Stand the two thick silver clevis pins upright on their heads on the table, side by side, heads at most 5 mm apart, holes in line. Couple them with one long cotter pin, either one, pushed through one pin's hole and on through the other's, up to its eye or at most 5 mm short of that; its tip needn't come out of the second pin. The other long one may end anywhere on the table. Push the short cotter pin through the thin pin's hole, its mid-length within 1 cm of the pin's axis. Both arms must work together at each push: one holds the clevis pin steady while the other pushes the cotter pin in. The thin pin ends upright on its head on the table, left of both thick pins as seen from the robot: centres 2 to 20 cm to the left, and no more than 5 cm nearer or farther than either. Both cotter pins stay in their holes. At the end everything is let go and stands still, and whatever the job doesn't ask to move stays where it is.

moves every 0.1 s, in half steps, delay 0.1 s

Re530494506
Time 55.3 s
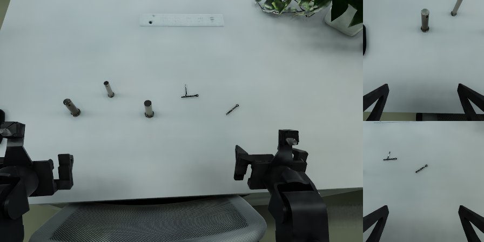C565 R555627292493561579600503507100e573625183 L437628282495581558600501508099e434624183

Re557486512
R498498502502494496500e577478518
Re575476522
R496496500e570472525
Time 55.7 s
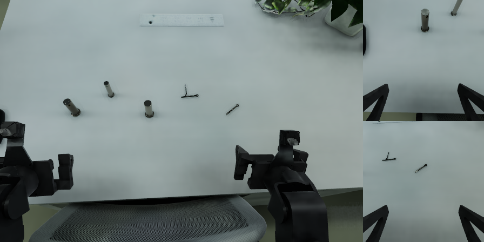C565 R555628293493561579600504505100e581623185 L437628282495581558600501508100e434624183

R496494500e566470529
R494492504e573464538
R500494502e577458542
Re577452544
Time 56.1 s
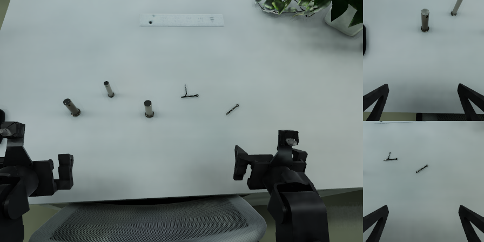C565 R554627293492560580600504507100e593618189 L437628282495581558600501508100e434624183

R502506494e573450546
R504506496e570446549
R506504496e566442553
R506504496e562440555
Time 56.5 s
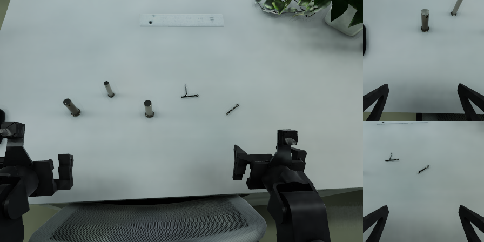C565 R554627293491560580600504508100e603611196 L437628282495581558600501508100e434624183

R508508495e558436557
R508508495e552434560
R510508495e548432560
R510506497e542430561
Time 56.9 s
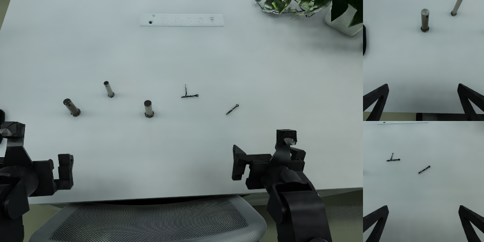C565 R553627293490560580600504509100e612602205 L437628282495581558600501508100e434624183

R510508495e537428563
R514506495496504496500e533426563
R514506495496504496500e527424564
R512506497e523424564
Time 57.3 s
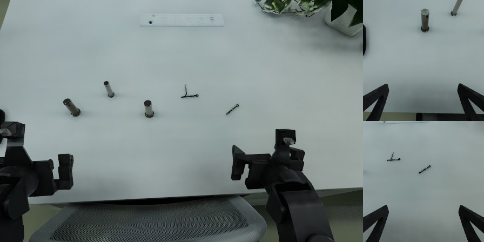C565 R553627293490560579600505509100e617592215 L437628282495581558600501508100e434624183

R516506495e519422562
R518506495498504496500e515420561
R516504495e509418563
R516504495498504494500e505418563
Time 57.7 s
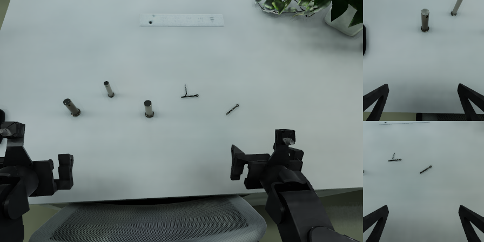C565 R552627293490560579599505509100e619581224 L437628282495581558600501508100e434624183

R516506495498504496500e499418560
R518508495e497410564
R518504497e491398571
R516496501e484392575
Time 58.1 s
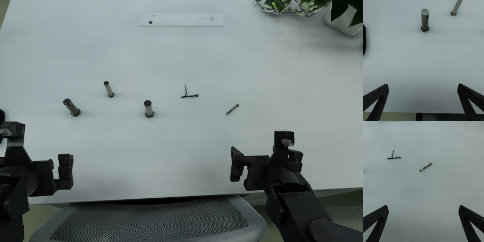C565 R552628292490561579599505509100e619574231 L437628282495581558600501508100e434624183

R514496501
R515506491
R511510491e491446535
R509510491e489446535
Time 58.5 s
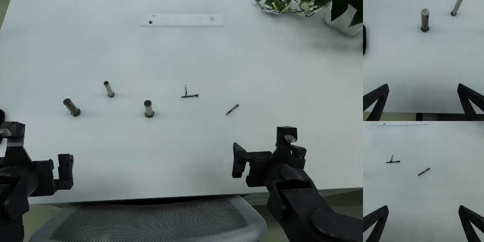C565 R553626293491560580600503509100e618567236 L437628282495581558600501508100e434624183

R510508495
R510498503
R510500501e492454529
R510504497e492462525
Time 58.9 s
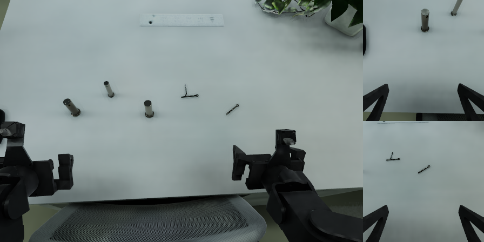C565 R553627293491560579600503509100e618565237 L437628282495581558600501508100e434624183

R508500501
R506506498
R504506496
R504504496
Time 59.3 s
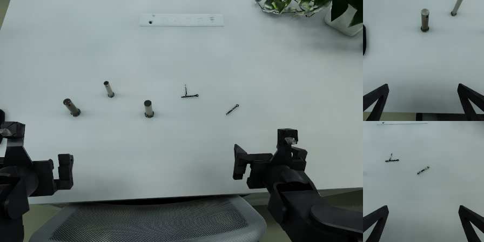C565 R554627293492560580600503508100e617561240 L437628282495581558600501508100e434624183

R502504498
hold
hold
hold
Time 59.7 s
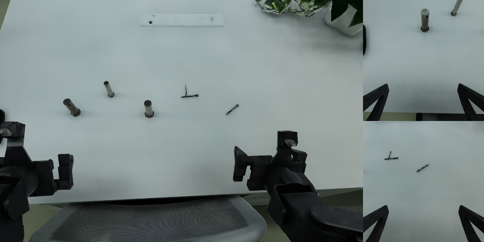C565 R554628292492561579600503508100e617561240 L437628282495581558600501508100e434624183

hold
hold
Le472492502
Le442484504
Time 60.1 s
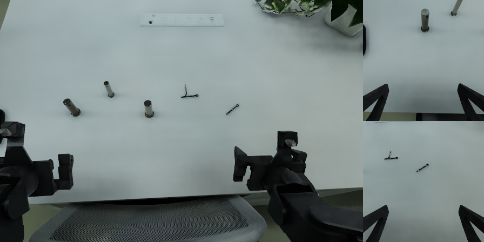C565 R554628292492561579600503508100e617560240 L438628282495581558600500509100e433624183

L494500500500504506500e421474506
L492500499e423470508
L504500500e425466514
L502496500e418460520
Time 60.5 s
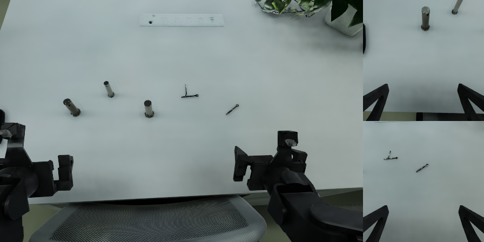C565 R554628292492561579600503507100e617560240 L437629281494581558600501508100e424621183

L496496498e414454522
L496500496e416450524
L500504496e420446528
L498506496e422442530
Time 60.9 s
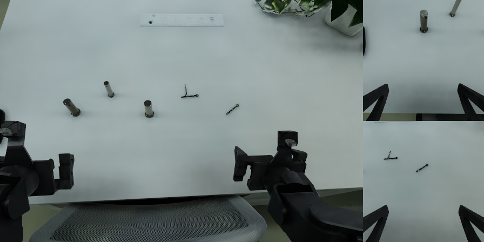C565 R554628292492561579600503507100e617560240 L438627282495581559600501508100e410614187

L494506494e425438532
L493506491e429436535
L492506493e433432539
L494504496e439428544
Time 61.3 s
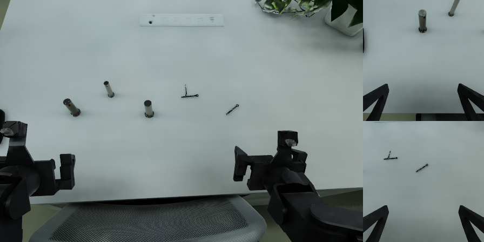C565 R554628292492561579600503507100e617560240 L438627282496581559600500507100e400605192

L492506493e443426544
L489508491e447426544
L488508493e452422547
L488506493e456420549
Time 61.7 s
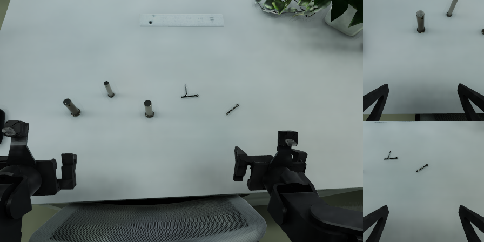C565 R554628292492561579600503507100e617560240 L439627282497581559600500506100e392595199

L488504493e462420551
L487506491e466418550
L483506493498496504500e472416550
L484506493498496504500e476416552
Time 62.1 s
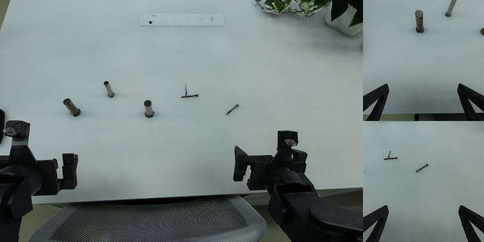C565 R554628292492561579600503507100e617560240 L440627282497581559600499506100e387583207

L483504493498496504500e482414553
L483504493498496504500e486414551
L481504493498494504500e490412551
L483504493498496504500e496412552
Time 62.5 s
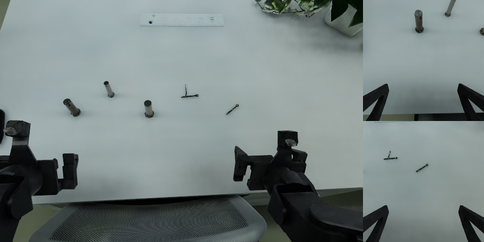C565 R554628292492561579600503507100e617560240 L440627282497581559600499506100e384572215

L487506491e500404556
L484502495e505392563
L484496499500496504500e508398557
L478496498500494506500
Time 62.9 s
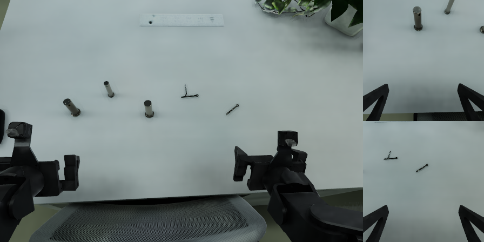C565 R554628292492561579600503507100e617560240 L441629282499582558600498506100e384563221

L476500494500494506500
L483506491498494504500e503466516
L481506489498494504500e503466516
L480500495500494506500
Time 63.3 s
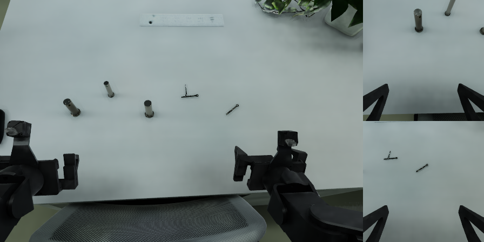C565 R554628292492561579600503507100e617560240 L440628282498581558600498506100e385557224

L482498497500494504500
L489504491
L491504491
L494504494
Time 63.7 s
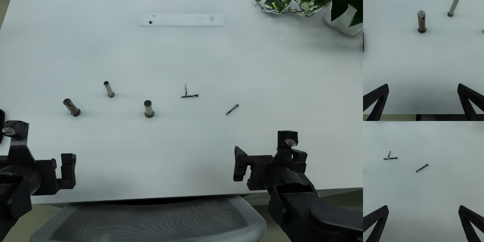C565 R554628292492561579600503507100e617560240 L439628282496581559600500507100e385554226

L494502498
L496502498
L496500498
hold
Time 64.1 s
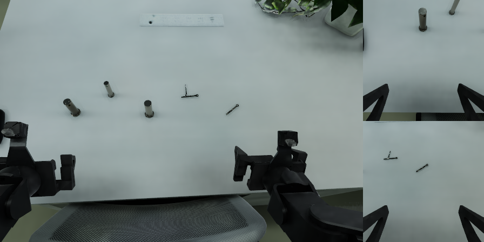C565 R554628292492561579600503507100e617560240 L438628282495581558600501507100e385554226

hold
hold
hold
R498514532484520499460 L503516538508488499460
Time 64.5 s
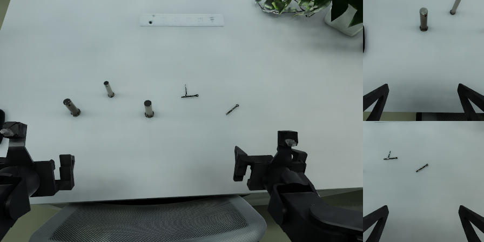C565 R554628292492561579600503507100e616561241 L438628281495581558600501508100e386554227

R495528562466540499460 L504530577516478499460
R473516596471546506460 L515546599518474501460
R476510603473548508462 L519550598518472501477
R495524594469552510478 L511548599518470503492
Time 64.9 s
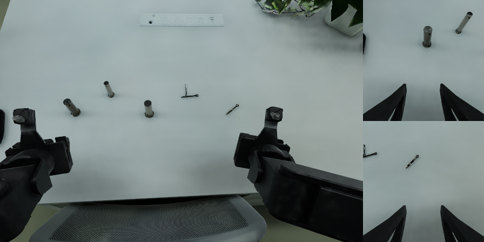C565 R553635301510579561598502481041e605563249 L438632295486574566598500521045e392562231

R501528594469554510494 L503550596516470503500
R499526594471554514500 L504534558508482503500
R499526592471554516500e390506544 L499518520500490500500
R503528589473556518500e377502539 L496508502
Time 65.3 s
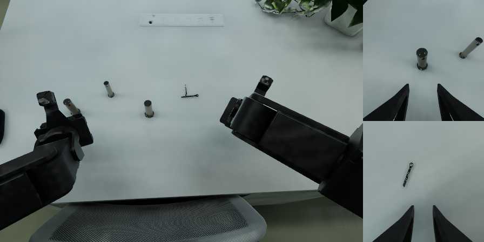C565 R550641317519592534586501449026e587563259 L440638310475567570594499534040e404572237

R502538582472558522500 L498506502
R510524551481540513500 L498508500
R520508530492526503500e429488515 L500508500
R525500510498512494500 L500506500
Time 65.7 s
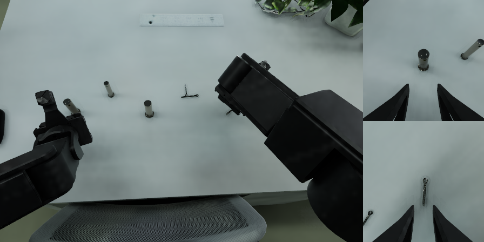C565 R548645329513598515570502428026e566562265 L439638310474567570593499536040e404572237

R514504497 L504504500
R506504498 L506500500
R502504498 L506502500
R504504498 L506502500
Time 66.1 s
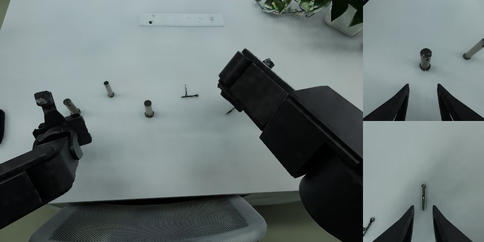C565 R549645330515598514568501426026e563561265 L439639310474567569593499536040e404572236

L506500500
hold
hold
hold
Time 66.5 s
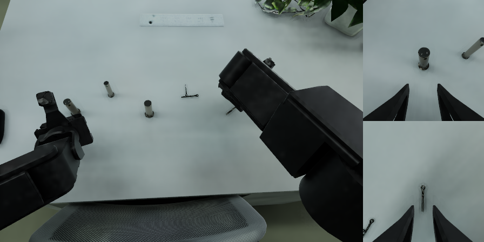C565 R550645330516598515568500426026e562561265 L440639310474567569593499536040e404573237

hold
R502518502
R504530506
R502532500
R498526496
R500522496
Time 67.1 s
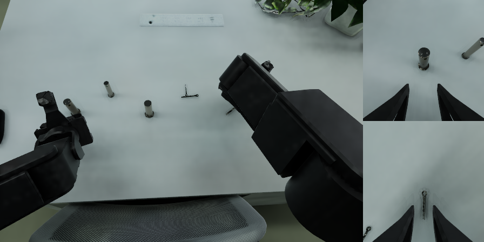C565 R550649332514598515567501426026e558563265 L440639310474567569593499536040e404573237

R502514496e488510497
R498514496
R486518497
R486516497
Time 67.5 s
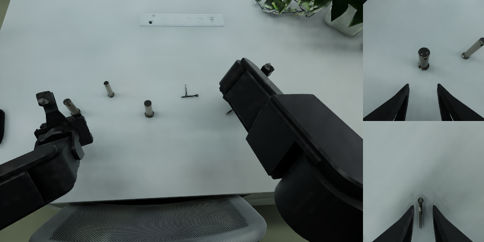C565 R552652332516598515568500426026e554564265 L440639310474567569593499536040e404573237

R492516495e472506498
R500516496e464504495
R485522485497510510500
R500500500500500500500
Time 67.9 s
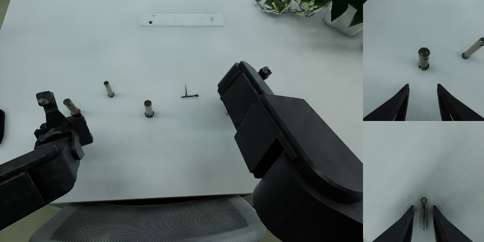C565 R551654332513598515566502425026e549565265 L440639310474567569593499536040e404573237

R500500500500500500500
hold
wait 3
R496496500504500500500
R494494500506500500500
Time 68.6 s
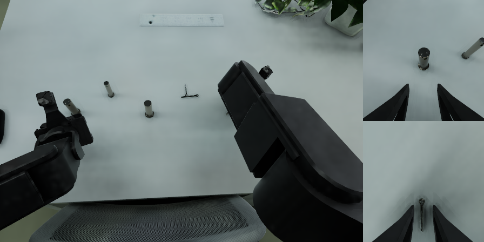C565 R552653332517598514565500424026e550565264 L440639310474567569593499536040e404573237

R484498503508494507500
R474498500508496505500
R468502502504494506500
R480504500502496506500
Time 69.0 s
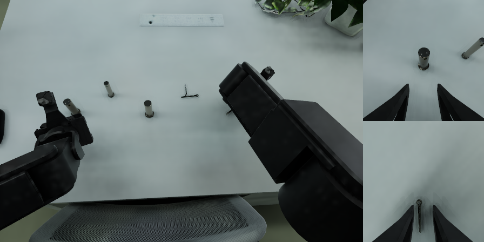C565 R552653331517597519566503425026e559567264 L440639310474567569593499536040e404573237

R494504500
R492508497
R492506497
R494504500
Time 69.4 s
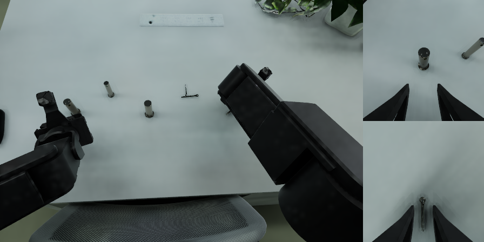C565 R551653332516597520567504426026e560568264 L440639310474567569593499536040e404573237

R496502500
R496502498
R492502499
R492502499
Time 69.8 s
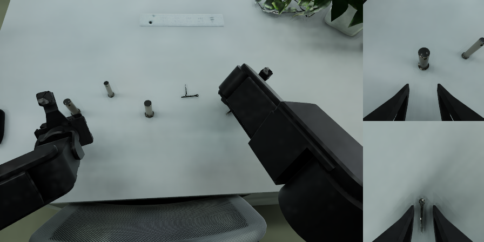C565 R552654332516597520567504425026e560568263 L440639310474567569593499536040e404573237

R492502497
R490500499
R492500499
R494500500
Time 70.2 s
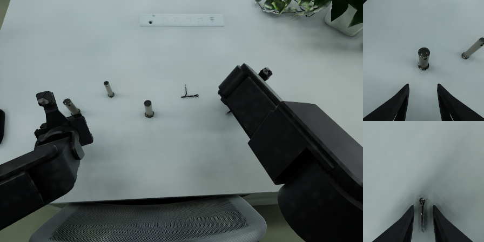C565 R551654332516597520566504425026e560568263 L440639310474567569593499536040e404573237

hold
R500502500
R500504500
R502504500
R502504498
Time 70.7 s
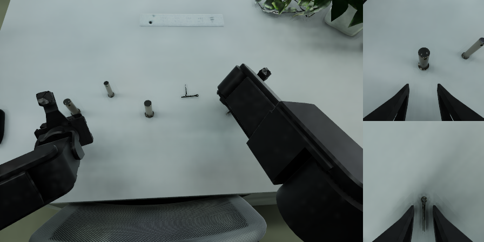C565 R551654332515597520566505425026e559568263 L440639310474567569593499536040e404573237

hold
R500504498
R500504498
R500504498
R502504498
R502504498
R502504498500500500495
R502502498500500500495
R500502498500500500493
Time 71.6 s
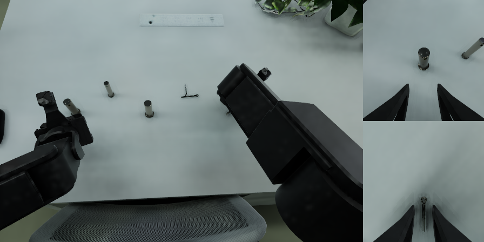C565 R551654332516597520566504425023e559568264 L440639310474567569593499536040e404573237

R500502498500500500493
R500502498500500500493
R500502500500500500494
R498502500500498502495
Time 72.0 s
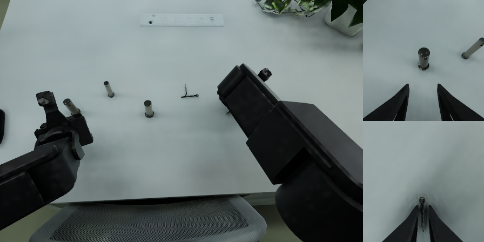C565 R551654331516597519566504425014e559568264 L440639310474567569593499536040e404573237

R498502500500498500495
R500502500500500500495
R502502498500500500495
hold
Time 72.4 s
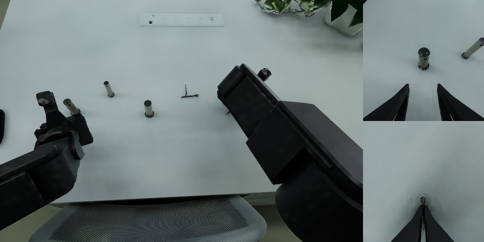C565 R551654332516597520566505425003e559568263 L440639310474567569593499536040e404573237

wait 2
R500502498498500500506
R486480475504508504500
R474456452509516509500
R445458436521516520500
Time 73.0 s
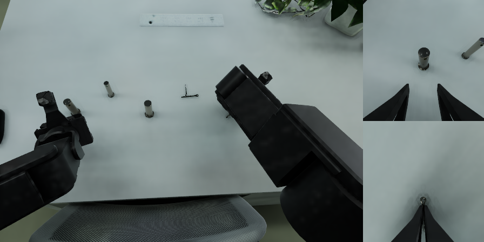C565 R551654329519597518562503421003e561569263 L440639310474567569593499536040e404573237

R427460426530524522500
R424498444522514524500
R440528471510504521500
R481506507506500502500
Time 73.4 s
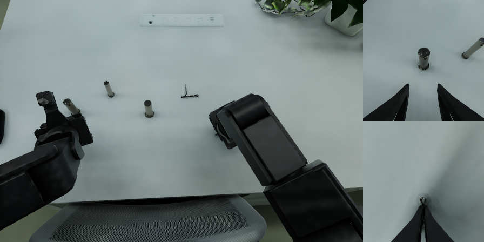C565 R542654313511595527549519415003e577593246 L440639310474567569593499536040e404573237

R500500500500500500500
R500500500500500500500
R503496510
R504498504
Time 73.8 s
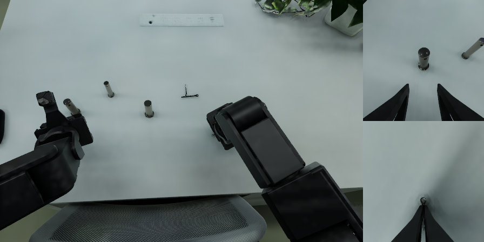C565 R540654313510595529549521415003e576594245 L440639310474567569593499536040e404573237

R506498502
R506500502
R506498502500500498514
R506498502500500498511
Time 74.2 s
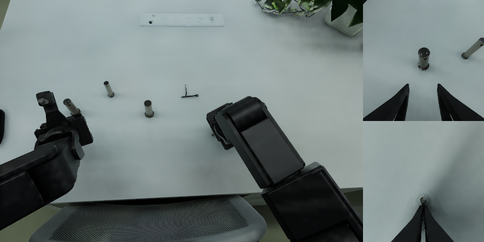C565 R540654313510595530549522415005e576594245 L440639310474567569593499536040e404573237

R506500502500500498507
R504500502
R504498502
R504498502
R504486502
R504474502
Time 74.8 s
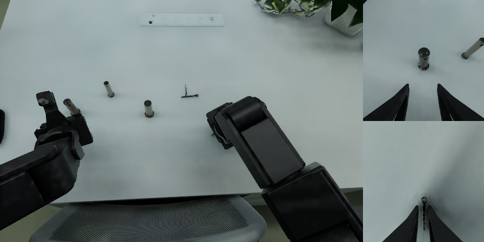C565 R540654314509595530549522416014e576594245 L440639310474567569593499536040e404573237

R500454506502482496513
R497436512504462494513
R507444519511442485507
R507464519513432483500
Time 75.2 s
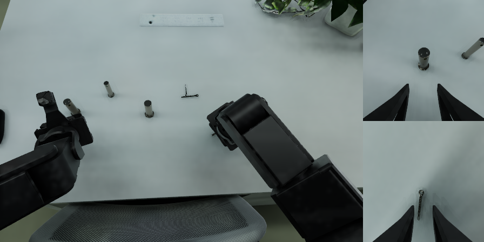C565 R541648312508595529563518425026e581587248 L440639310474567569593499536040e404573237

R506490500509428481500
R506496498510428479500
R506494496511428483500
R502488502513430485500e534444507
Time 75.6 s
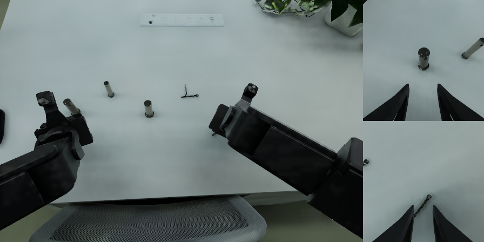C565 R541647314500592538593514466026e590571255 L440639310474567569593499536040e404573237

R506492496513432487500e536454499
R503498492511432491500
R507496492513432491500
R510494499515434493500
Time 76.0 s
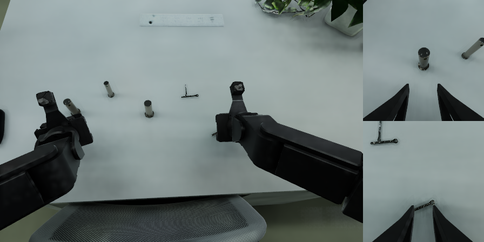C565 R540646314485589544598507519026e596562255 L440639310474567569593499536040e404573237

R510496499514434495500
R518500501514438497500
R529498510514442497500
R533498515516442499500
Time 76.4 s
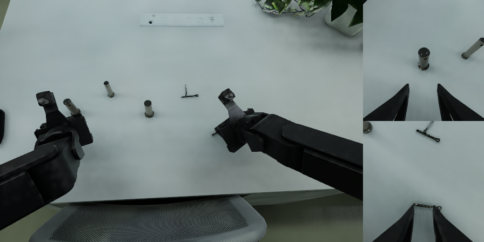C565 R537646312464584540578504562026e600557254 L440639310474567569593499536040e404573237

R529496518516440501500
R529498520514442501500
R522498524514442503500
R506496523514440507500
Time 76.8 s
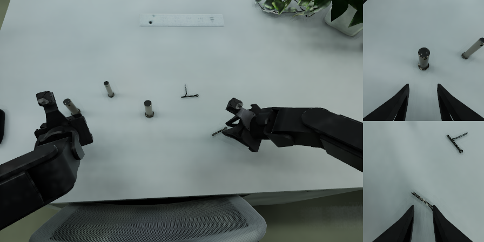C565 R541646311442578523534497594026e598553257 L440639310474567569593499536040e404573237

R504496524512440507500
R510496525512440507500
R510494529508470501500
R506496527504498494500
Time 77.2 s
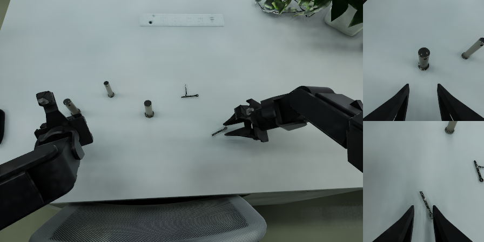C565 R541647312430572499489491599026e583554263 L440639310474567569593499536040e404573237

R503490512e506500498
R502494506e506502498
R497490508500504506500
R504496502
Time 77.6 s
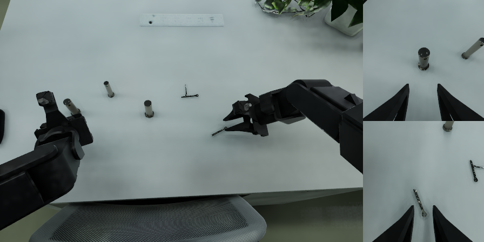C565 R541646314431573499488490599026e580554264 L440639310474567569593499536040e404573237

R504500502
hold
hold
hold
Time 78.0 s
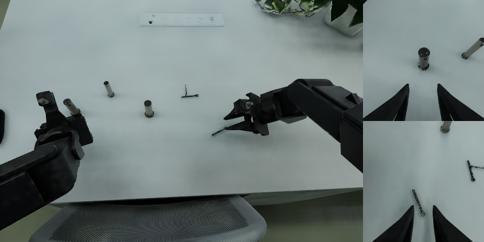C565 R541645315431572499489490599026e580555264 L440639310474567569593499536040e404573237

R498514498 L494516522500492500500
R494526496 L489528539500486500500
R490524495 L489526533500486502500
R482516495 L482524525498486502500
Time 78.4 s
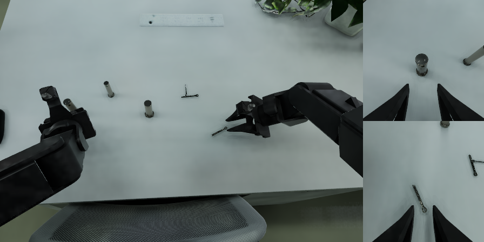C565 R543648314431572500491491599026e580557263 L440641315471567568592498540040e408574239

R482510501e488516499 L478524524498486500500
R486512501e490518497 L478522526498486500500
R482506501 L489516513498490500500
R482506499 L487512511500492502500
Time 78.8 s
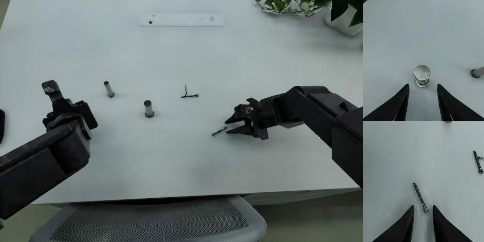C565 R543651314431573500491491599026e579559263 L437644320466567566588499547040e413576241

R482504503 L489508513500492500500
R482510501 L487510513498492500500
R484512499 L491508513498492500500
R486510497 L491506509500494500500
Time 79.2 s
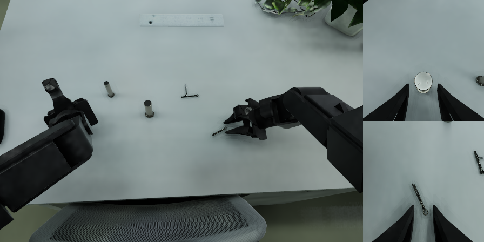C565 R542652314431572500491490599026e577561263 L435646322462567564586500551040e416576242

R488510499 L495500508
R488514499 L496500502
R486516497
R488512495
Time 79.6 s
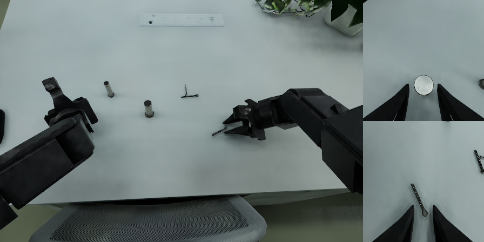C565 R542653315430571501491490599026e576562263 L435647322462567564585500552040e417577243

R488508493
R488508493
R488508493
R488508493
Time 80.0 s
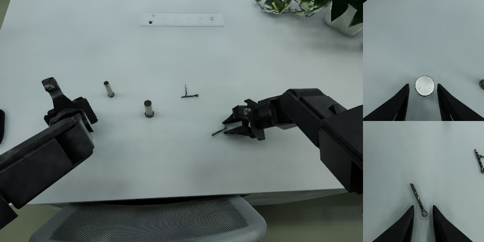C565 R542653315430571501491490599026e575563263 L435647322462567563585500552040e417577243

R488508493
R488508493
R488508493
R488504493
R488498493
R487498491
R483498487
R483504487
R483510487498498506500
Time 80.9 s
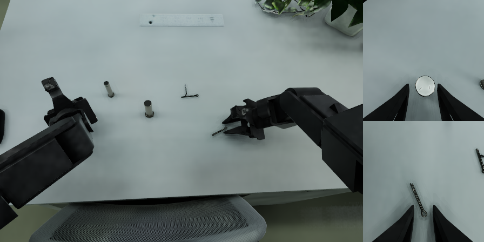C565 R542653315432573501490489599026e576562263 L435647322462567563585500552040e417577243

R485510487
R489510489
R489510489
R489510489
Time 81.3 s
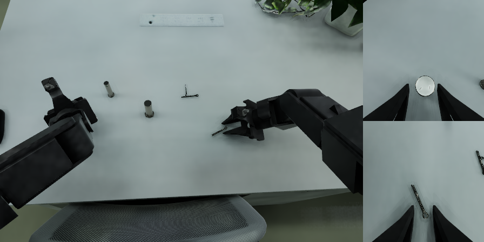C565 R542653315431572501491490599026e576562263 L435647322462567563585500552040e417577243

R489510489
R489510489
R489510489
R489510489
R489504489
R489500489
R489500487
R483500485
R483504485
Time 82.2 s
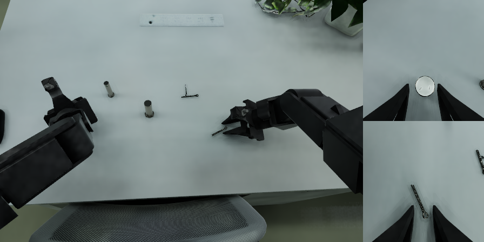C565 R542653315431573502491489599026e577562263 L435647323462567563585499552040e417577243

R483510487498496504500
R487510487
R489508491
R489508491
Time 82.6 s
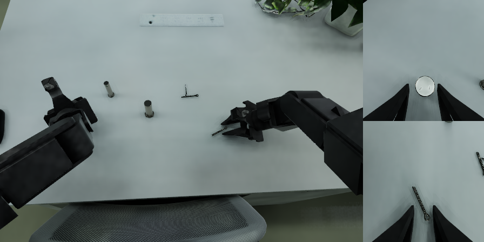C565 R541653314430571502491489599026e578562263 L435647323462567563585499552040e417577243

R489508491
R489508491
R489508491
R489508491
R489508491
R489506491 L502500504
R489502491 L503500508
R489502491 L504500506
R489502491 L508500503
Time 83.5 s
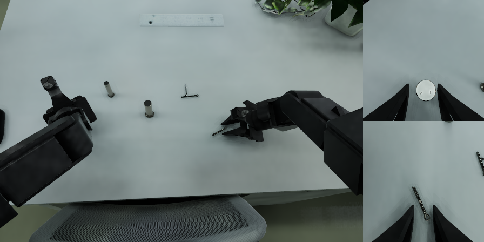C565 R541653314430571501491489599026e578562263 L434646323461567563585499553040e417576243

R489502491498496500495 L506502500498500500495
R491502491498496500495 L506502500500500500495
R490502493498498500493 L506500500500500500493
R490502495500498500493 L506502498500502500493
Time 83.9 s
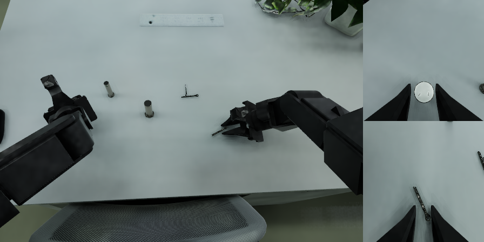C565 R541653314430572501491490599020e578562263 L434646324461567563585499553034e418576243

R490502495500498500493 L506502498500502500493
R490502495500498500494 L504502498500500500493
R492502495500498502495 L504502498500500500493
R492500495500498502495 L504502498498502500493
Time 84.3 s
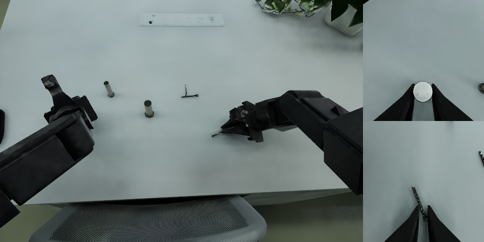C565 R541653314431572501491490599010e578562263 L435646324461567563585499553022e418576244

R492500495498498500495 L502502498500502500493
R492502495498498500495 L498500500500500500493
R492500495 L498502498500500500495
R494502498 L498500500500500500507
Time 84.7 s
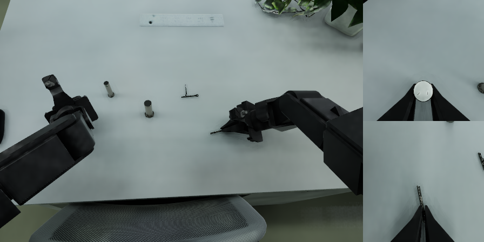C565 R540653314430572501491490599004e577562263 L435646324461567563585499553020e418576244

R494502498
R494502498500498500506
hold
R504502498
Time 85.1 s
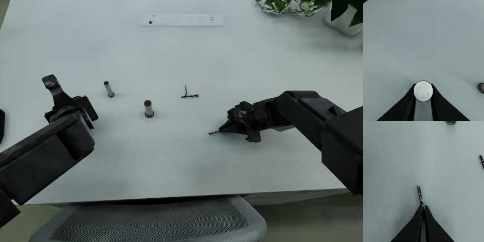C565 R539653313430571500490490599004e577562263 L435646324461567563585499553020e418576244

R504502498
R504502498
R504502498
R504502498
R504502498
R498486498504500500500 L526482472500508500500
R492470495510502503500 L552464446500518500500
R487454491511504511500 L572472455502542498500
R482440495513502515500 L572490473502556498500
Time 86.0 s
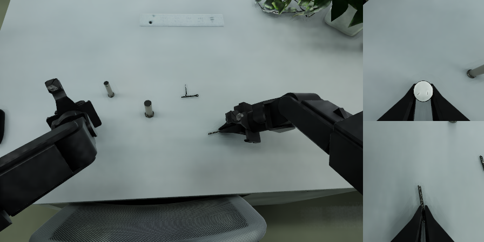C565 R539653312432573503490486598004e582560262 L442643318468568566589499545020e414575242

R468442500519502515500 L556498478500556504500
R462442505523502518500 L547484489504554504500
R462450499523502518500 L547482493504554502500
R468462500525504516500 L549490488502554502500
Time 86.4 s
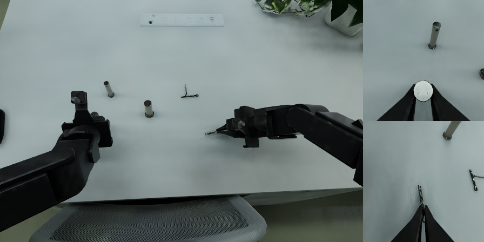C565 R536647311428568514492472596004e593558258 L457643313498568573600497505020e409570242

R468466494525502516500 L545494487502554504500
R471476486521500512500 L543494487502552504500
R471472490523502512500 L541492491502550504500
R470466498525502512500 L540494495504550504500
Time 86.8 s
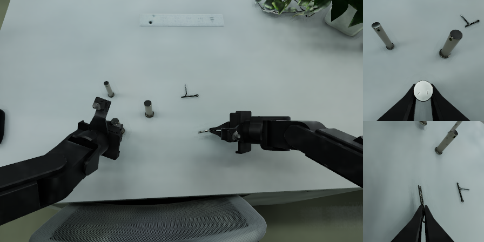C565 R530644310424560527496455589004e599560254 L471643309530568567593496463020e407563243

R470466494525500512500 L534496501504550504500
R472468496525500512500 L534498505504548504500
R472470496523502512500 L544496507506548504500
R472470498525502510500 L556494508506550502500
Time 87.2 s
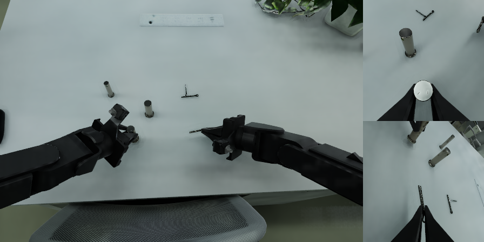C565 R524641308421550537499439580004e601563252 L481643304554567551571496429020e410559246

R470470496523502508500 L558494506504552502500
R472470496521502508500 L551494512506550504500
R472472498514500507500 L547500516508548505500
R472478500506500506500 L549504514506548502500e578508528
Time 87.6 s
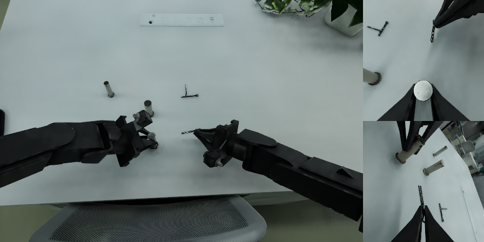C565 R519639306420541544501428569004e601566250 L494643300571566524536496407020e420557252

R470476504504500506500 L529520520506526504500e559524514
R464476503504498506500e483496511 L509528535504500500500
R468476504504498506500 L493524517
R482482503 L493512514
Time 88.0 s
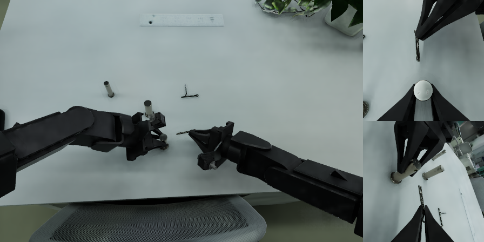C565 R515639305420540545502427568004e600567251 L500646301574566512518498402020e430559255

R493480510 L497508508
R495480510 L497508508
R495480510 L497508508
R495480510 L497508508
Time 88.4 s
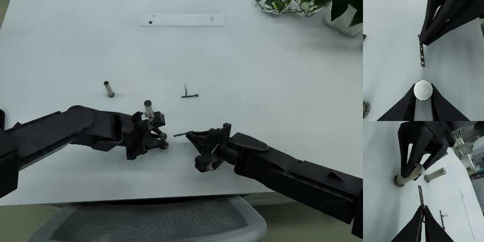C565 R514639304420540545502427568004e599568251 L500646301574566512518498402020e430559255

R495482510 L498506504
R497488508 L498506500
R498492504 L496506498
R500496502 L498506500
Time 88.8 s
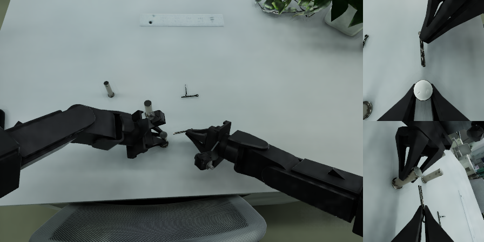C565 R514638305419539545502427568004e599567251 L500646302574566513519499402020e431559255

L498506498
L498506498
L498506496
L498506496
R498496504502500498490 L498506496500500500490
R497492508 L498506496
R496492506502500496498 L498506496
R494494504 L498506496
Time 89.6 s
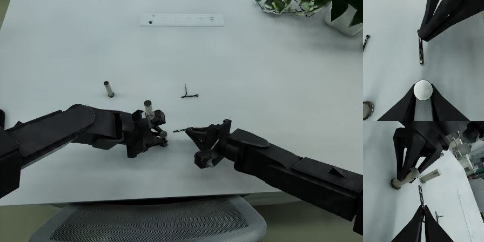C565 R514636307420539546502426567003e599566252 L500646303574566514519499402020e431559255

R490500495500498496498 L498506496
R490506493500498494498 L498506494e490512493
R488506493502496496498 L498506496e490512493
R487508491502496496498 L496506494
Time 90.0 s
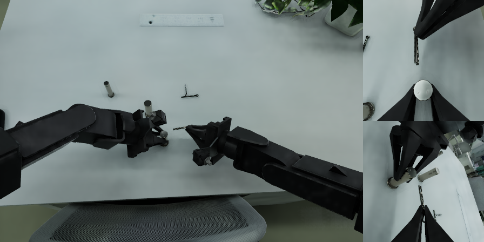C565 R514636307421540547502426567003e599565252 L500646303573567513518500402020e431560255

R489512491 L492506495
R491512491 L492506493
R493512489 L492506493
R495514492 L492506493
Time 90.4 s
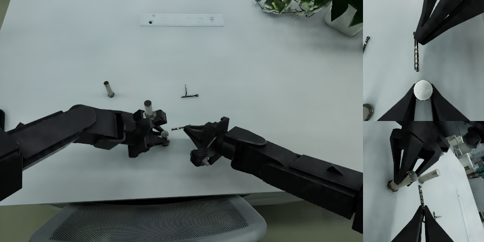C565 R513636307421541547501425567003e599565253 L501646303574566514519500402020e431561255

R495514492 L492506493
R495514492 L492506495
R497514492 L492504497
R499514492 L492504495
R498510496 L492506495
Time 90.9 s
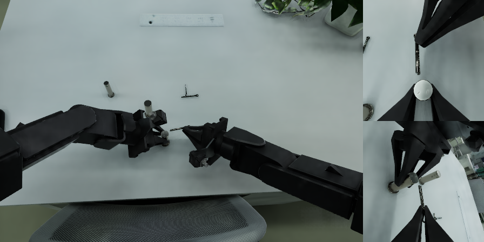C565 R512636307421541546500425566003e598566253 L501646303574566514519500402020e431561255

R500506498 L492504495
R500504498 L492504495
R502504500 L492504495
R502504500 L492506497
L492504495
L494504496
L492504495
L492504495
L492504497
L492504497
L494504496
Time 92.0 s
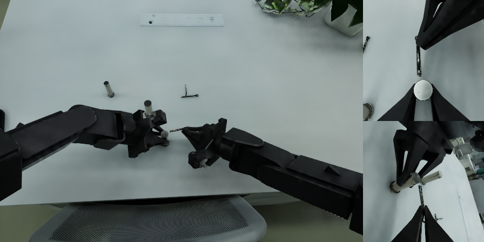C565 R512637306421541546499425566003e598566253 L501646303574566514519500402020e430561255

L494504496
R498504496 L492504495
R496508494 L492504497
R497508490 L492506497
R497508492 L492506495
R496502496 L494504496
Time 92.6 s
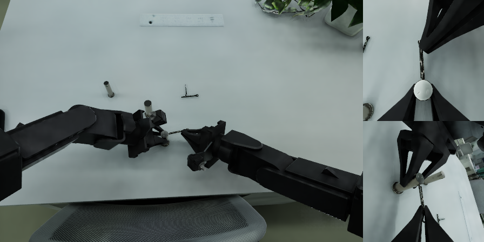C565 R511638305421541546499425566003e597567253 L501646303574566514519500402020e430561255

R494500496 L494504496
R494500496 L494504496
R494500496 L494504496
R494500496 L492504497
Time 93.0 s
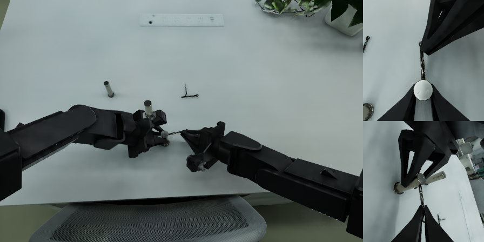C565 R511638305421541546499425566003e597567253 L501646303574566514519500402020e430561255

R492498495 L492504497
R492498495 L494504496
R494498496 L494504496
R494498496 L494504496
R494498496 L492504497
R494498496 L492504497
R494498498 L494504496
R496498498 L494504496
R496498498 L494504496
R496498498 L494504498
L494504496
L494504496
L494506496
L494504496
L494504498
L494504496
R502494502 L494504496
R506490504 L494504496
R512486507 L494504498
R517486507 L496504496
R515488509 L496504496
R513488511 L496504496
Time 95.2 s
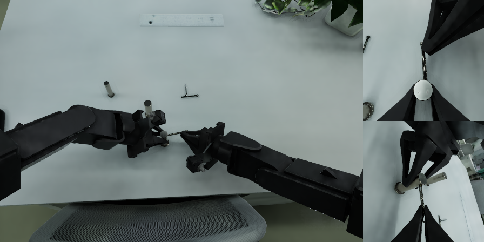C565 R511638305421542545498425567003e597567253 L500646303574566514519499402020e430561255

R511494509 L496504498
R509498509 L496504498
R507500509 L496504496
R505502508 L496504496
R505500508 L496504496
R501498508 L496506496
R501498508 L496504496
R500498506 L496504496
R500498506 L496504496
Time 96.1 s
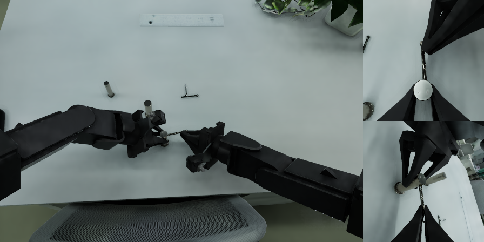C565 R511638305421542545499425566003e597567253 L500646303574566514519499402020e430561255

R500498504 L496504496
R500498504 L496504498
R500498504 L496504496
R500498504 L498504496
R500498504 L498504496
R500498504 L496504498
R500498504 L496506496
R500498504 L496504496
R500498504 L496504496
L498504496
L496506496
R508498503 L498504496
R514496505 L498504496
R518494505 L498504496
R524496504 L498504496
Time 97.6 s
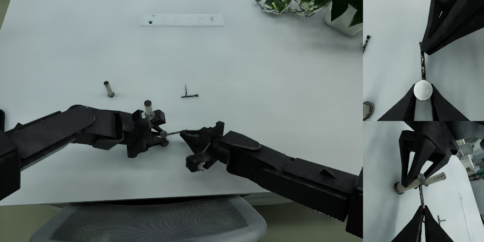C565 R510638305421541545499425566003e597567253 L500646303574566514519499402020e430561255

R522500504 L498504496
R518504503 L498504496
R516508503 L498504496
R516508503 L498504496
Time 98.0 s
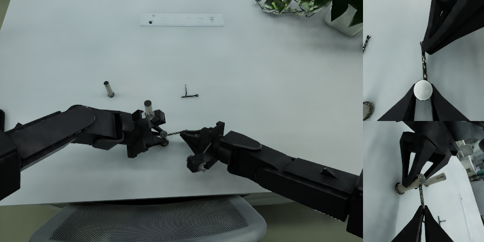C565 R511638305420541545499425566003e597567253 L500646303574566514519499402020e430561255

R512508505 L498504496
R510510503 L498504496
R508508503 L498504496
R506506500 L498504496
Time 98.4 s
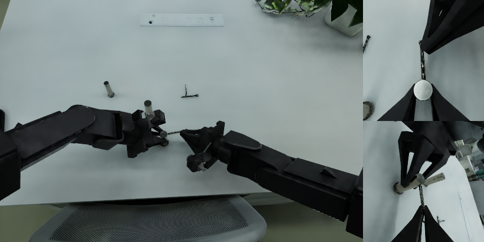C565 R511638305421540545499425566003e597567253 L500646303574566514519499402020e430561255

R506504500 L498504496
R504504500 L498504496
R504504500 L498504496
R504502500 L498504496
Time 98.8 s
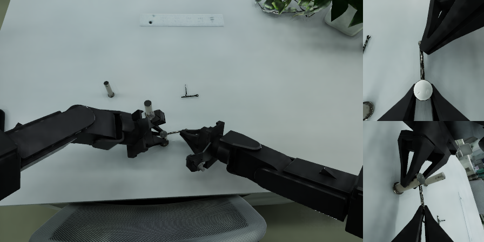C565 R510638305421541546499425566003e597567253 L500646303574566514519499402020e430561255

R504502500 L498504496
R504502500 L498504496
R504502500 L498504496
R504502500 L498504496
R504500500 L498504496
L498504496
L498504496
L498504496
L498504496
L498504496
L498504496
L498504496
L498504496
L498504496
L498504496
R500500502 L498504496
L498504496
R498500500 L498504496
L498504496
L498504496
R498502500 L498504496
L498504496
L498504496
L498504496
L498504496
L498504496
L498504496
L498504496
L498504496
L498504496
R500504498 L498504496
R498502498 L498504496
R496502498 L498504496
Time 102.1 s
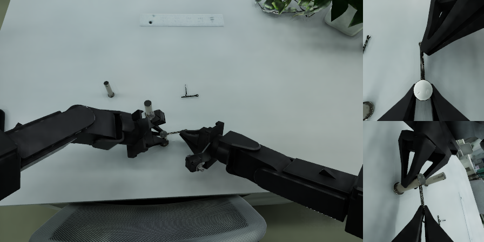C565 R510638305421541546499425566003e597567253 L500646303574566514519499402020e430561255

R496502498 L498504496
L498504496
L498504496
L498504496
L498504496
L498504496
L498504496
L498504496
L498504496
L498504496
R494500500 L498504496
R488500501 L498504496
R490498499 L498504496
L498504496
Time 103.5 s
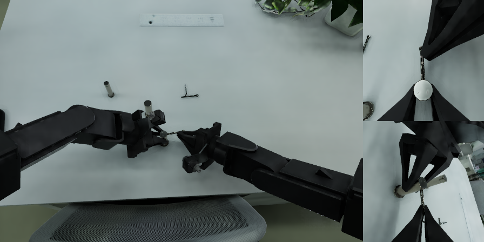C565 R508639304421541546499425566003e596568253 L500646303574566514519499402020e430561255

R506500504 L498504496
R506500504 L498504496
R506500504 L498504496
R506498504 L498504496
R506500502 L498504496
R504500502 L498504496
R504498502 L498504496
R502498502 L498504496
L498504496
L498504496
R498498502 L498504496
R496496500 L498504496
R490496497 L498504496
R484496495 L498504496
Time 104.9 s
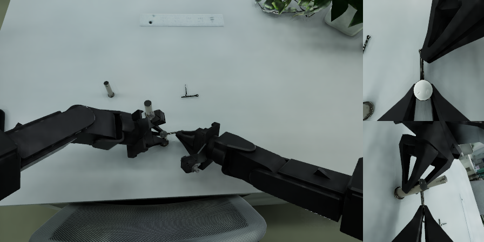C565 R508639305421541546499425566003e595568253 L500646303574566514519499402020e430561255

R484498495 L498504496
R484498495 L498504496
R484496495 L498504496
R484494495 L498504496
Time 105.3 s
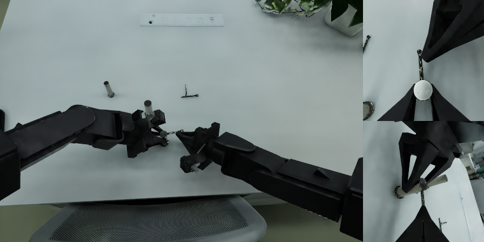C565 R508639305422542547499425566000e595568253 L500646303574566514519499402020e430561255

R484496495 L498504496
R484496495 L498504496
R484496495 L498504496
R486496495 L498504496
R488496495 L498504496
R494498498 L498504496
L498504496
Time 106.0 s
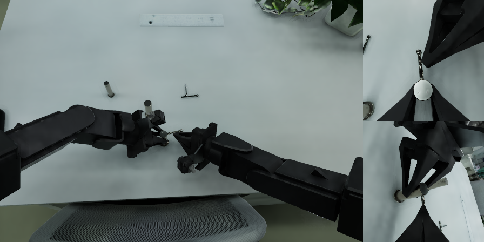C565 R506639304422542546499425566000e594568254 L500646303574566514519499402020e430561255

L498504496
L498504496
L498504496
R502500500500500498521 L498504496
R502500500500500498521 L498504496
R502500500500500500516 L498504496
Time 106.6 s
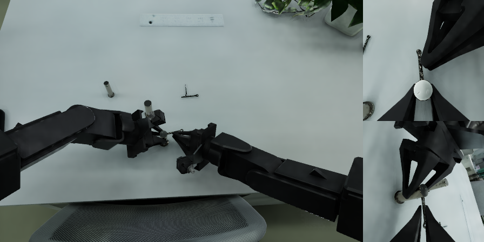C565 R506639304422542546499425566005e594568254 L500646303574566514519499402020e430561255

L498504496
L498504496
L498504496
L498504496
R512500507496492498500 L498504496
R517502511492486493500 L498504496
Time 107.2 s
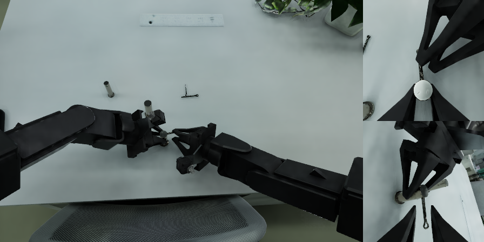C565 R505639303420542543497426567021e594568254 L500646303574566514519499402020e430561255

R524498528499494492500 L498504496
R528498534500498494500 L498504496
R523506520496494494500 L498504496
R527510520495494492500 L498504496
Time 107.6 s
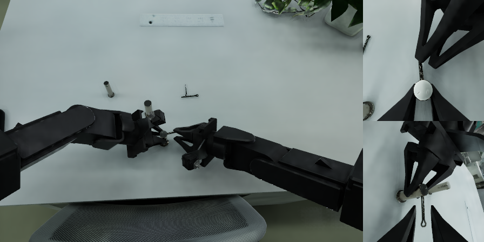C565 R506638304418545536491428569021e594565255 L500646303574566514519499402020e430561255

R524502524498496494500 L498504496
R514502523498498494500 L498504496
R505508514498496494500 L498504496
R497508512498494494500 L498504496
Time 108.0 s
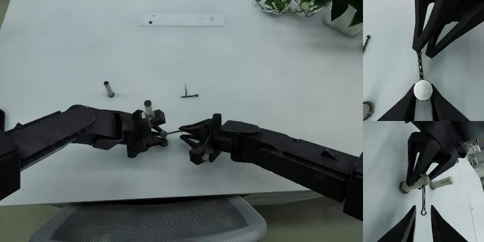C565 R510639306418549530484431571021e593562257 L500646303574566514519499402020e430561255

R497506512498492494500 L498504496
R499502514500496496500 L498504496
R505502514 L498504496
R503504508 L498504496
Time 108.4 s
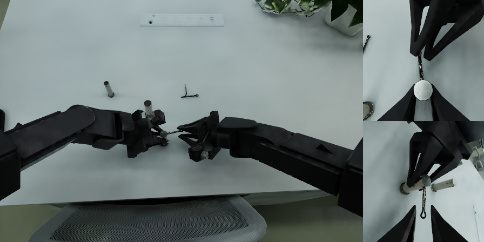C565 R509640306418551525480433571021e591561258 L500646303574566514519499402020e430561255

R504502506 L498504496
R504502506 L498504496
R502502506 L498504496
R500500506 L498504496
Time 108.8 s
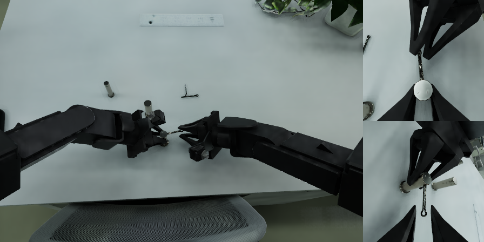C565 R510640307418552526480433571021e591561258 L500646303574566514519499402020e430561255

L498504496
L498504496
L498504496
L498504496
R502500500 L498504496
R506500502 L498504496
R508500503 L498504496
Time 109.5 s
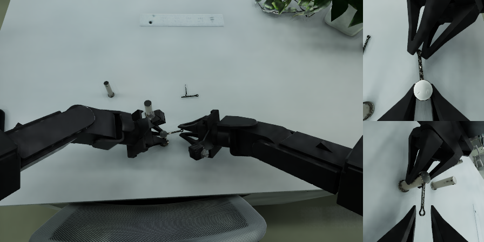C565 R510640307419552526480433571021e591561258 L500646303574566514519499402020e430561255

R510500505 L498504496
R508500503 L498504496
R510502503 L498504496
R510502503 L498504496
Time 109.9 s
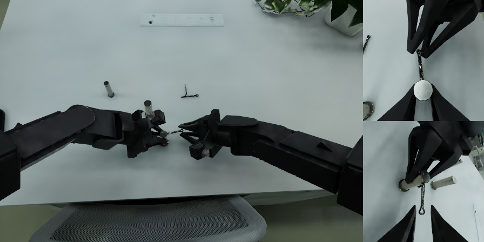C565 R510640308418552526479433571021e591561258 L500646303574566514519499402020e430561255

R510502503 L498504496
R508502503 L498504496
R508500501 L498504496
R506500500 L498504496
R504500500 L498504496
R504500500 L498504496
R504500500 L498504496
R504500500 L498504496
R504500500 L498504496
L498504496
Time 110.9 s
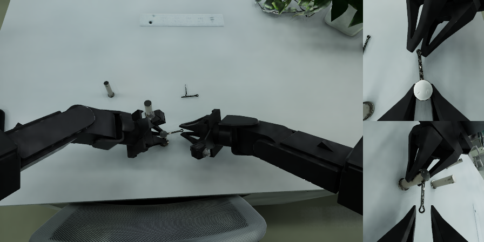C565 R511640308418552526479432571021e591561258 L500646303574566514519499402020e430561255

L498504496
L498504496
L498504496
R496500498 L498504496
R494500500 L498504496
R494500500 L498504496
R492500499 L498504496
R490500497 L498504496
R490500497 L498504496
R488498497 L498504496
R488500497 L498504496
R492500497 L498504496
R492500497 L498504496
R492500497 L498504496
R492500497 L498504496
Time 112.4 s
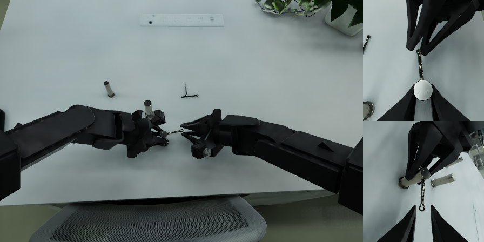C565 R511641308419552526479432571021e591561258 L500646303574566514519499402020e430561255

R494500498 L498504496
L498504496
L498504496
L498504496
R500498500500500500494 L498504496
R500498500500500500494 L498504496
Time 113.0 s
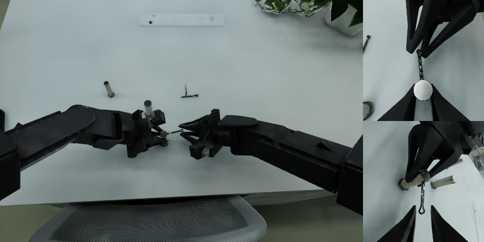C565 R510640308419552526479432571019e590561258 L500646303574566514519499402020e430561255

R500500500500500500490 L498504496
R500500500500500500492 L498504496
R500500502500500500494 L498504496
R500500502500500500495 L498504496
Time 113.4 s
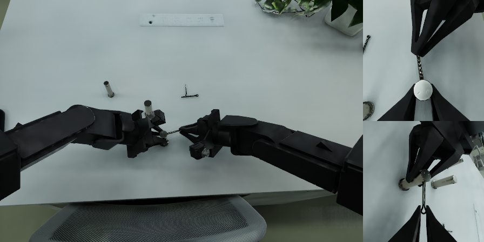C565 R510641308419552526479433571007e590561258 L500646303574566514519499402020e430561255

R500500500500500500495 L498504496
R498500500500500500495 L498504496
R498500500500500500504 L498504496
L498504496
L498504496
L498504496
L498504496
L498504496
L498504496
L498504496
R494496498 L498504496
R490494495 L498504496
R486496495 L498504496
R483496493 L498504496
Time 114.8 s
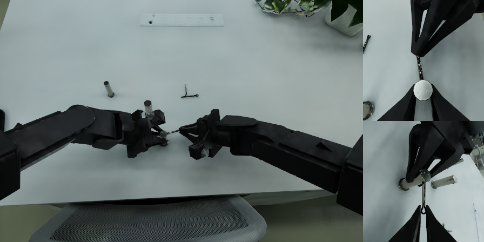C565 R510641308419553526479433571007e590561258 L500646303574566514519499402020e430561255

R479496490 L500504496
R479496490 L500504494
R481496491 L500504494
R483494491 L502504494
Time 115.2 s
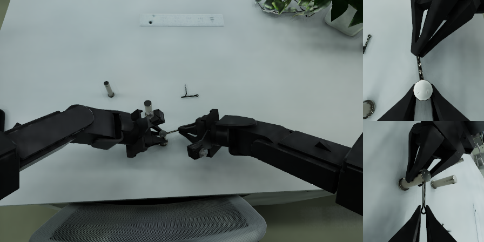C565 R509641308420553527479433571007e590561258 L500646303574566514520500402020e430561255

R483494491 L502504494
R483494491 L502504494
R483496489 L502504494
R483496489 L502504494
R483494491 L502504494
R481492489 L502504494
R479490484 L502504494
R479490484 L502504494
R481490485 L504504494
R481492485498496504500 L504504494
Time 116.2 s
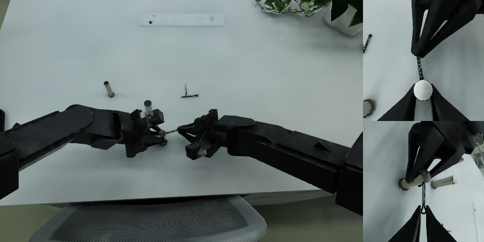C565 R509641308421554528479432571007e590561259 L499646303574566515520500402020e430561255

R481492485498496504500 L505504492
R481492485498496504500 L505504492
R481492485498496504500 L504504494
R483492485498496504500 L504504494
R483492487498496504500 L507504492
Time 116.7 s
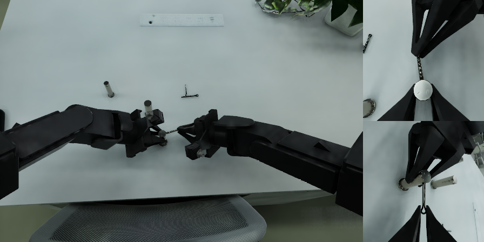C565 R509641308421554528479433571007e590561259 L499646303574566515520500402020e430561255

R479492484498496504500 L505504492
R477492484498496504500 L504504494
R477492484500496504500 L504504494
R479492484500494504500 L506504494
R479492484498494504500 L506504494
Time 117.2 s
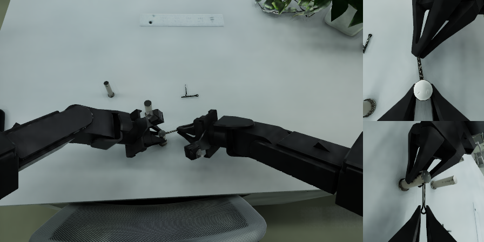C565 R509641308421554528479433571007e590561259 L499646303574566514520499402020e429561255

R479492484498494504500 L506504494
R479492486500494504500 L506504494
R481492487500494504500 L506504494
R481492487500496504500 L506504494
R481492487500496504500 L506504494
R481494485498494504500 L506504494
R481494487498494504500 L506504494
R483494487500496504500 L506504494
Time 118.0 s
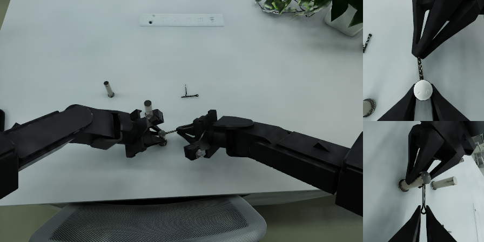C565 R508640308421554528479433571007e590561259 L499646303574566514520499402020e429561255

R483494489 L506504494
R483494489 L506504494
R481494489 L506504494
R477494490 L506504494
R479494490 L506504494
R479494490 L506504494
R479494490 L506504494
R479494490 L506504494
R481492493 L506504494
R481492493 L506504494
R481494491 L506504494
R481494491 L506504494
R479494490 L506504494
R477494490 L506504494
R477494490 L506504494
R477492490 L506504494
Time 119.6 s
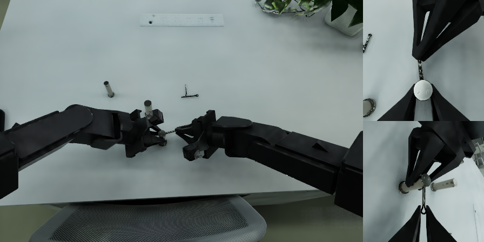C565 R507640307421554528479433571007e590561259 L499646303574566514520499402020e429561255

R477492492 L506504494
R479492492 L506504494
R479492492 L506504494
R479494490 L506504494
R479494490 L506504494
R479494492 L506504494
R477492492 L506504494
R475492490 L506504494
R475492490 L506504494
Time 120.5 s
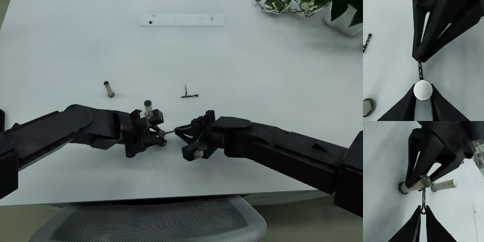C565 R507640307421554528479433571007e589561259 L499646303574566514520499402020e429561255

R475492490 L507504492
R477492490500496504500 L506504494
R477492490500496504500 L509504493
R477494490 L509504493
R479492492 L509504493
R477492492 L509504493
R479492492 L509504493
R477494490 L509504493
R477492490 L509504493
R477492492 L509504493
R479492492 L509504493
R479492492 L509504493
R479492492 L509504493
R479494490 L509504493
R479494490 L509504493
R479492492 L509504493
R479492492 L509504493
R479492490500500502500 L509504493
R479492490500502502500 L509504493
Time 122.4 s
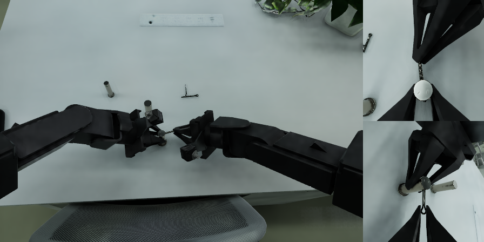C565 R506640307421554528479433571007e589561259 L499646303574566514520499402020e429561255

R481492489500504502500 L511504493
R483492489500504502500 L511504491
R492494493 L511504493
R504498500 L511504493
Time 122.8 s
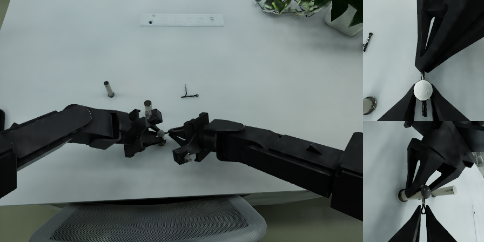C565 R503639305422554530480432571007e589561259 L498646303574566514520499402020e429560255

R506498500 L511504493
R506498500 L511506493
R506498502 L511504493
R506498502 L511504493
R506498502 L511506493
R506498502 L511504493
R504498502 L511504493
R502500504 L511504493
R498504506 L510504495
R492504505 L510504495
R490504503 L510504495
R490504503 L510504495
R490504505 L510504495
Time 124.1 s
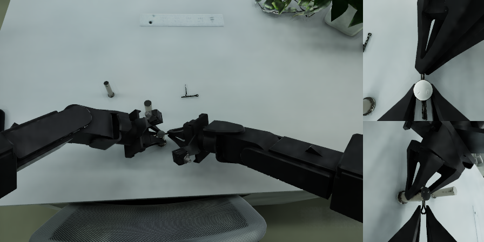C565 R502639305421554530481432571007e589562259 L499646303574566514519499402020e429560255

R494504506 L510504495
R496504506 L508506495
R494504506 L510504495
R496504506 L508504495
R498504506 L510504495
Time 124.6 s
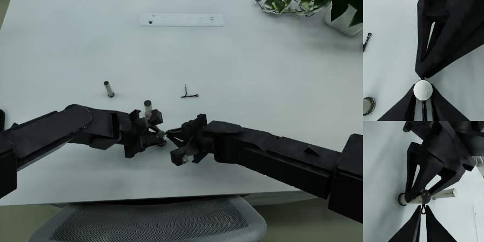C565 R502639305421554530481432571007e588562259 L499646303574566514519499402020e429560255

R502504506 L510506495
R501504508 L510504495
R502504506 L510504495
R502502504 L510504495
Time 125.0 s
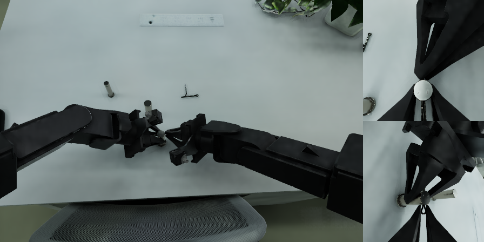C565 R501639305421553530481432571007e588562259 L498646303574566514520499402020e429560255

R502504502 L510504495
L510504495
R506502500 L504502496
R510500499 L500500500
R510500499
R512500501
R512500501 L502500500502500500522
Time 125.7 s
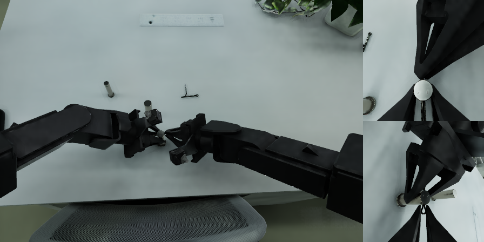C565 R501639305421553530481432571007e588562259 L498646303574566514519499402020e429561254

R512500501 L502500500502500500522
R510502499 L506496500500500498515
R510502499 L507486509
R510502499 L505484512
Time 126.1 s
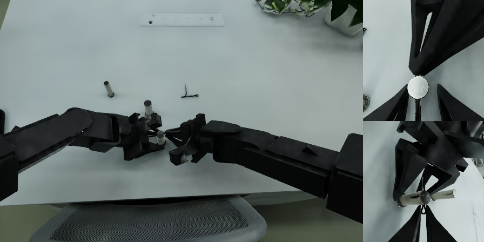C565 R501639305421553530481432571007e588562259 L498648301573567513519498402040e429562254

R508502499 L505488508
R504502498 L503488508
L470472500
L434458491
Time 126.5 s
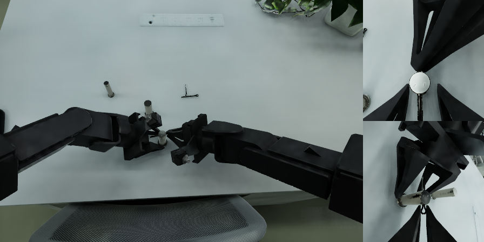C565 R502639305421554530481432571007e588562259 L498647302573567513519498402040e427560254

L415436488
L423424486
L451410490500490494500
L462408495503480490500
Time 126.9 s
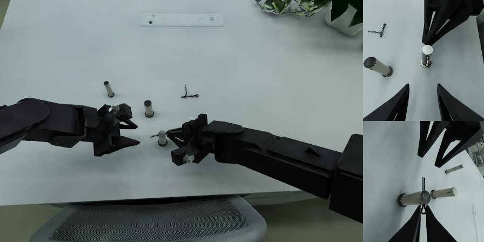C565 R502639305421554530481432571007e589562259 L482635301572567516523499403040e413552250

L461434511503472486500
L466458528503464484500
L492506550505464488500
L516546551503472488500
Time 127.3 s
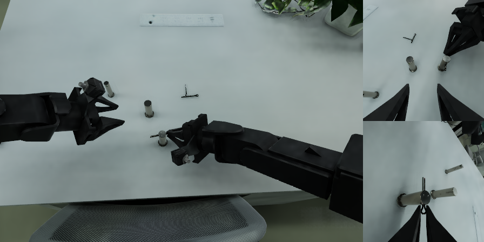C565 R502639305421554530482432571007e589562259 L474622309571560537546501411040e403547244

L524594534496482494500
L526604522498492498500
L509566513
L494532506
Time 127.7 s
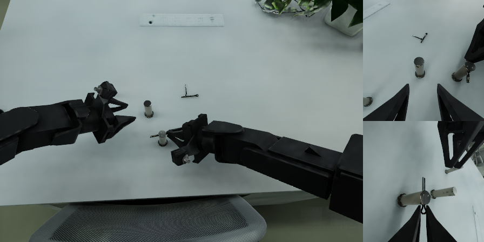C565 R502639305421554530482432571007e589562259 L478636315569556545555499416040e410557247

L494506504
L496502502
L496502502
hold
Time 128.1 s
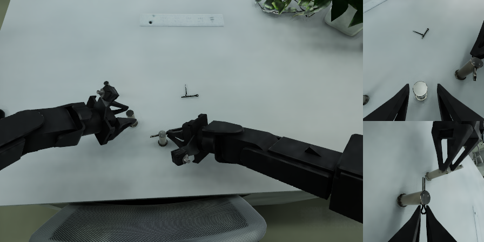C565 R502639305421554530482432571007e589562259 L477639316569557545556499417040e412559247

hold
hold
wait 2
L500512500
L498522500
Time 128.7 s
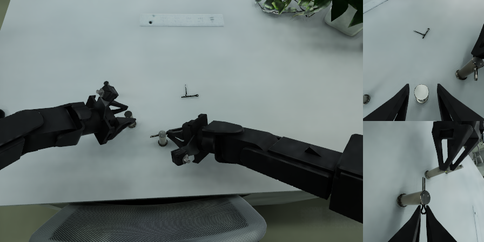C565 R502639305421554530482432571007e589562259 L477639316569557546556499417040e412560247

L498528498
L507528490
L511528489
L511526491
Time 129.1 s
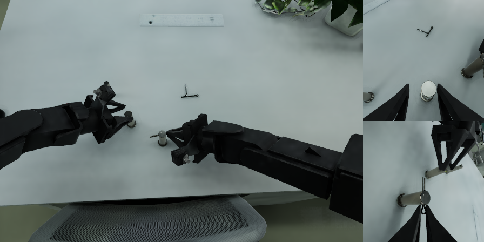C565 R502639305421554530482432571007e589562259 L475641318568556547557500418040e413561248

L509528491
L507526488
L507524488
L509520491
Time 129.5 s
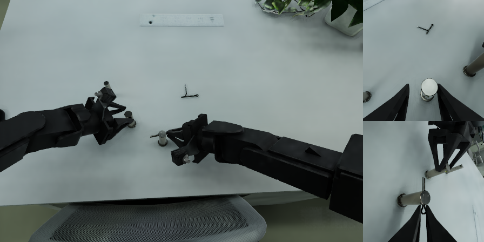C565 R502639305421554530482432571007e589562259 L475643318568556547557500418040e414562248

L511518491
L513516489
L511514489
L511514489
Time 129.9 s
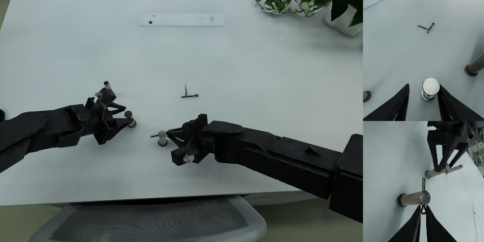C565 R502639305421554530482432571007e589562259 L475644318568556547557500418040e415563248

L511512489
L509510491
L506504494
L504502498
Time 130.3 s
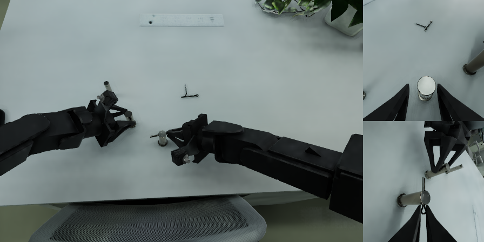C565 R502639305421554530482432571007e589562259 L476645317568557546556500417040e415563248

L504500496
hold
hold
hold
L500500498500500500461
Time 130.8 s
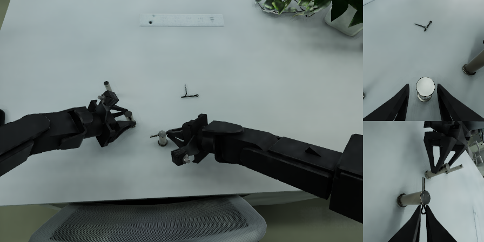C565 R502639305421554530482432571007e589562259 L476645317568557546556499417040e415563248

L500500498500500500461
L500500498500500500476
L500500498500500500481
L498500500500500500481
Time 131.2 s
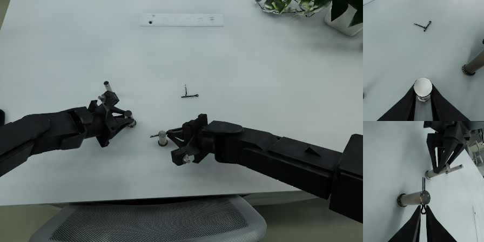C565 R502639305421554530482432571007e589562259 L476645317568557546556499417020e415563248

L498500500500500500481
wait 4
R500492500 L508484477
R500486500498500504500 L515466455500502500490
R498488498 L516462451498506496490
R498486504 L519468463502504496490
R496482504 L520474473
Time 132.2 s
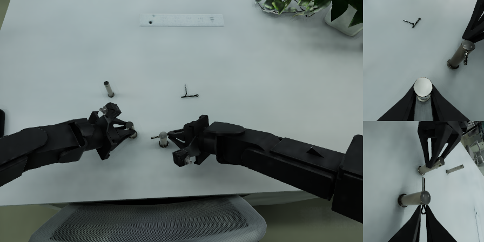C565 R503639304421554529482433572007e589562258 L478644308568559544555499417020e409562245

R496478506502500504500 L520478467
R495476510 L514482471500504496490
R495478510502502506500 L506488476
R495478510 L501492486
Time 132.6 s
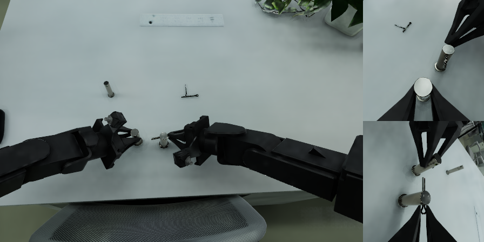C565 R503639303421553529482434573007e590561258 L482642302570557543553499415020e407561244

R495482510 L502496494
R495486508 L506500496
R493488508 L508502501
R493488508 L514502499
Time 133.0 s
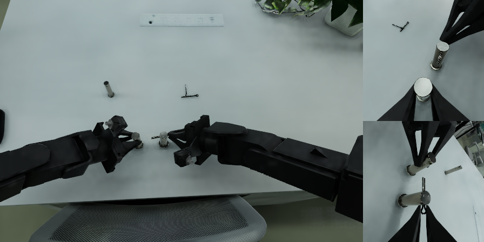C565 R503638303420553529483433573007e590561258 L483642300569557543554499416020e406562243

R495492508 L518502499
R496492506 L520498501
R495492508 L520496501
R495492508 L512492505
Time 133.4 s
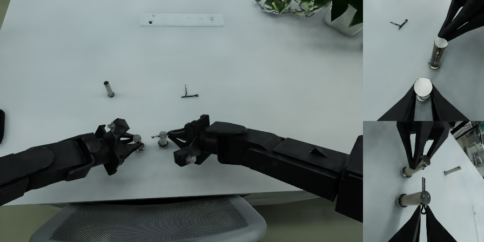C565 R503637303420552529483433572007e590561258 L484644299569558543554499416020e407563243

R495494508 L510492505
R498494506 L508492507
R498496506 L510492505
R498496504 L508494505
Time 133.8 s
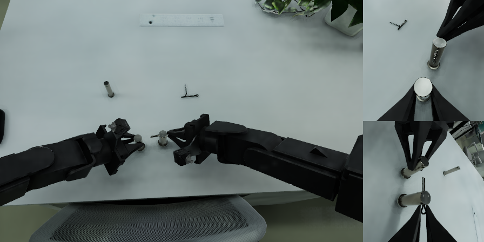C565 R503637304420552529484433572007e591561258 L484644299569558543554499416020e407563243

R500496504 L506496502
R500498504 L502498502
hold
hold
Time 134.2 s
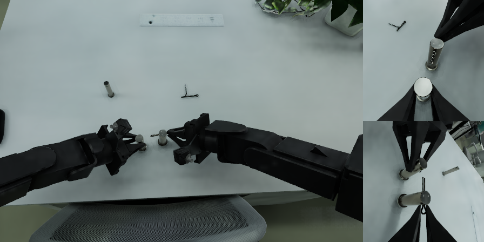C565 R502637304419551530484433572007e591561258 L485643299570557543554499416020e407563243

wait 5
R496496496
R496492494
R497488492
R497486490
R495488486
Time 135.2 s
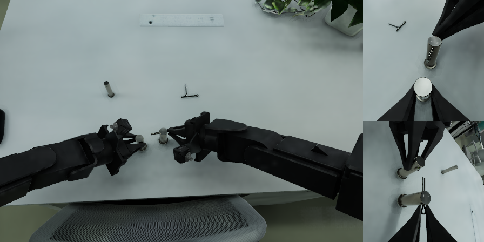C565 R502636305420552531484432572007e591561258 L485643299570557543553499416020e407563243

R499492488
R499498488
R499504490
R499506490
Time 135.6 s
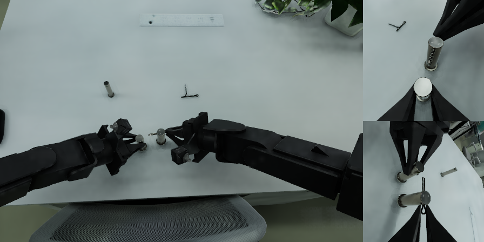C565 R501635304420551530484432572007e591560258 L485643299570557543553499416020e407563243

R497508488
R497512488
R495512486
R495510488
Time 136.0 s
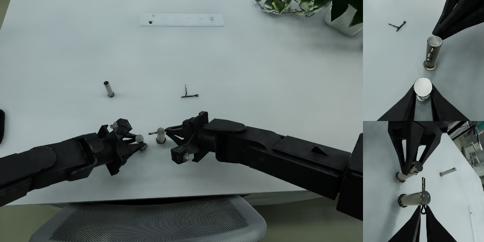C565 R501635304420551531485432572007e591560258 L485643299570557543553499416020e407563243

R495510488
R493510487
R493510487
R495510488
R497510490
R498506494
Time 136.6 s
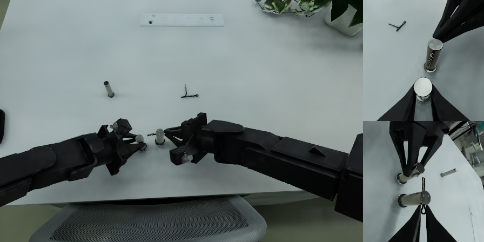C565 R501635304420551531484432572007e590561258 L485643299570557543553499416020e407563243

R498502496
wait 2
R496502494
R493504489
R491506487
R489504483
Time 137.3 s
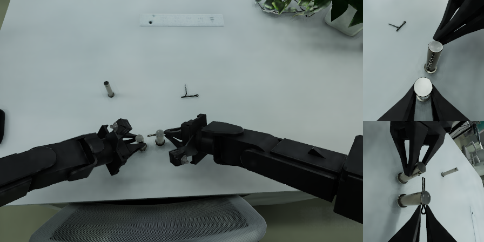C565 R500636303420551531485432572007e590561258 L485643299570557543553499416020e407563243

R491502487
R493502489
R494502494
R494502494
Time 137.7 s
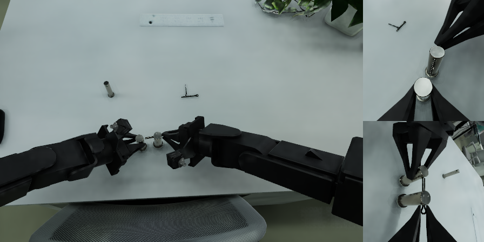C565 R499636302420551531485432572007e590562258 L485643299570557543553499416020e407563243

R496502496
R496502496
R498502496
hold
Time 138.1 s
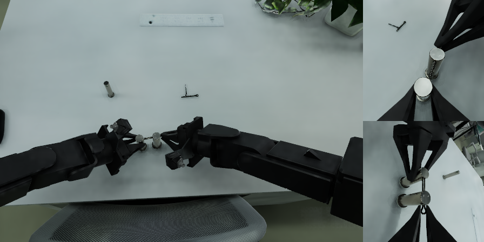C565 R499636302420551531485432572007e589562258 L485643299570557543553499416020e407563243

R500502498
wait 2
R506502502
R510500507
R515500513
R521500520
R521506520
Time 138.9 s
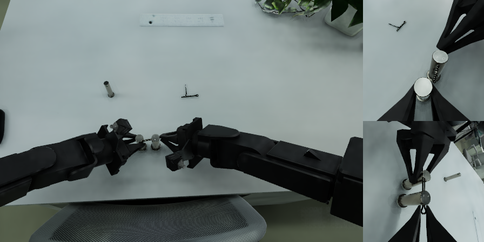C565 R498636301418550528484433572007e589562258 L485643299570557543554499416020e407563243

R517508517
R511510513
R505512508
R503512508
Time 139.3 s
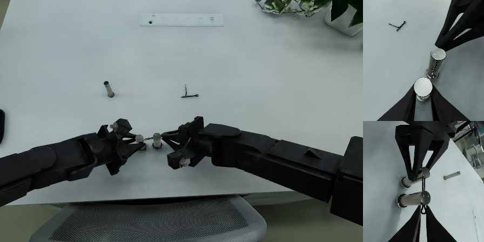C565 R499637302419550529484433572007e589562258 L485643299570557543554499416020e407563243

R502512506
R502508506
R502504506
R500502504
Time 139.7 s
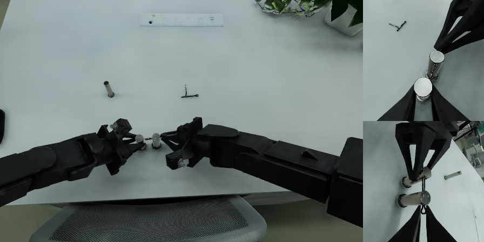C565 R498638302419551529484433572007e588563259 L485644299569557543554499416020e407563243

hold
R500502502
R500500502
R500500502
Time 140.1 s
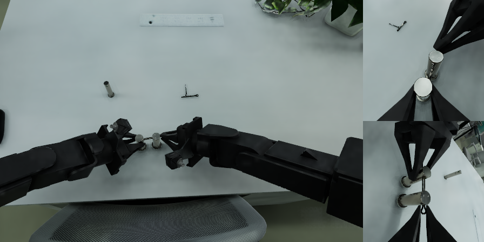C565 R498638302419551530484433572007e588563259 L485644299569557544554499416020e407563243

R498500502
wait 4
R504498504
R508494507
R513492509
R517490511
R517492513
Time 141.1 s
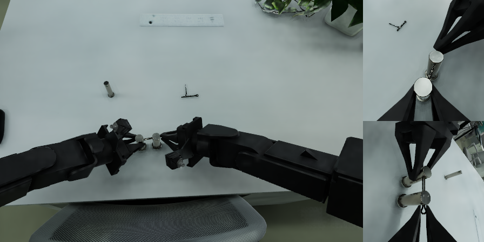C565 R498638302419551529484433572007e588563259 L485644299569557543554499416020e407563243

R515494513
R511498513
R509502511
R509504511
R507506509
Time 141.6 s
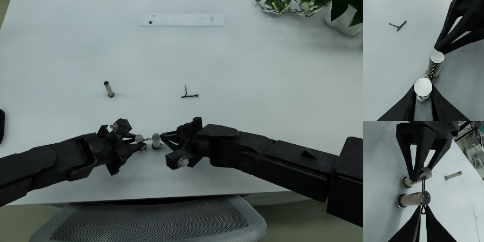C565 R498638302419551529484433572007e588563259 L485644299569557543554499416020e407563243

R504506506
R502502506
R502500504
R500500502
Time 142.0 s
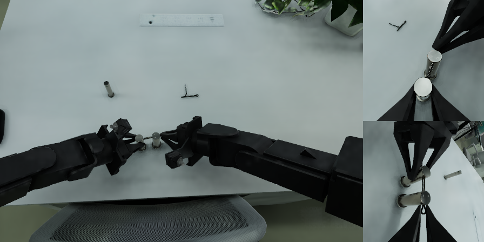C565 R498638303419551530484433572007e588563259 L485644299569557543554499416020e407563243

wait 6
R504496502
R510494505
R516492507
R521492508
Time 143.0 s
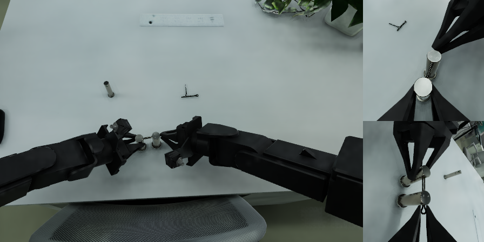C565 R498638303419551530484433572007e588563259 L485644299569557543554499416020e407563243

R517492509
R515494511
R513498509
R509502509
R508504507
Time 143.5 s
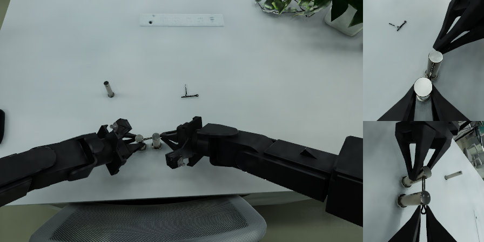C565 R498638302419551529484433572007e588563259 L485644299569557543554499416020e407563243

R508506505
R506506504
R502502504
hold
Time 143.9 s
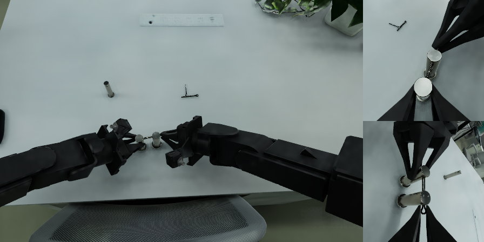C565 R498638303419551530484433572007e588563259 L485644299569557543554499416020e407563243

R502502502
R500502500
hold
hold
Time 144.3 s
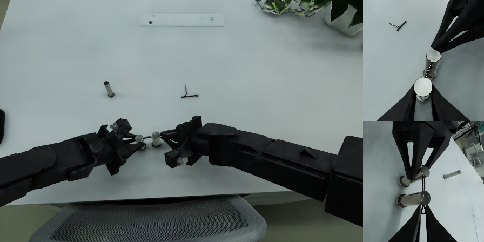C565 R498638303419551530484432572007e587563259 L485644299569557543554499416020e407563243

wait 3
R496500498
R490500497
R492500497
hold
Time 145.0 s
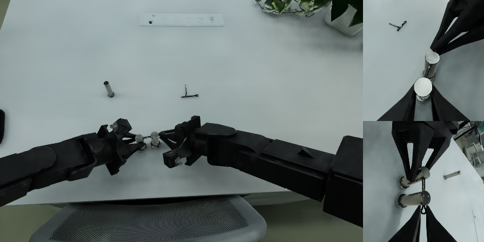C565 R497638303420551530484432572007e587563259 L485644299569557544554499416020e407563243

hold
R504502500
R504500500
R504500500
R504500502
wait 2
R500500500
R496500500
R490500497
R486500495
R484498495
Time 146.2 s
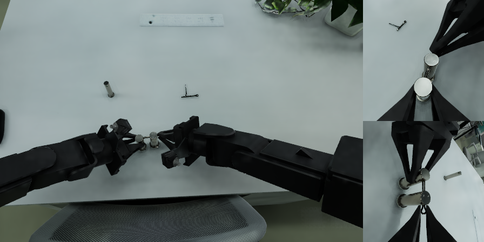C565 R497638303420551531484432572007e586563259 L485644299569557544554499416020e407563243

R484500493
R486500493
R486498493
R488498493
R488498493
R488498495
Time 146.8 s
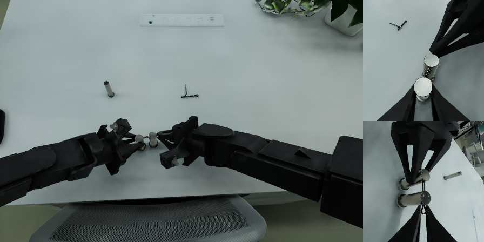C565 R496638303420551531484432572007e586563259 L485644299569557544554499416020e407563243

R492498495
R496500496
R500500500
hold
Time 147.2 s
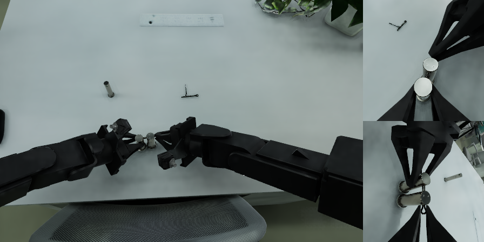C565 R495638302420551530484432572007e585564259 L485644299569557544554499416020e407563243

R496498500
R494496498
R494496498
R494496500
R496496500
R496496500
R496496500
R496496500
R498496500
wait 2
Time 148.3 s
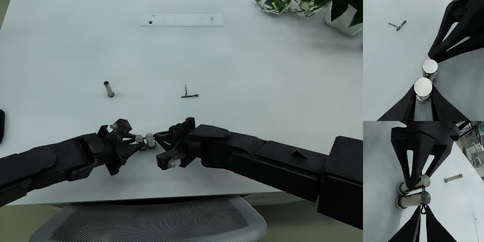C565 R494638302420551530484432572007e585564259 L485644299570557543554499416020e407563243

hold
R500504500 L500502502
R502508500 L500506502
R502510502 L500510502
R502512502 L500512502
R502512502 L500512500
R502510502 L498510500
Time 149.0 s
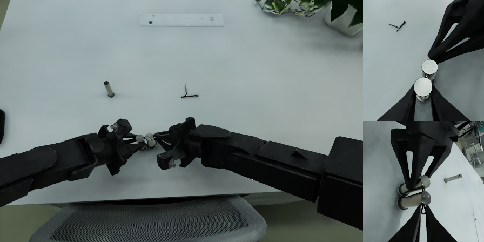C565 R494638302419551530484432572007e585564259 L485644299570557543554499416020e408563244

R502508502 L498508500
R502508502 L498508500
R500508500 L498508500
R502506500 L498508500
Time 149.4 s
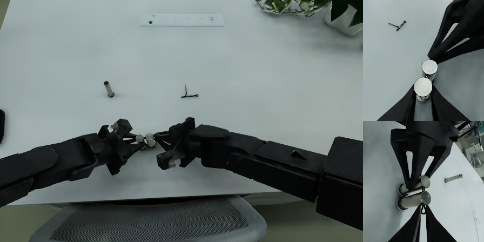C565 R494639302419551530485432572007e585564259 L485644299570557543554499416020e408564244

R502506500 L498506500
L498504500
hold
hold
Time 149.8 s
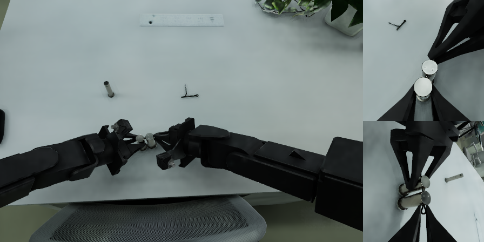C565 R494639302419551530485433572007e585565259 L485645299570557544554499416020e408564244

hold
R502504500 L500506498
R502506500 L498508498
R502506500 L500508500
R500506500 L498508500
R500504500 L498506500
R500504498 L498506498
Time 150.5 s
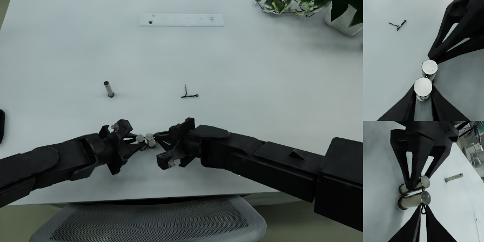C565 R494639302419551531485432572007e584565259 L485645300570557544554499416020e409564244

R500504498 L500506498
R500504496 L500506498
R500504496 L500506498
R500504498 L500506498
R500504498 L500506498
L500506498
L500504498
R502500498 L500502498
R504496498 L500500500
R506496500
R504496500
R506496500498500498514 L500500500500500500521
R504496500498500498513 L500500500500500500521
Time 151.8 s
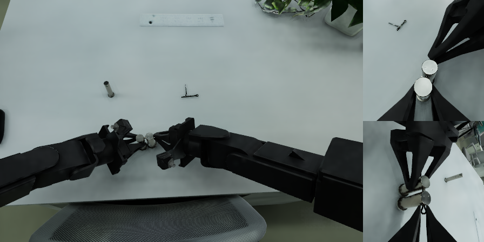C565 R494640302419551531485432572009e584565259 L485645300570556544553499415021e409564244

R504494502500500500509 L500500500500500500519
R504492504
R504494502 L494500500
R506496502 L494500500
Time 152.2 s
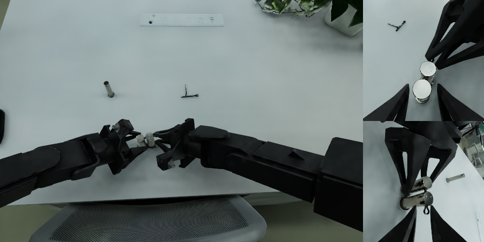C565 R494640302419551530484433572019e584565259 L486645300570556543553499415040e409564244

R506498502 L494500500
R533486517498508498507 L469478484500500500494
R560470531494516498507 L444458466500500500494
R561474549488536497500 L436422473500492500500
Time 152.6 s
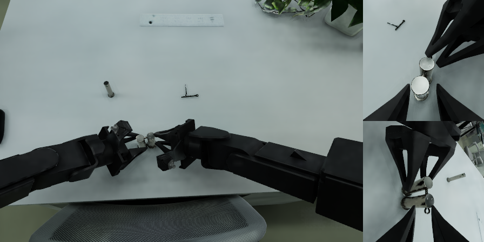C565 R496639302420553530485435574024e586564259 L484644298570557543553498415036e406563243

R538486559484550497500 L452396494502486500500
R507494545482548503500 L481402509504474494500
R497500538480548504500 L484424521505460492500
R497508534480548504500 L477448518500454494500
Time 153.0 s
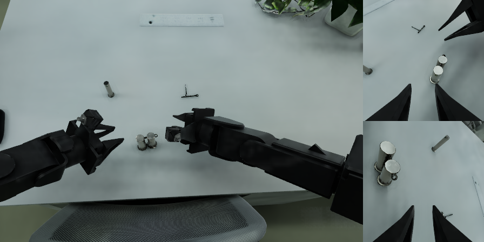C565 R506637313437560549511445583025e590563258 L472629300559558556568501427034e395555236

R499504540479548506500 L469460518500452496500
R505504544479550508500 L472464520500452496500
R510504553481552509500 L476464522500452496500
R512510549481552511500 L498482532500454496500
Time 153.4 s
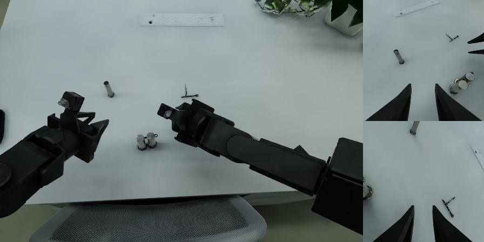C565 R507639319454567558542459581025e586568258 L461623306532558575592502460034e394557234

R512510549483554511500 L525502540500456494500
R512512549483554513500e457518507 L535520547500456494500
R513512547483552515500e453516507 L518526554500452496500
R516508551485552515500 L501528560500446498500
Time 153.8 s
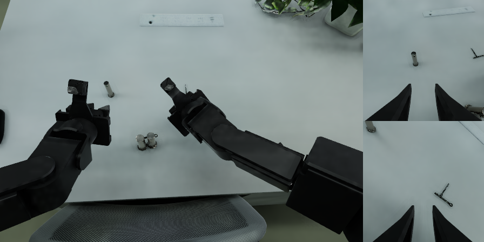C565 R509641327471572563573473563025e579573258 L462624314504558582600500495034e404565240

R516506553487554519500 L501528562500446498500
R518516548487554519500 L504560548500464498500
R519520546487554519500 L497590534500478498500
R521524546489554519500 L477576510496486502500
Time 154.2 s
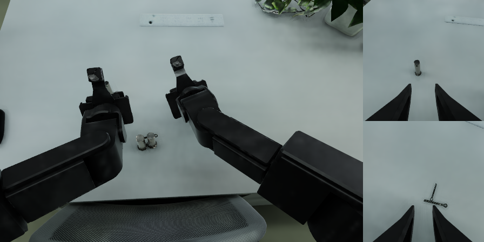C565 R511641336485575564593489535025e570576259 L465632325483556581597498523034e421575245

R523526544490554521500 L476534502496492504500
R520524524491534511500 L493492510
R518520505494514502500 L499484510
R516512501 L499488508
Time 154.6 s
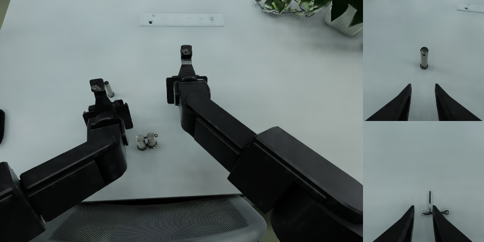C565 R511643343493577564599501510025e560577259 L461641324478559578596500528034e425580244

R512510501 L499490508
R512510501 L500492506
R510510501 L500496504
R506508498
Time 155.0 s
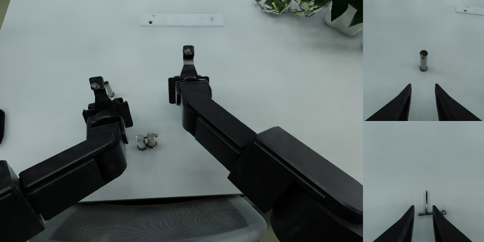C565 R513644343495577563600500508025e559577259 L462640325478558578596499527034e425580245

R500504498
hold
hold
hold
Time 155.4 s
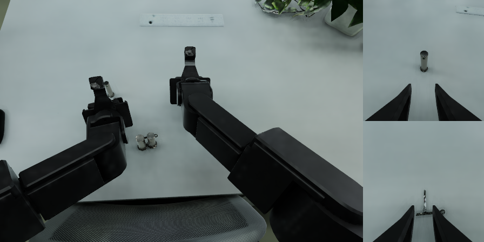C565 R514645343495578563600500508025e559578259 L461640325478558578596500528034e425580245

hold
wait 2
R502514502500504500500 L497510516500498500500
R506528504500508500500 L493520534500496500500
R504534498498506500500 L487522541498492500500
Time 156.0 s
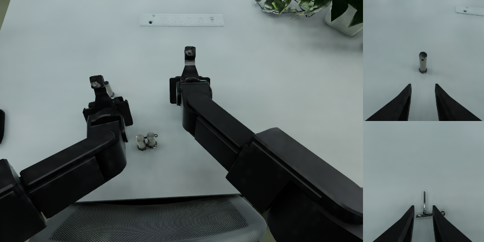C565 R514645344496577564600500506025e558578259 L461641327478558579596499527034e426580245

R506530494 L485518537498490500500
R508520497 L482512527500492500500
R506516500 L487512519
R500514500 L489512515498496500500
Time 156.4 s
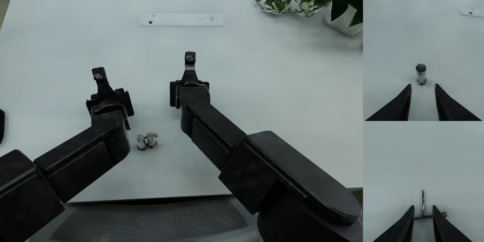C565 R515650344497577563600500504025e555579259 L460644334476557578595499530034e432580247

R498514498 L491508515
R502512496 L497504512
R504512496 L495506510500496500500
R502514496 L495508510
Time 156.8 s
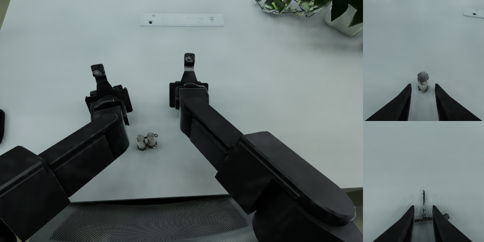C565 R514651344497577563600500504025e553579258 L458645337474557578595500532034e435579248

R500514498 L497506512498496498500
R500514498 L495502512
R500510496 L495500508
R504506496
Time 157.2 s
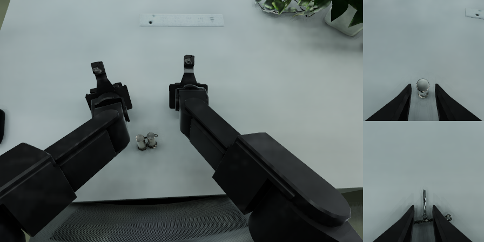C565 R514653344497577563600500505025e552580258 L457645339473557578594500533034e437579249

R502504498 L502504498
L506504498
R502504498 L506504498
R502502498 L504502498
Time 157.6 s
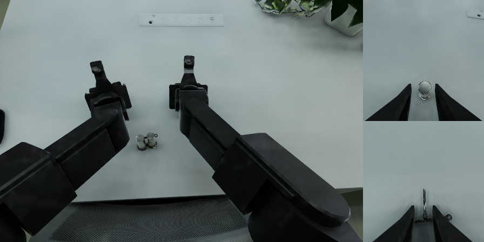C565 R514653344497577563600500504025e552580258 L457645340473557577594500533034e438579249

R502504498
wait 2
R502502498
R502502498
hold
R502502498500500500495 L500500500500500500495
R502504498500500500495 L500500500500498500495
R502504498500500500493 L498500500500498500493
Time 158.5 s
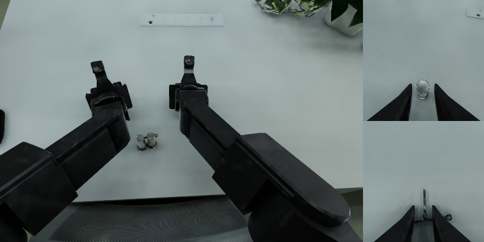C565 R514653344497577563600500504022e552580258 L458645340473558577594499534030e438579249

R502504498500500500493 L502500500500500500493
R504504498500500500493 L502500500500500500493
R504504498498500500494 L500500500500500500493
R502502498498500500495 L502500500500500500493
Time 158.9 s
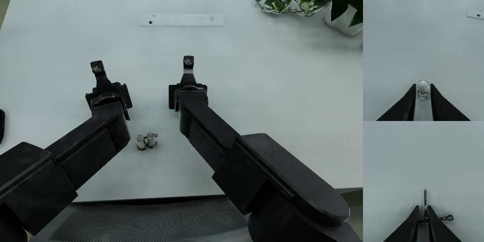C565 R513653344496577564600501505011e552580258 L458645340473558577594499534019e438579249

R504502498500502500495 L500500500500500500493
R506502498500502500495 L502500500500500500495
R502504498 L500502500500500500495
R502504498 L500500500500500500495
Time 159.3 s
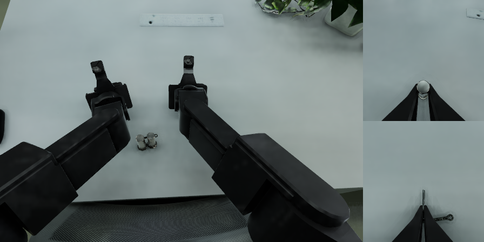C565 R514653344497577564600501504002e552580258 L458645340473558577594499534014e438579249

R504504498 L498500500500500500506
R504504498
R502460496498498498506 L507484464500512500500
R500416494 L515464429500522500500
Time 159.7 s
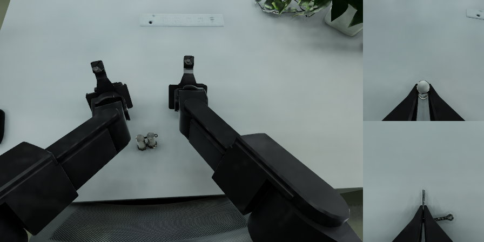C565 R514653344497577564600501504002e552580258 L458645340473558577594499534014e438579249

R477398486509472491500 L508474426502548500500
R444404470513450485500 L499494440502562500500
R427418456515440483500 L480504442500562502500
R430432451515440481500 L474502446500560502500
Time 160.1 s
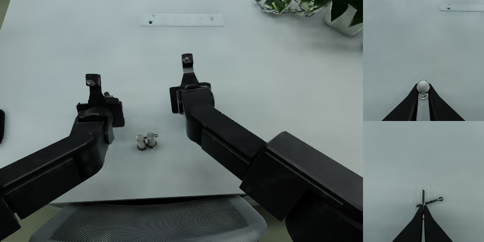C565 R515645336496581559599494515002e565578258 L461641329496557582600498507014e418577244

R442444447516444479500 L470496450500558504500
R446446448518444479500 L469490456502556504500
R446446446519444481500 L467492457502556504500
R448448446521444484500 L463498455502554504500
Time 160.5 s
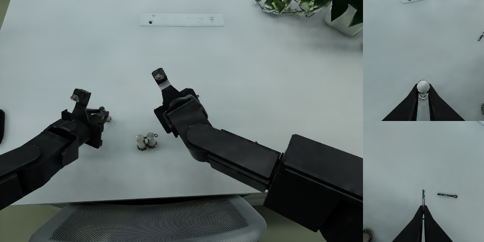C565 R504637323482578561581477553002e573573260 L460642316538557573590496456014e401568237

R444456450521444486500 L453504462502552506500
R441464453523444486500e497450520 L444504466502550506500
R437472461525446486500e482452521 L442504470501548508500
R436478467525446486500 L444504470501550508500
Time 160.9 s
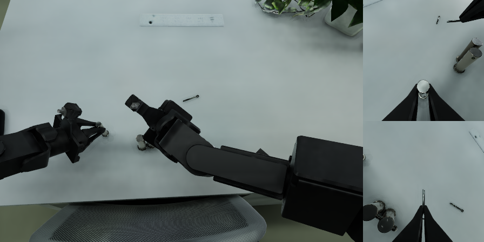C565 R494633313467573560554462575002e575567262 L459642306567555550561496421014e397561236

R430484467525446490500 L446508470502550506500
R420484464527446492500 L454512474502550506500
R417482462527446494500 L479526490502530504500
R420484464526446496500 L489536507502508504500
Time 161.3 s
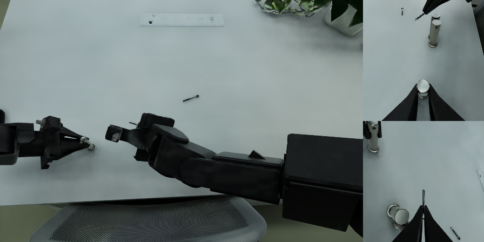C565 R482634305450566556521447582002e570563264 L452643297580556522527498404014e400558240

R422496470526450496500 L492530499
R419508478526456496500 L489524491
R432518493516474497500 L491512491
R450524504508492499500 L493510491
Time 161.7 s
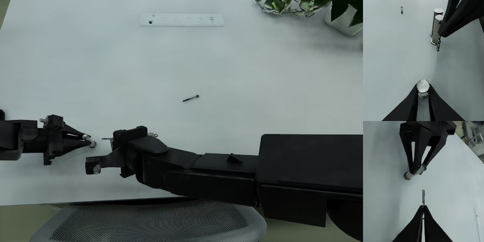C565 R467635297434559546495435576002e561562265 L452645299581555521526500403014e404560243

R475514512506498498500 L493510491
R490506505504498496500 L493510491
R493490508506496498500 L493510491
R491486507506496500500 L493510491
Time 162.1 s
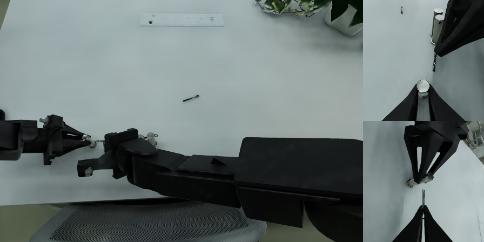C565 R463639298434559546495435576002e556565265 L452645299581555521526500403014e404560243

R491486507506496498500 L493510491
R491486507506496498500 L493510491
R492490503 L492510493
R494490506 L495510492
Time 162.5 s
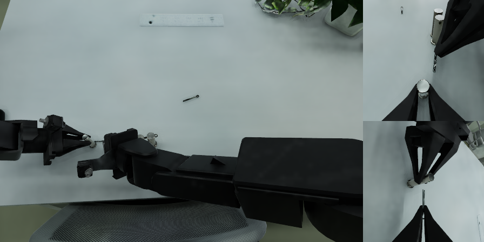C565 R463639297433559546494434575002e555565265 L452645299581555521526500403014e404560243

R496492506 L494510494
R498498502 L494510494
R498500498 L494510494
R500500498 L494510494
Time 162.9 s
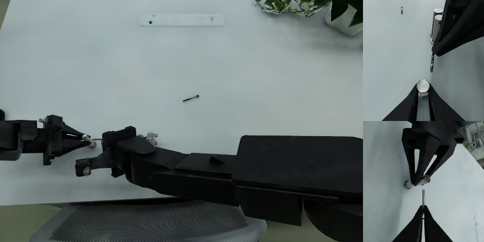C565 R462638298433558546493433574002e555564265 L452645299581555521526500403014e404560243

L494510494
L494510494
R500496502500500500490 L494510494498502504490
R500492506 L494510494
R499490508 L494510494
R499490510 L496510494
R499492510 L496510494
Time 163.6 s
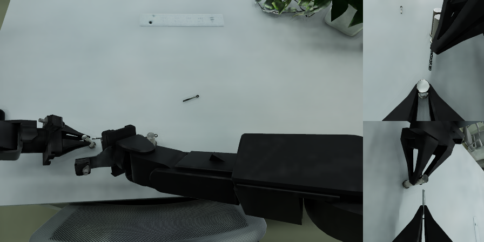C565 R462637299433558546492433574002e555563265 L451645299581555521525500403014e405560243

R499492510 L496508494
R497496508 L496510494
R494500504 L496510494
R494504502 L496510494
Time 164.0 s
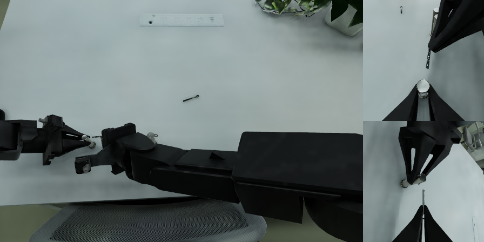C565 R463637300433558546492433573002e555562265 L451645299581555521525500403013e405560243

R494506500 L496510494
R496506500 L496508494
R498506500 L496510494
R496506498e502514496 L496510494
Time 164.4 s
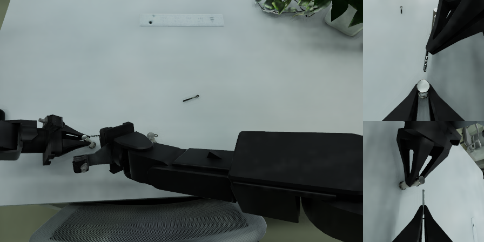C565 R461637300433558546492432573002e554563265 L451645299581555521525500403013e405559243

R498506498 L496510494
R498506498 L496510494
L496510494
L496510494
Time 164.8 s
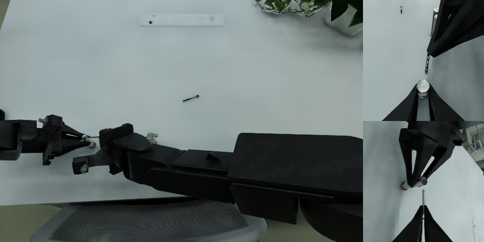C565 R461637300433558546492432573002e554564265 L451645299581555521525500403013e405559243

L496510494
L496510494
L496510494
L496510494
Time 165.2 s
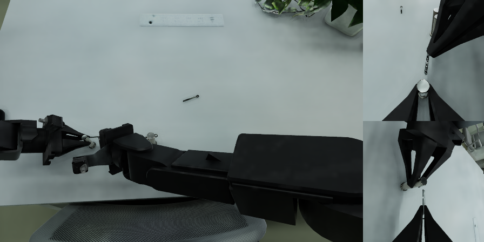C565 R461638300433558546493433573002e554564265 L451645299581555521525500403013e405559243

L496510494
L496510494
L496510494
R498504500 L496510494
R494506500 L496510494
R490506497 L496508494
R486504493 L496510494
R488502493 L496508494
R492502495 L496510494
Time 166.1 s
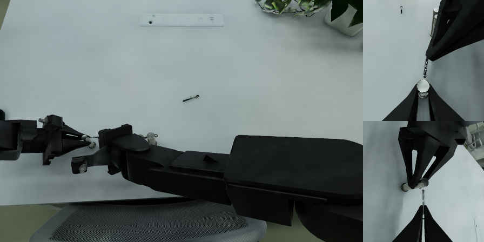C565 R460639300433558547493433574002e553565265 L451645299581555521525500403013e405559243

R494500498 L496508494
R492500497 L496510494
R492500497 L496510494
R492500497 L496510494
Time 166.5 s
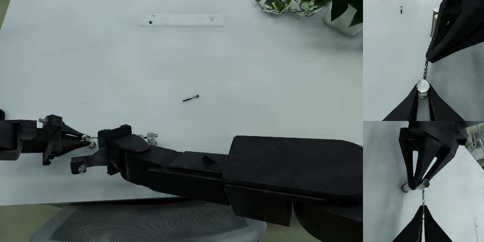C565 R460639300434558547493433574002e552565264 L451645299581555521525500403013e405559243

R494498498 L496510494
R494498498 L496510494
R494498496 L496510494
R494498496 L496510494
R496500496 L496510494
R496500496 L496510494
R496500496 L496510494
R496498498 L496510494
R496500496 L496508494
R496500498 L496510494
R496500496 L496508494
R496498498 L496510494
R498500496 L496510494
L496510494
R504496500 L496510494
R510494503 L496510494
R514490505 L496510494
R518490503 L496510494
R518490501 L498510494
R519490507 L498510494
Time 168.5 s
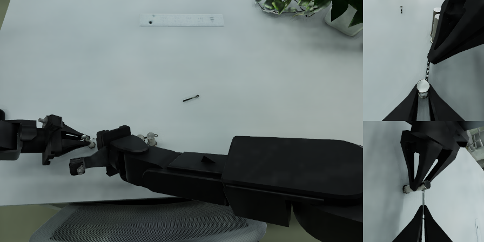C565 R459639299433558546492433574002e552565264 L451645299581556521525500403013e405559243

R519496513 L498508494
R519502517 L498508494
R517506515 L498510494
R513508513 L498510494
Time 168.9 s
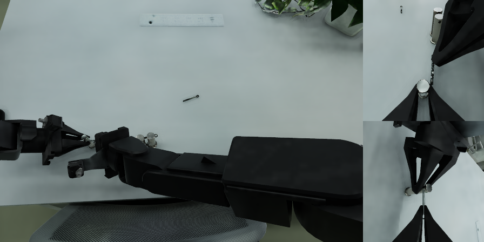C565 R458638297432558545492433574002e552565265 L451645299581556521525500403013e405559243

R513508517 L498508494
R511506515 L498510494
R509506513 L498510494
R509504515 L498508494
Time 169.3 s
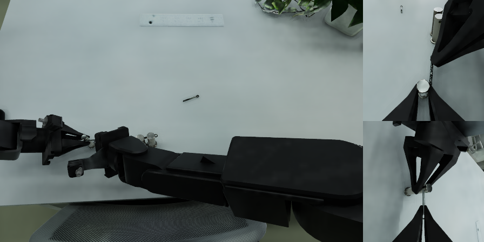C565 R458639298432558545492433574002e552565264 L451645299580556521525500403013e405559243

R511504515 L498510494
R515504515 L498510494
R515504515 L498510494
R515506515 L498508494
R515504515 L498508494
R515504515 L498508494
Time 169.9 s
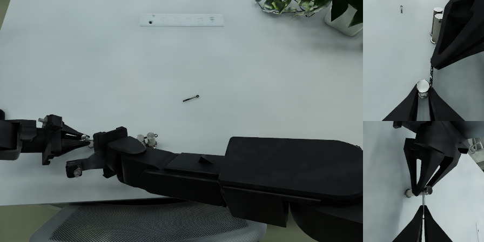C565 R457639298432558545492433574002e551566264 L451645299580556521525500403014e405559243

R511500513 L499510492
R511500513 L498508494
R509502511 L499510492
R509502509 L499510492
R509502509 L501510492
R506500504 L501510490
R496498494 L501510490
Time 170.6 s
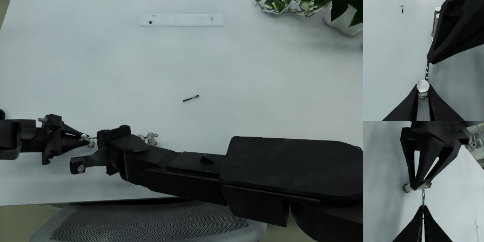C565 R460640300434558547493433574002e551566264 L451645300580556521526500403014e405559243

R491498487 L501510490
R491498487 L501508490
R493498489 L501510490
R493496491 L501510490
R493498489 L501508490
R495498492 L501508490
R496498496 L501510490
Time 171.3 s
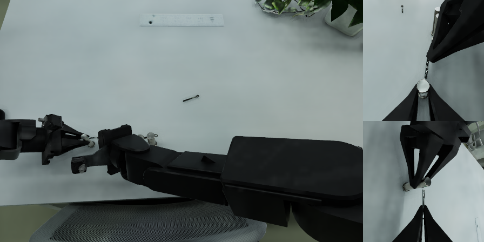C565 R460640300434558547493433574002e552566264 L451645300580556521525500403014e405559243

R498500498 L501510490
L501510490
L501510490
R502494502 L501510490
R504490504 L501508490
R504486506 L501508490
R507484511 L501508490
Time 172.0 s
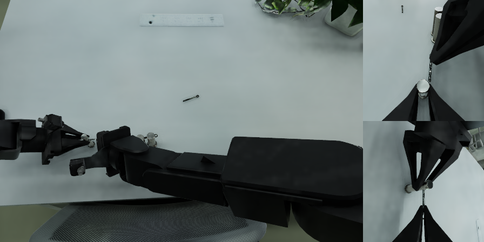C565 R459639299433558546492433574002e552566264 L451645299580556521525500403014e405559243

R511486513 L501508490
R513490513 L501510490
R507496511 L501510490
R499500508 L501508490
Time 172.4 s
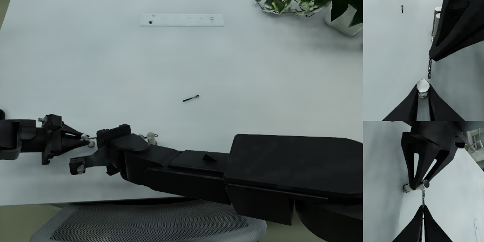C565 R460638299433558545492433574002e552564265 L451645299580556521525500403014e405559243

R496504506 L501510490
R494506506 L501510490
R494504506 L501510490
R492504505 L501510490
R494504506 L501508490
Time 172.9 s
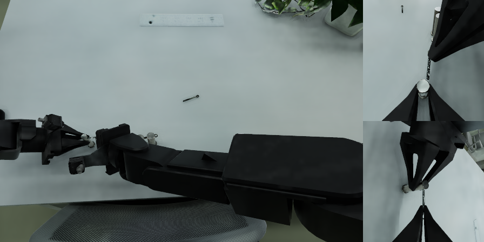C565 R459638299433558546492433573002e552564265 L451645299580556521525500403014e405559243

R494504506 L501508490
R494504504 L501510490
R494504504 L501510490
R494504502 L501508490
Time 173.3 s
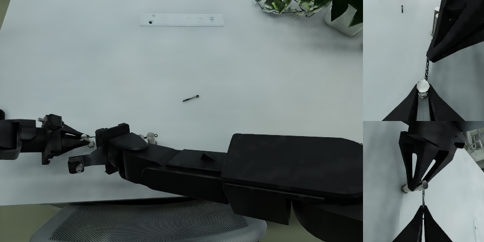C565 R459638300433558546492433573002e551564265 L451645299580556521525500403014e405559243

R494504502 L501510490
R494502500 L501508490
R494500498 L501510490
R494498498 L501510490
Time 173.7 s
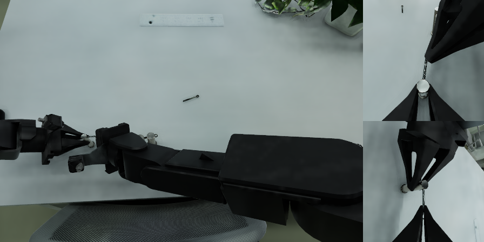C565 R459639300434558547492433573002e551565265 L451645299580556521525500403014e405559243

R496498500 L501510490
L501510490
L501508490
R494500502 L501510490
R488502501 L501510490
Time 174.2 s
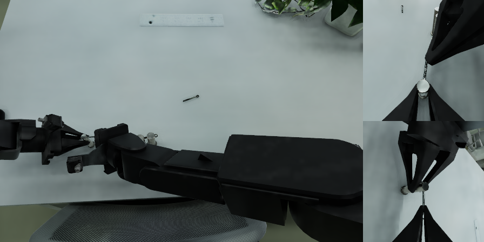C565 R458639300433558546492433574002e550565264 L451645299580556521525500403014e405559243

R490502501 L501508492
L501510490
R504502502 L501510492
R504502502 L501510492
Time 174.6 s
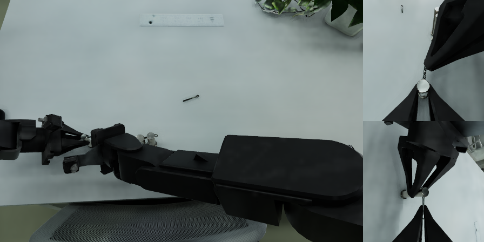C565 R456639300433558546492433574002e549565264 L451645299580556521525500403014e405559243

R504502502 L501510492
R504502502 L501510492
R504502502 L501510492
R504502502 L501510492
R504502502 L501510492
R504502502 L501510492
R504502502 L501510492
R504502502 L501510492
R504500502 L501508492
R504500502 L501510492
L501508492
R496500500 L501508492
R492500499 L501508492
R488500501 L501510492
R482500499 L501508492
R480500500 L501510492
R486500499 L501510492
R492500501 L503510490
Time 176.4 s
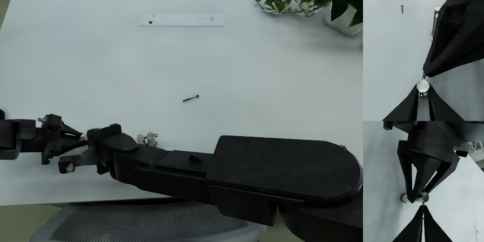C565 R454639300433558546492433574002e547566264 L451645299580556521525500403014e405559243

L503510490
L503510490
L503508490
L503508490
L503510490
L503510490
L503508490
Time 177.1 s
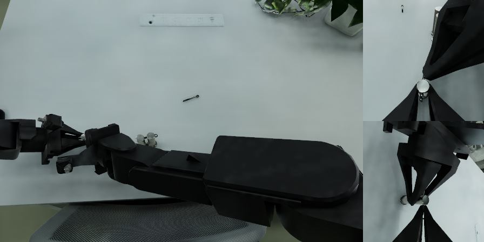C565 R453639300433558546492433574002e546566264 L451645300580556521525500403014e405559243

L503510490
R502498498 L502504496
R502498496 L500500500500500500490
R502498496
R502498494
R502498494500500500518 L500500498500500500522
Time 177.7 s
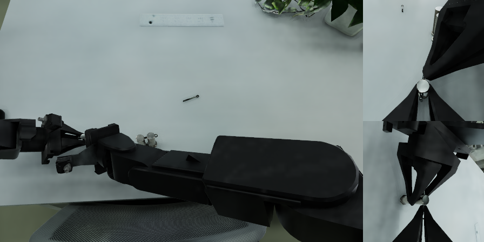C565 R453639300433558547492433574002e546566264 L451645300580556521525500403014e405559243

R500498494500498502518 L500500498500500500522
R498498494500498502514 L502498498500500498517
R502500496 L504492504
R500500494 L504494504
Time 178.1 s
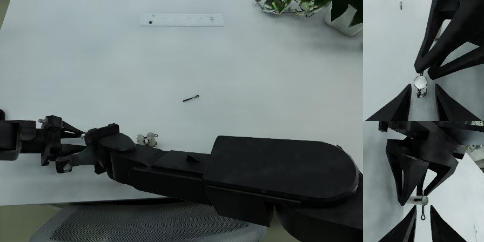C565 R453639300433558547493432573019e546566264 L450647299579557520525499403034e405560243

R500500496 L504494504
L502496502
R516490499 L474486494
R528480498 L447476488
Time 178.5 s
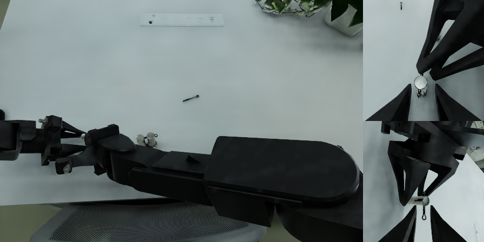C565 R453638299433558547493433574019e547566264 L450646299580557520525500403034e404559242

R526478502 L439480489
R524462504 L452466476
R526446498 L478454450
R527434488 L476444470498502496500
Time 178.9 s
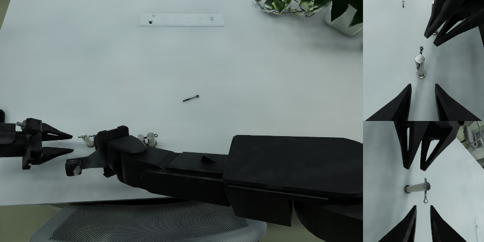C565 R460636298434559546493434575019e553564265 L441643294579558521526500403034e398556239

R522428480 L465448511
R503450480 L479468537
R491474487 L488488527
R494492500 L501500508
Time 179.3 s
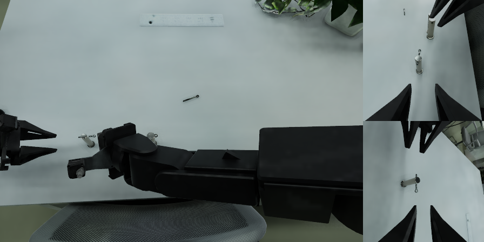C565 R464627295434558547493433574019e561558266 L436635293580556521526499403034e392550235

R496494502 L504502504
R496494502 L504502504
R496496500 L504502504
R496496502
R496496500
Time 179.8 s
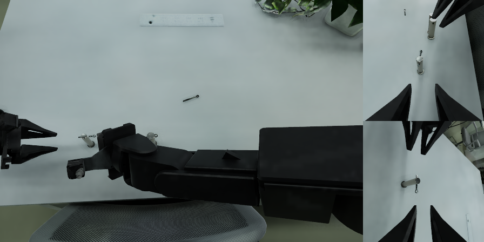C565 R464626295433558546493433574019e561558266 L436635294580556521525499403034e393550236

R496496502
R498496502
R498496502
hold
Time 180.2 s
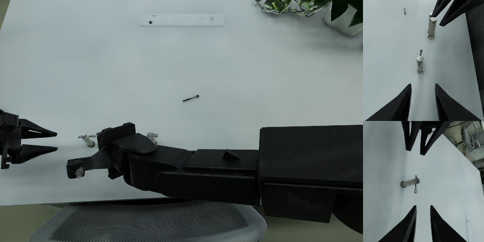C565 R464626295433558547493433574019e561558267 L436635294580557521525499403034e393550236

hold
hold
hold
hold
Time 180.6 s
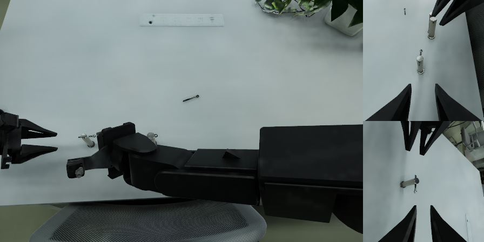C565 R464626295433558547493433574019e561558267 L436635294580557521525499403034e393550236

hold
hold
hold
hold
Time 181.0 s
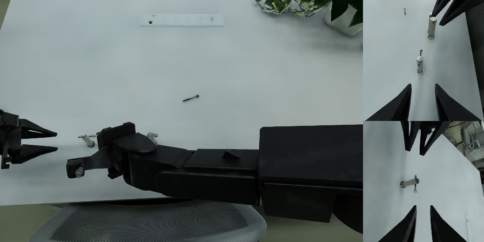C565 R464626295433558547493433574019e561558267 L436635294580557521525499403034e393550236

hold
hold
hold
hold
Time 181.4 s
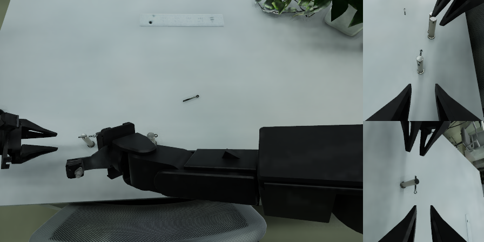C565 R464626295433558546493433574019e561558267 L436635294580557521525499403034e393550236

done
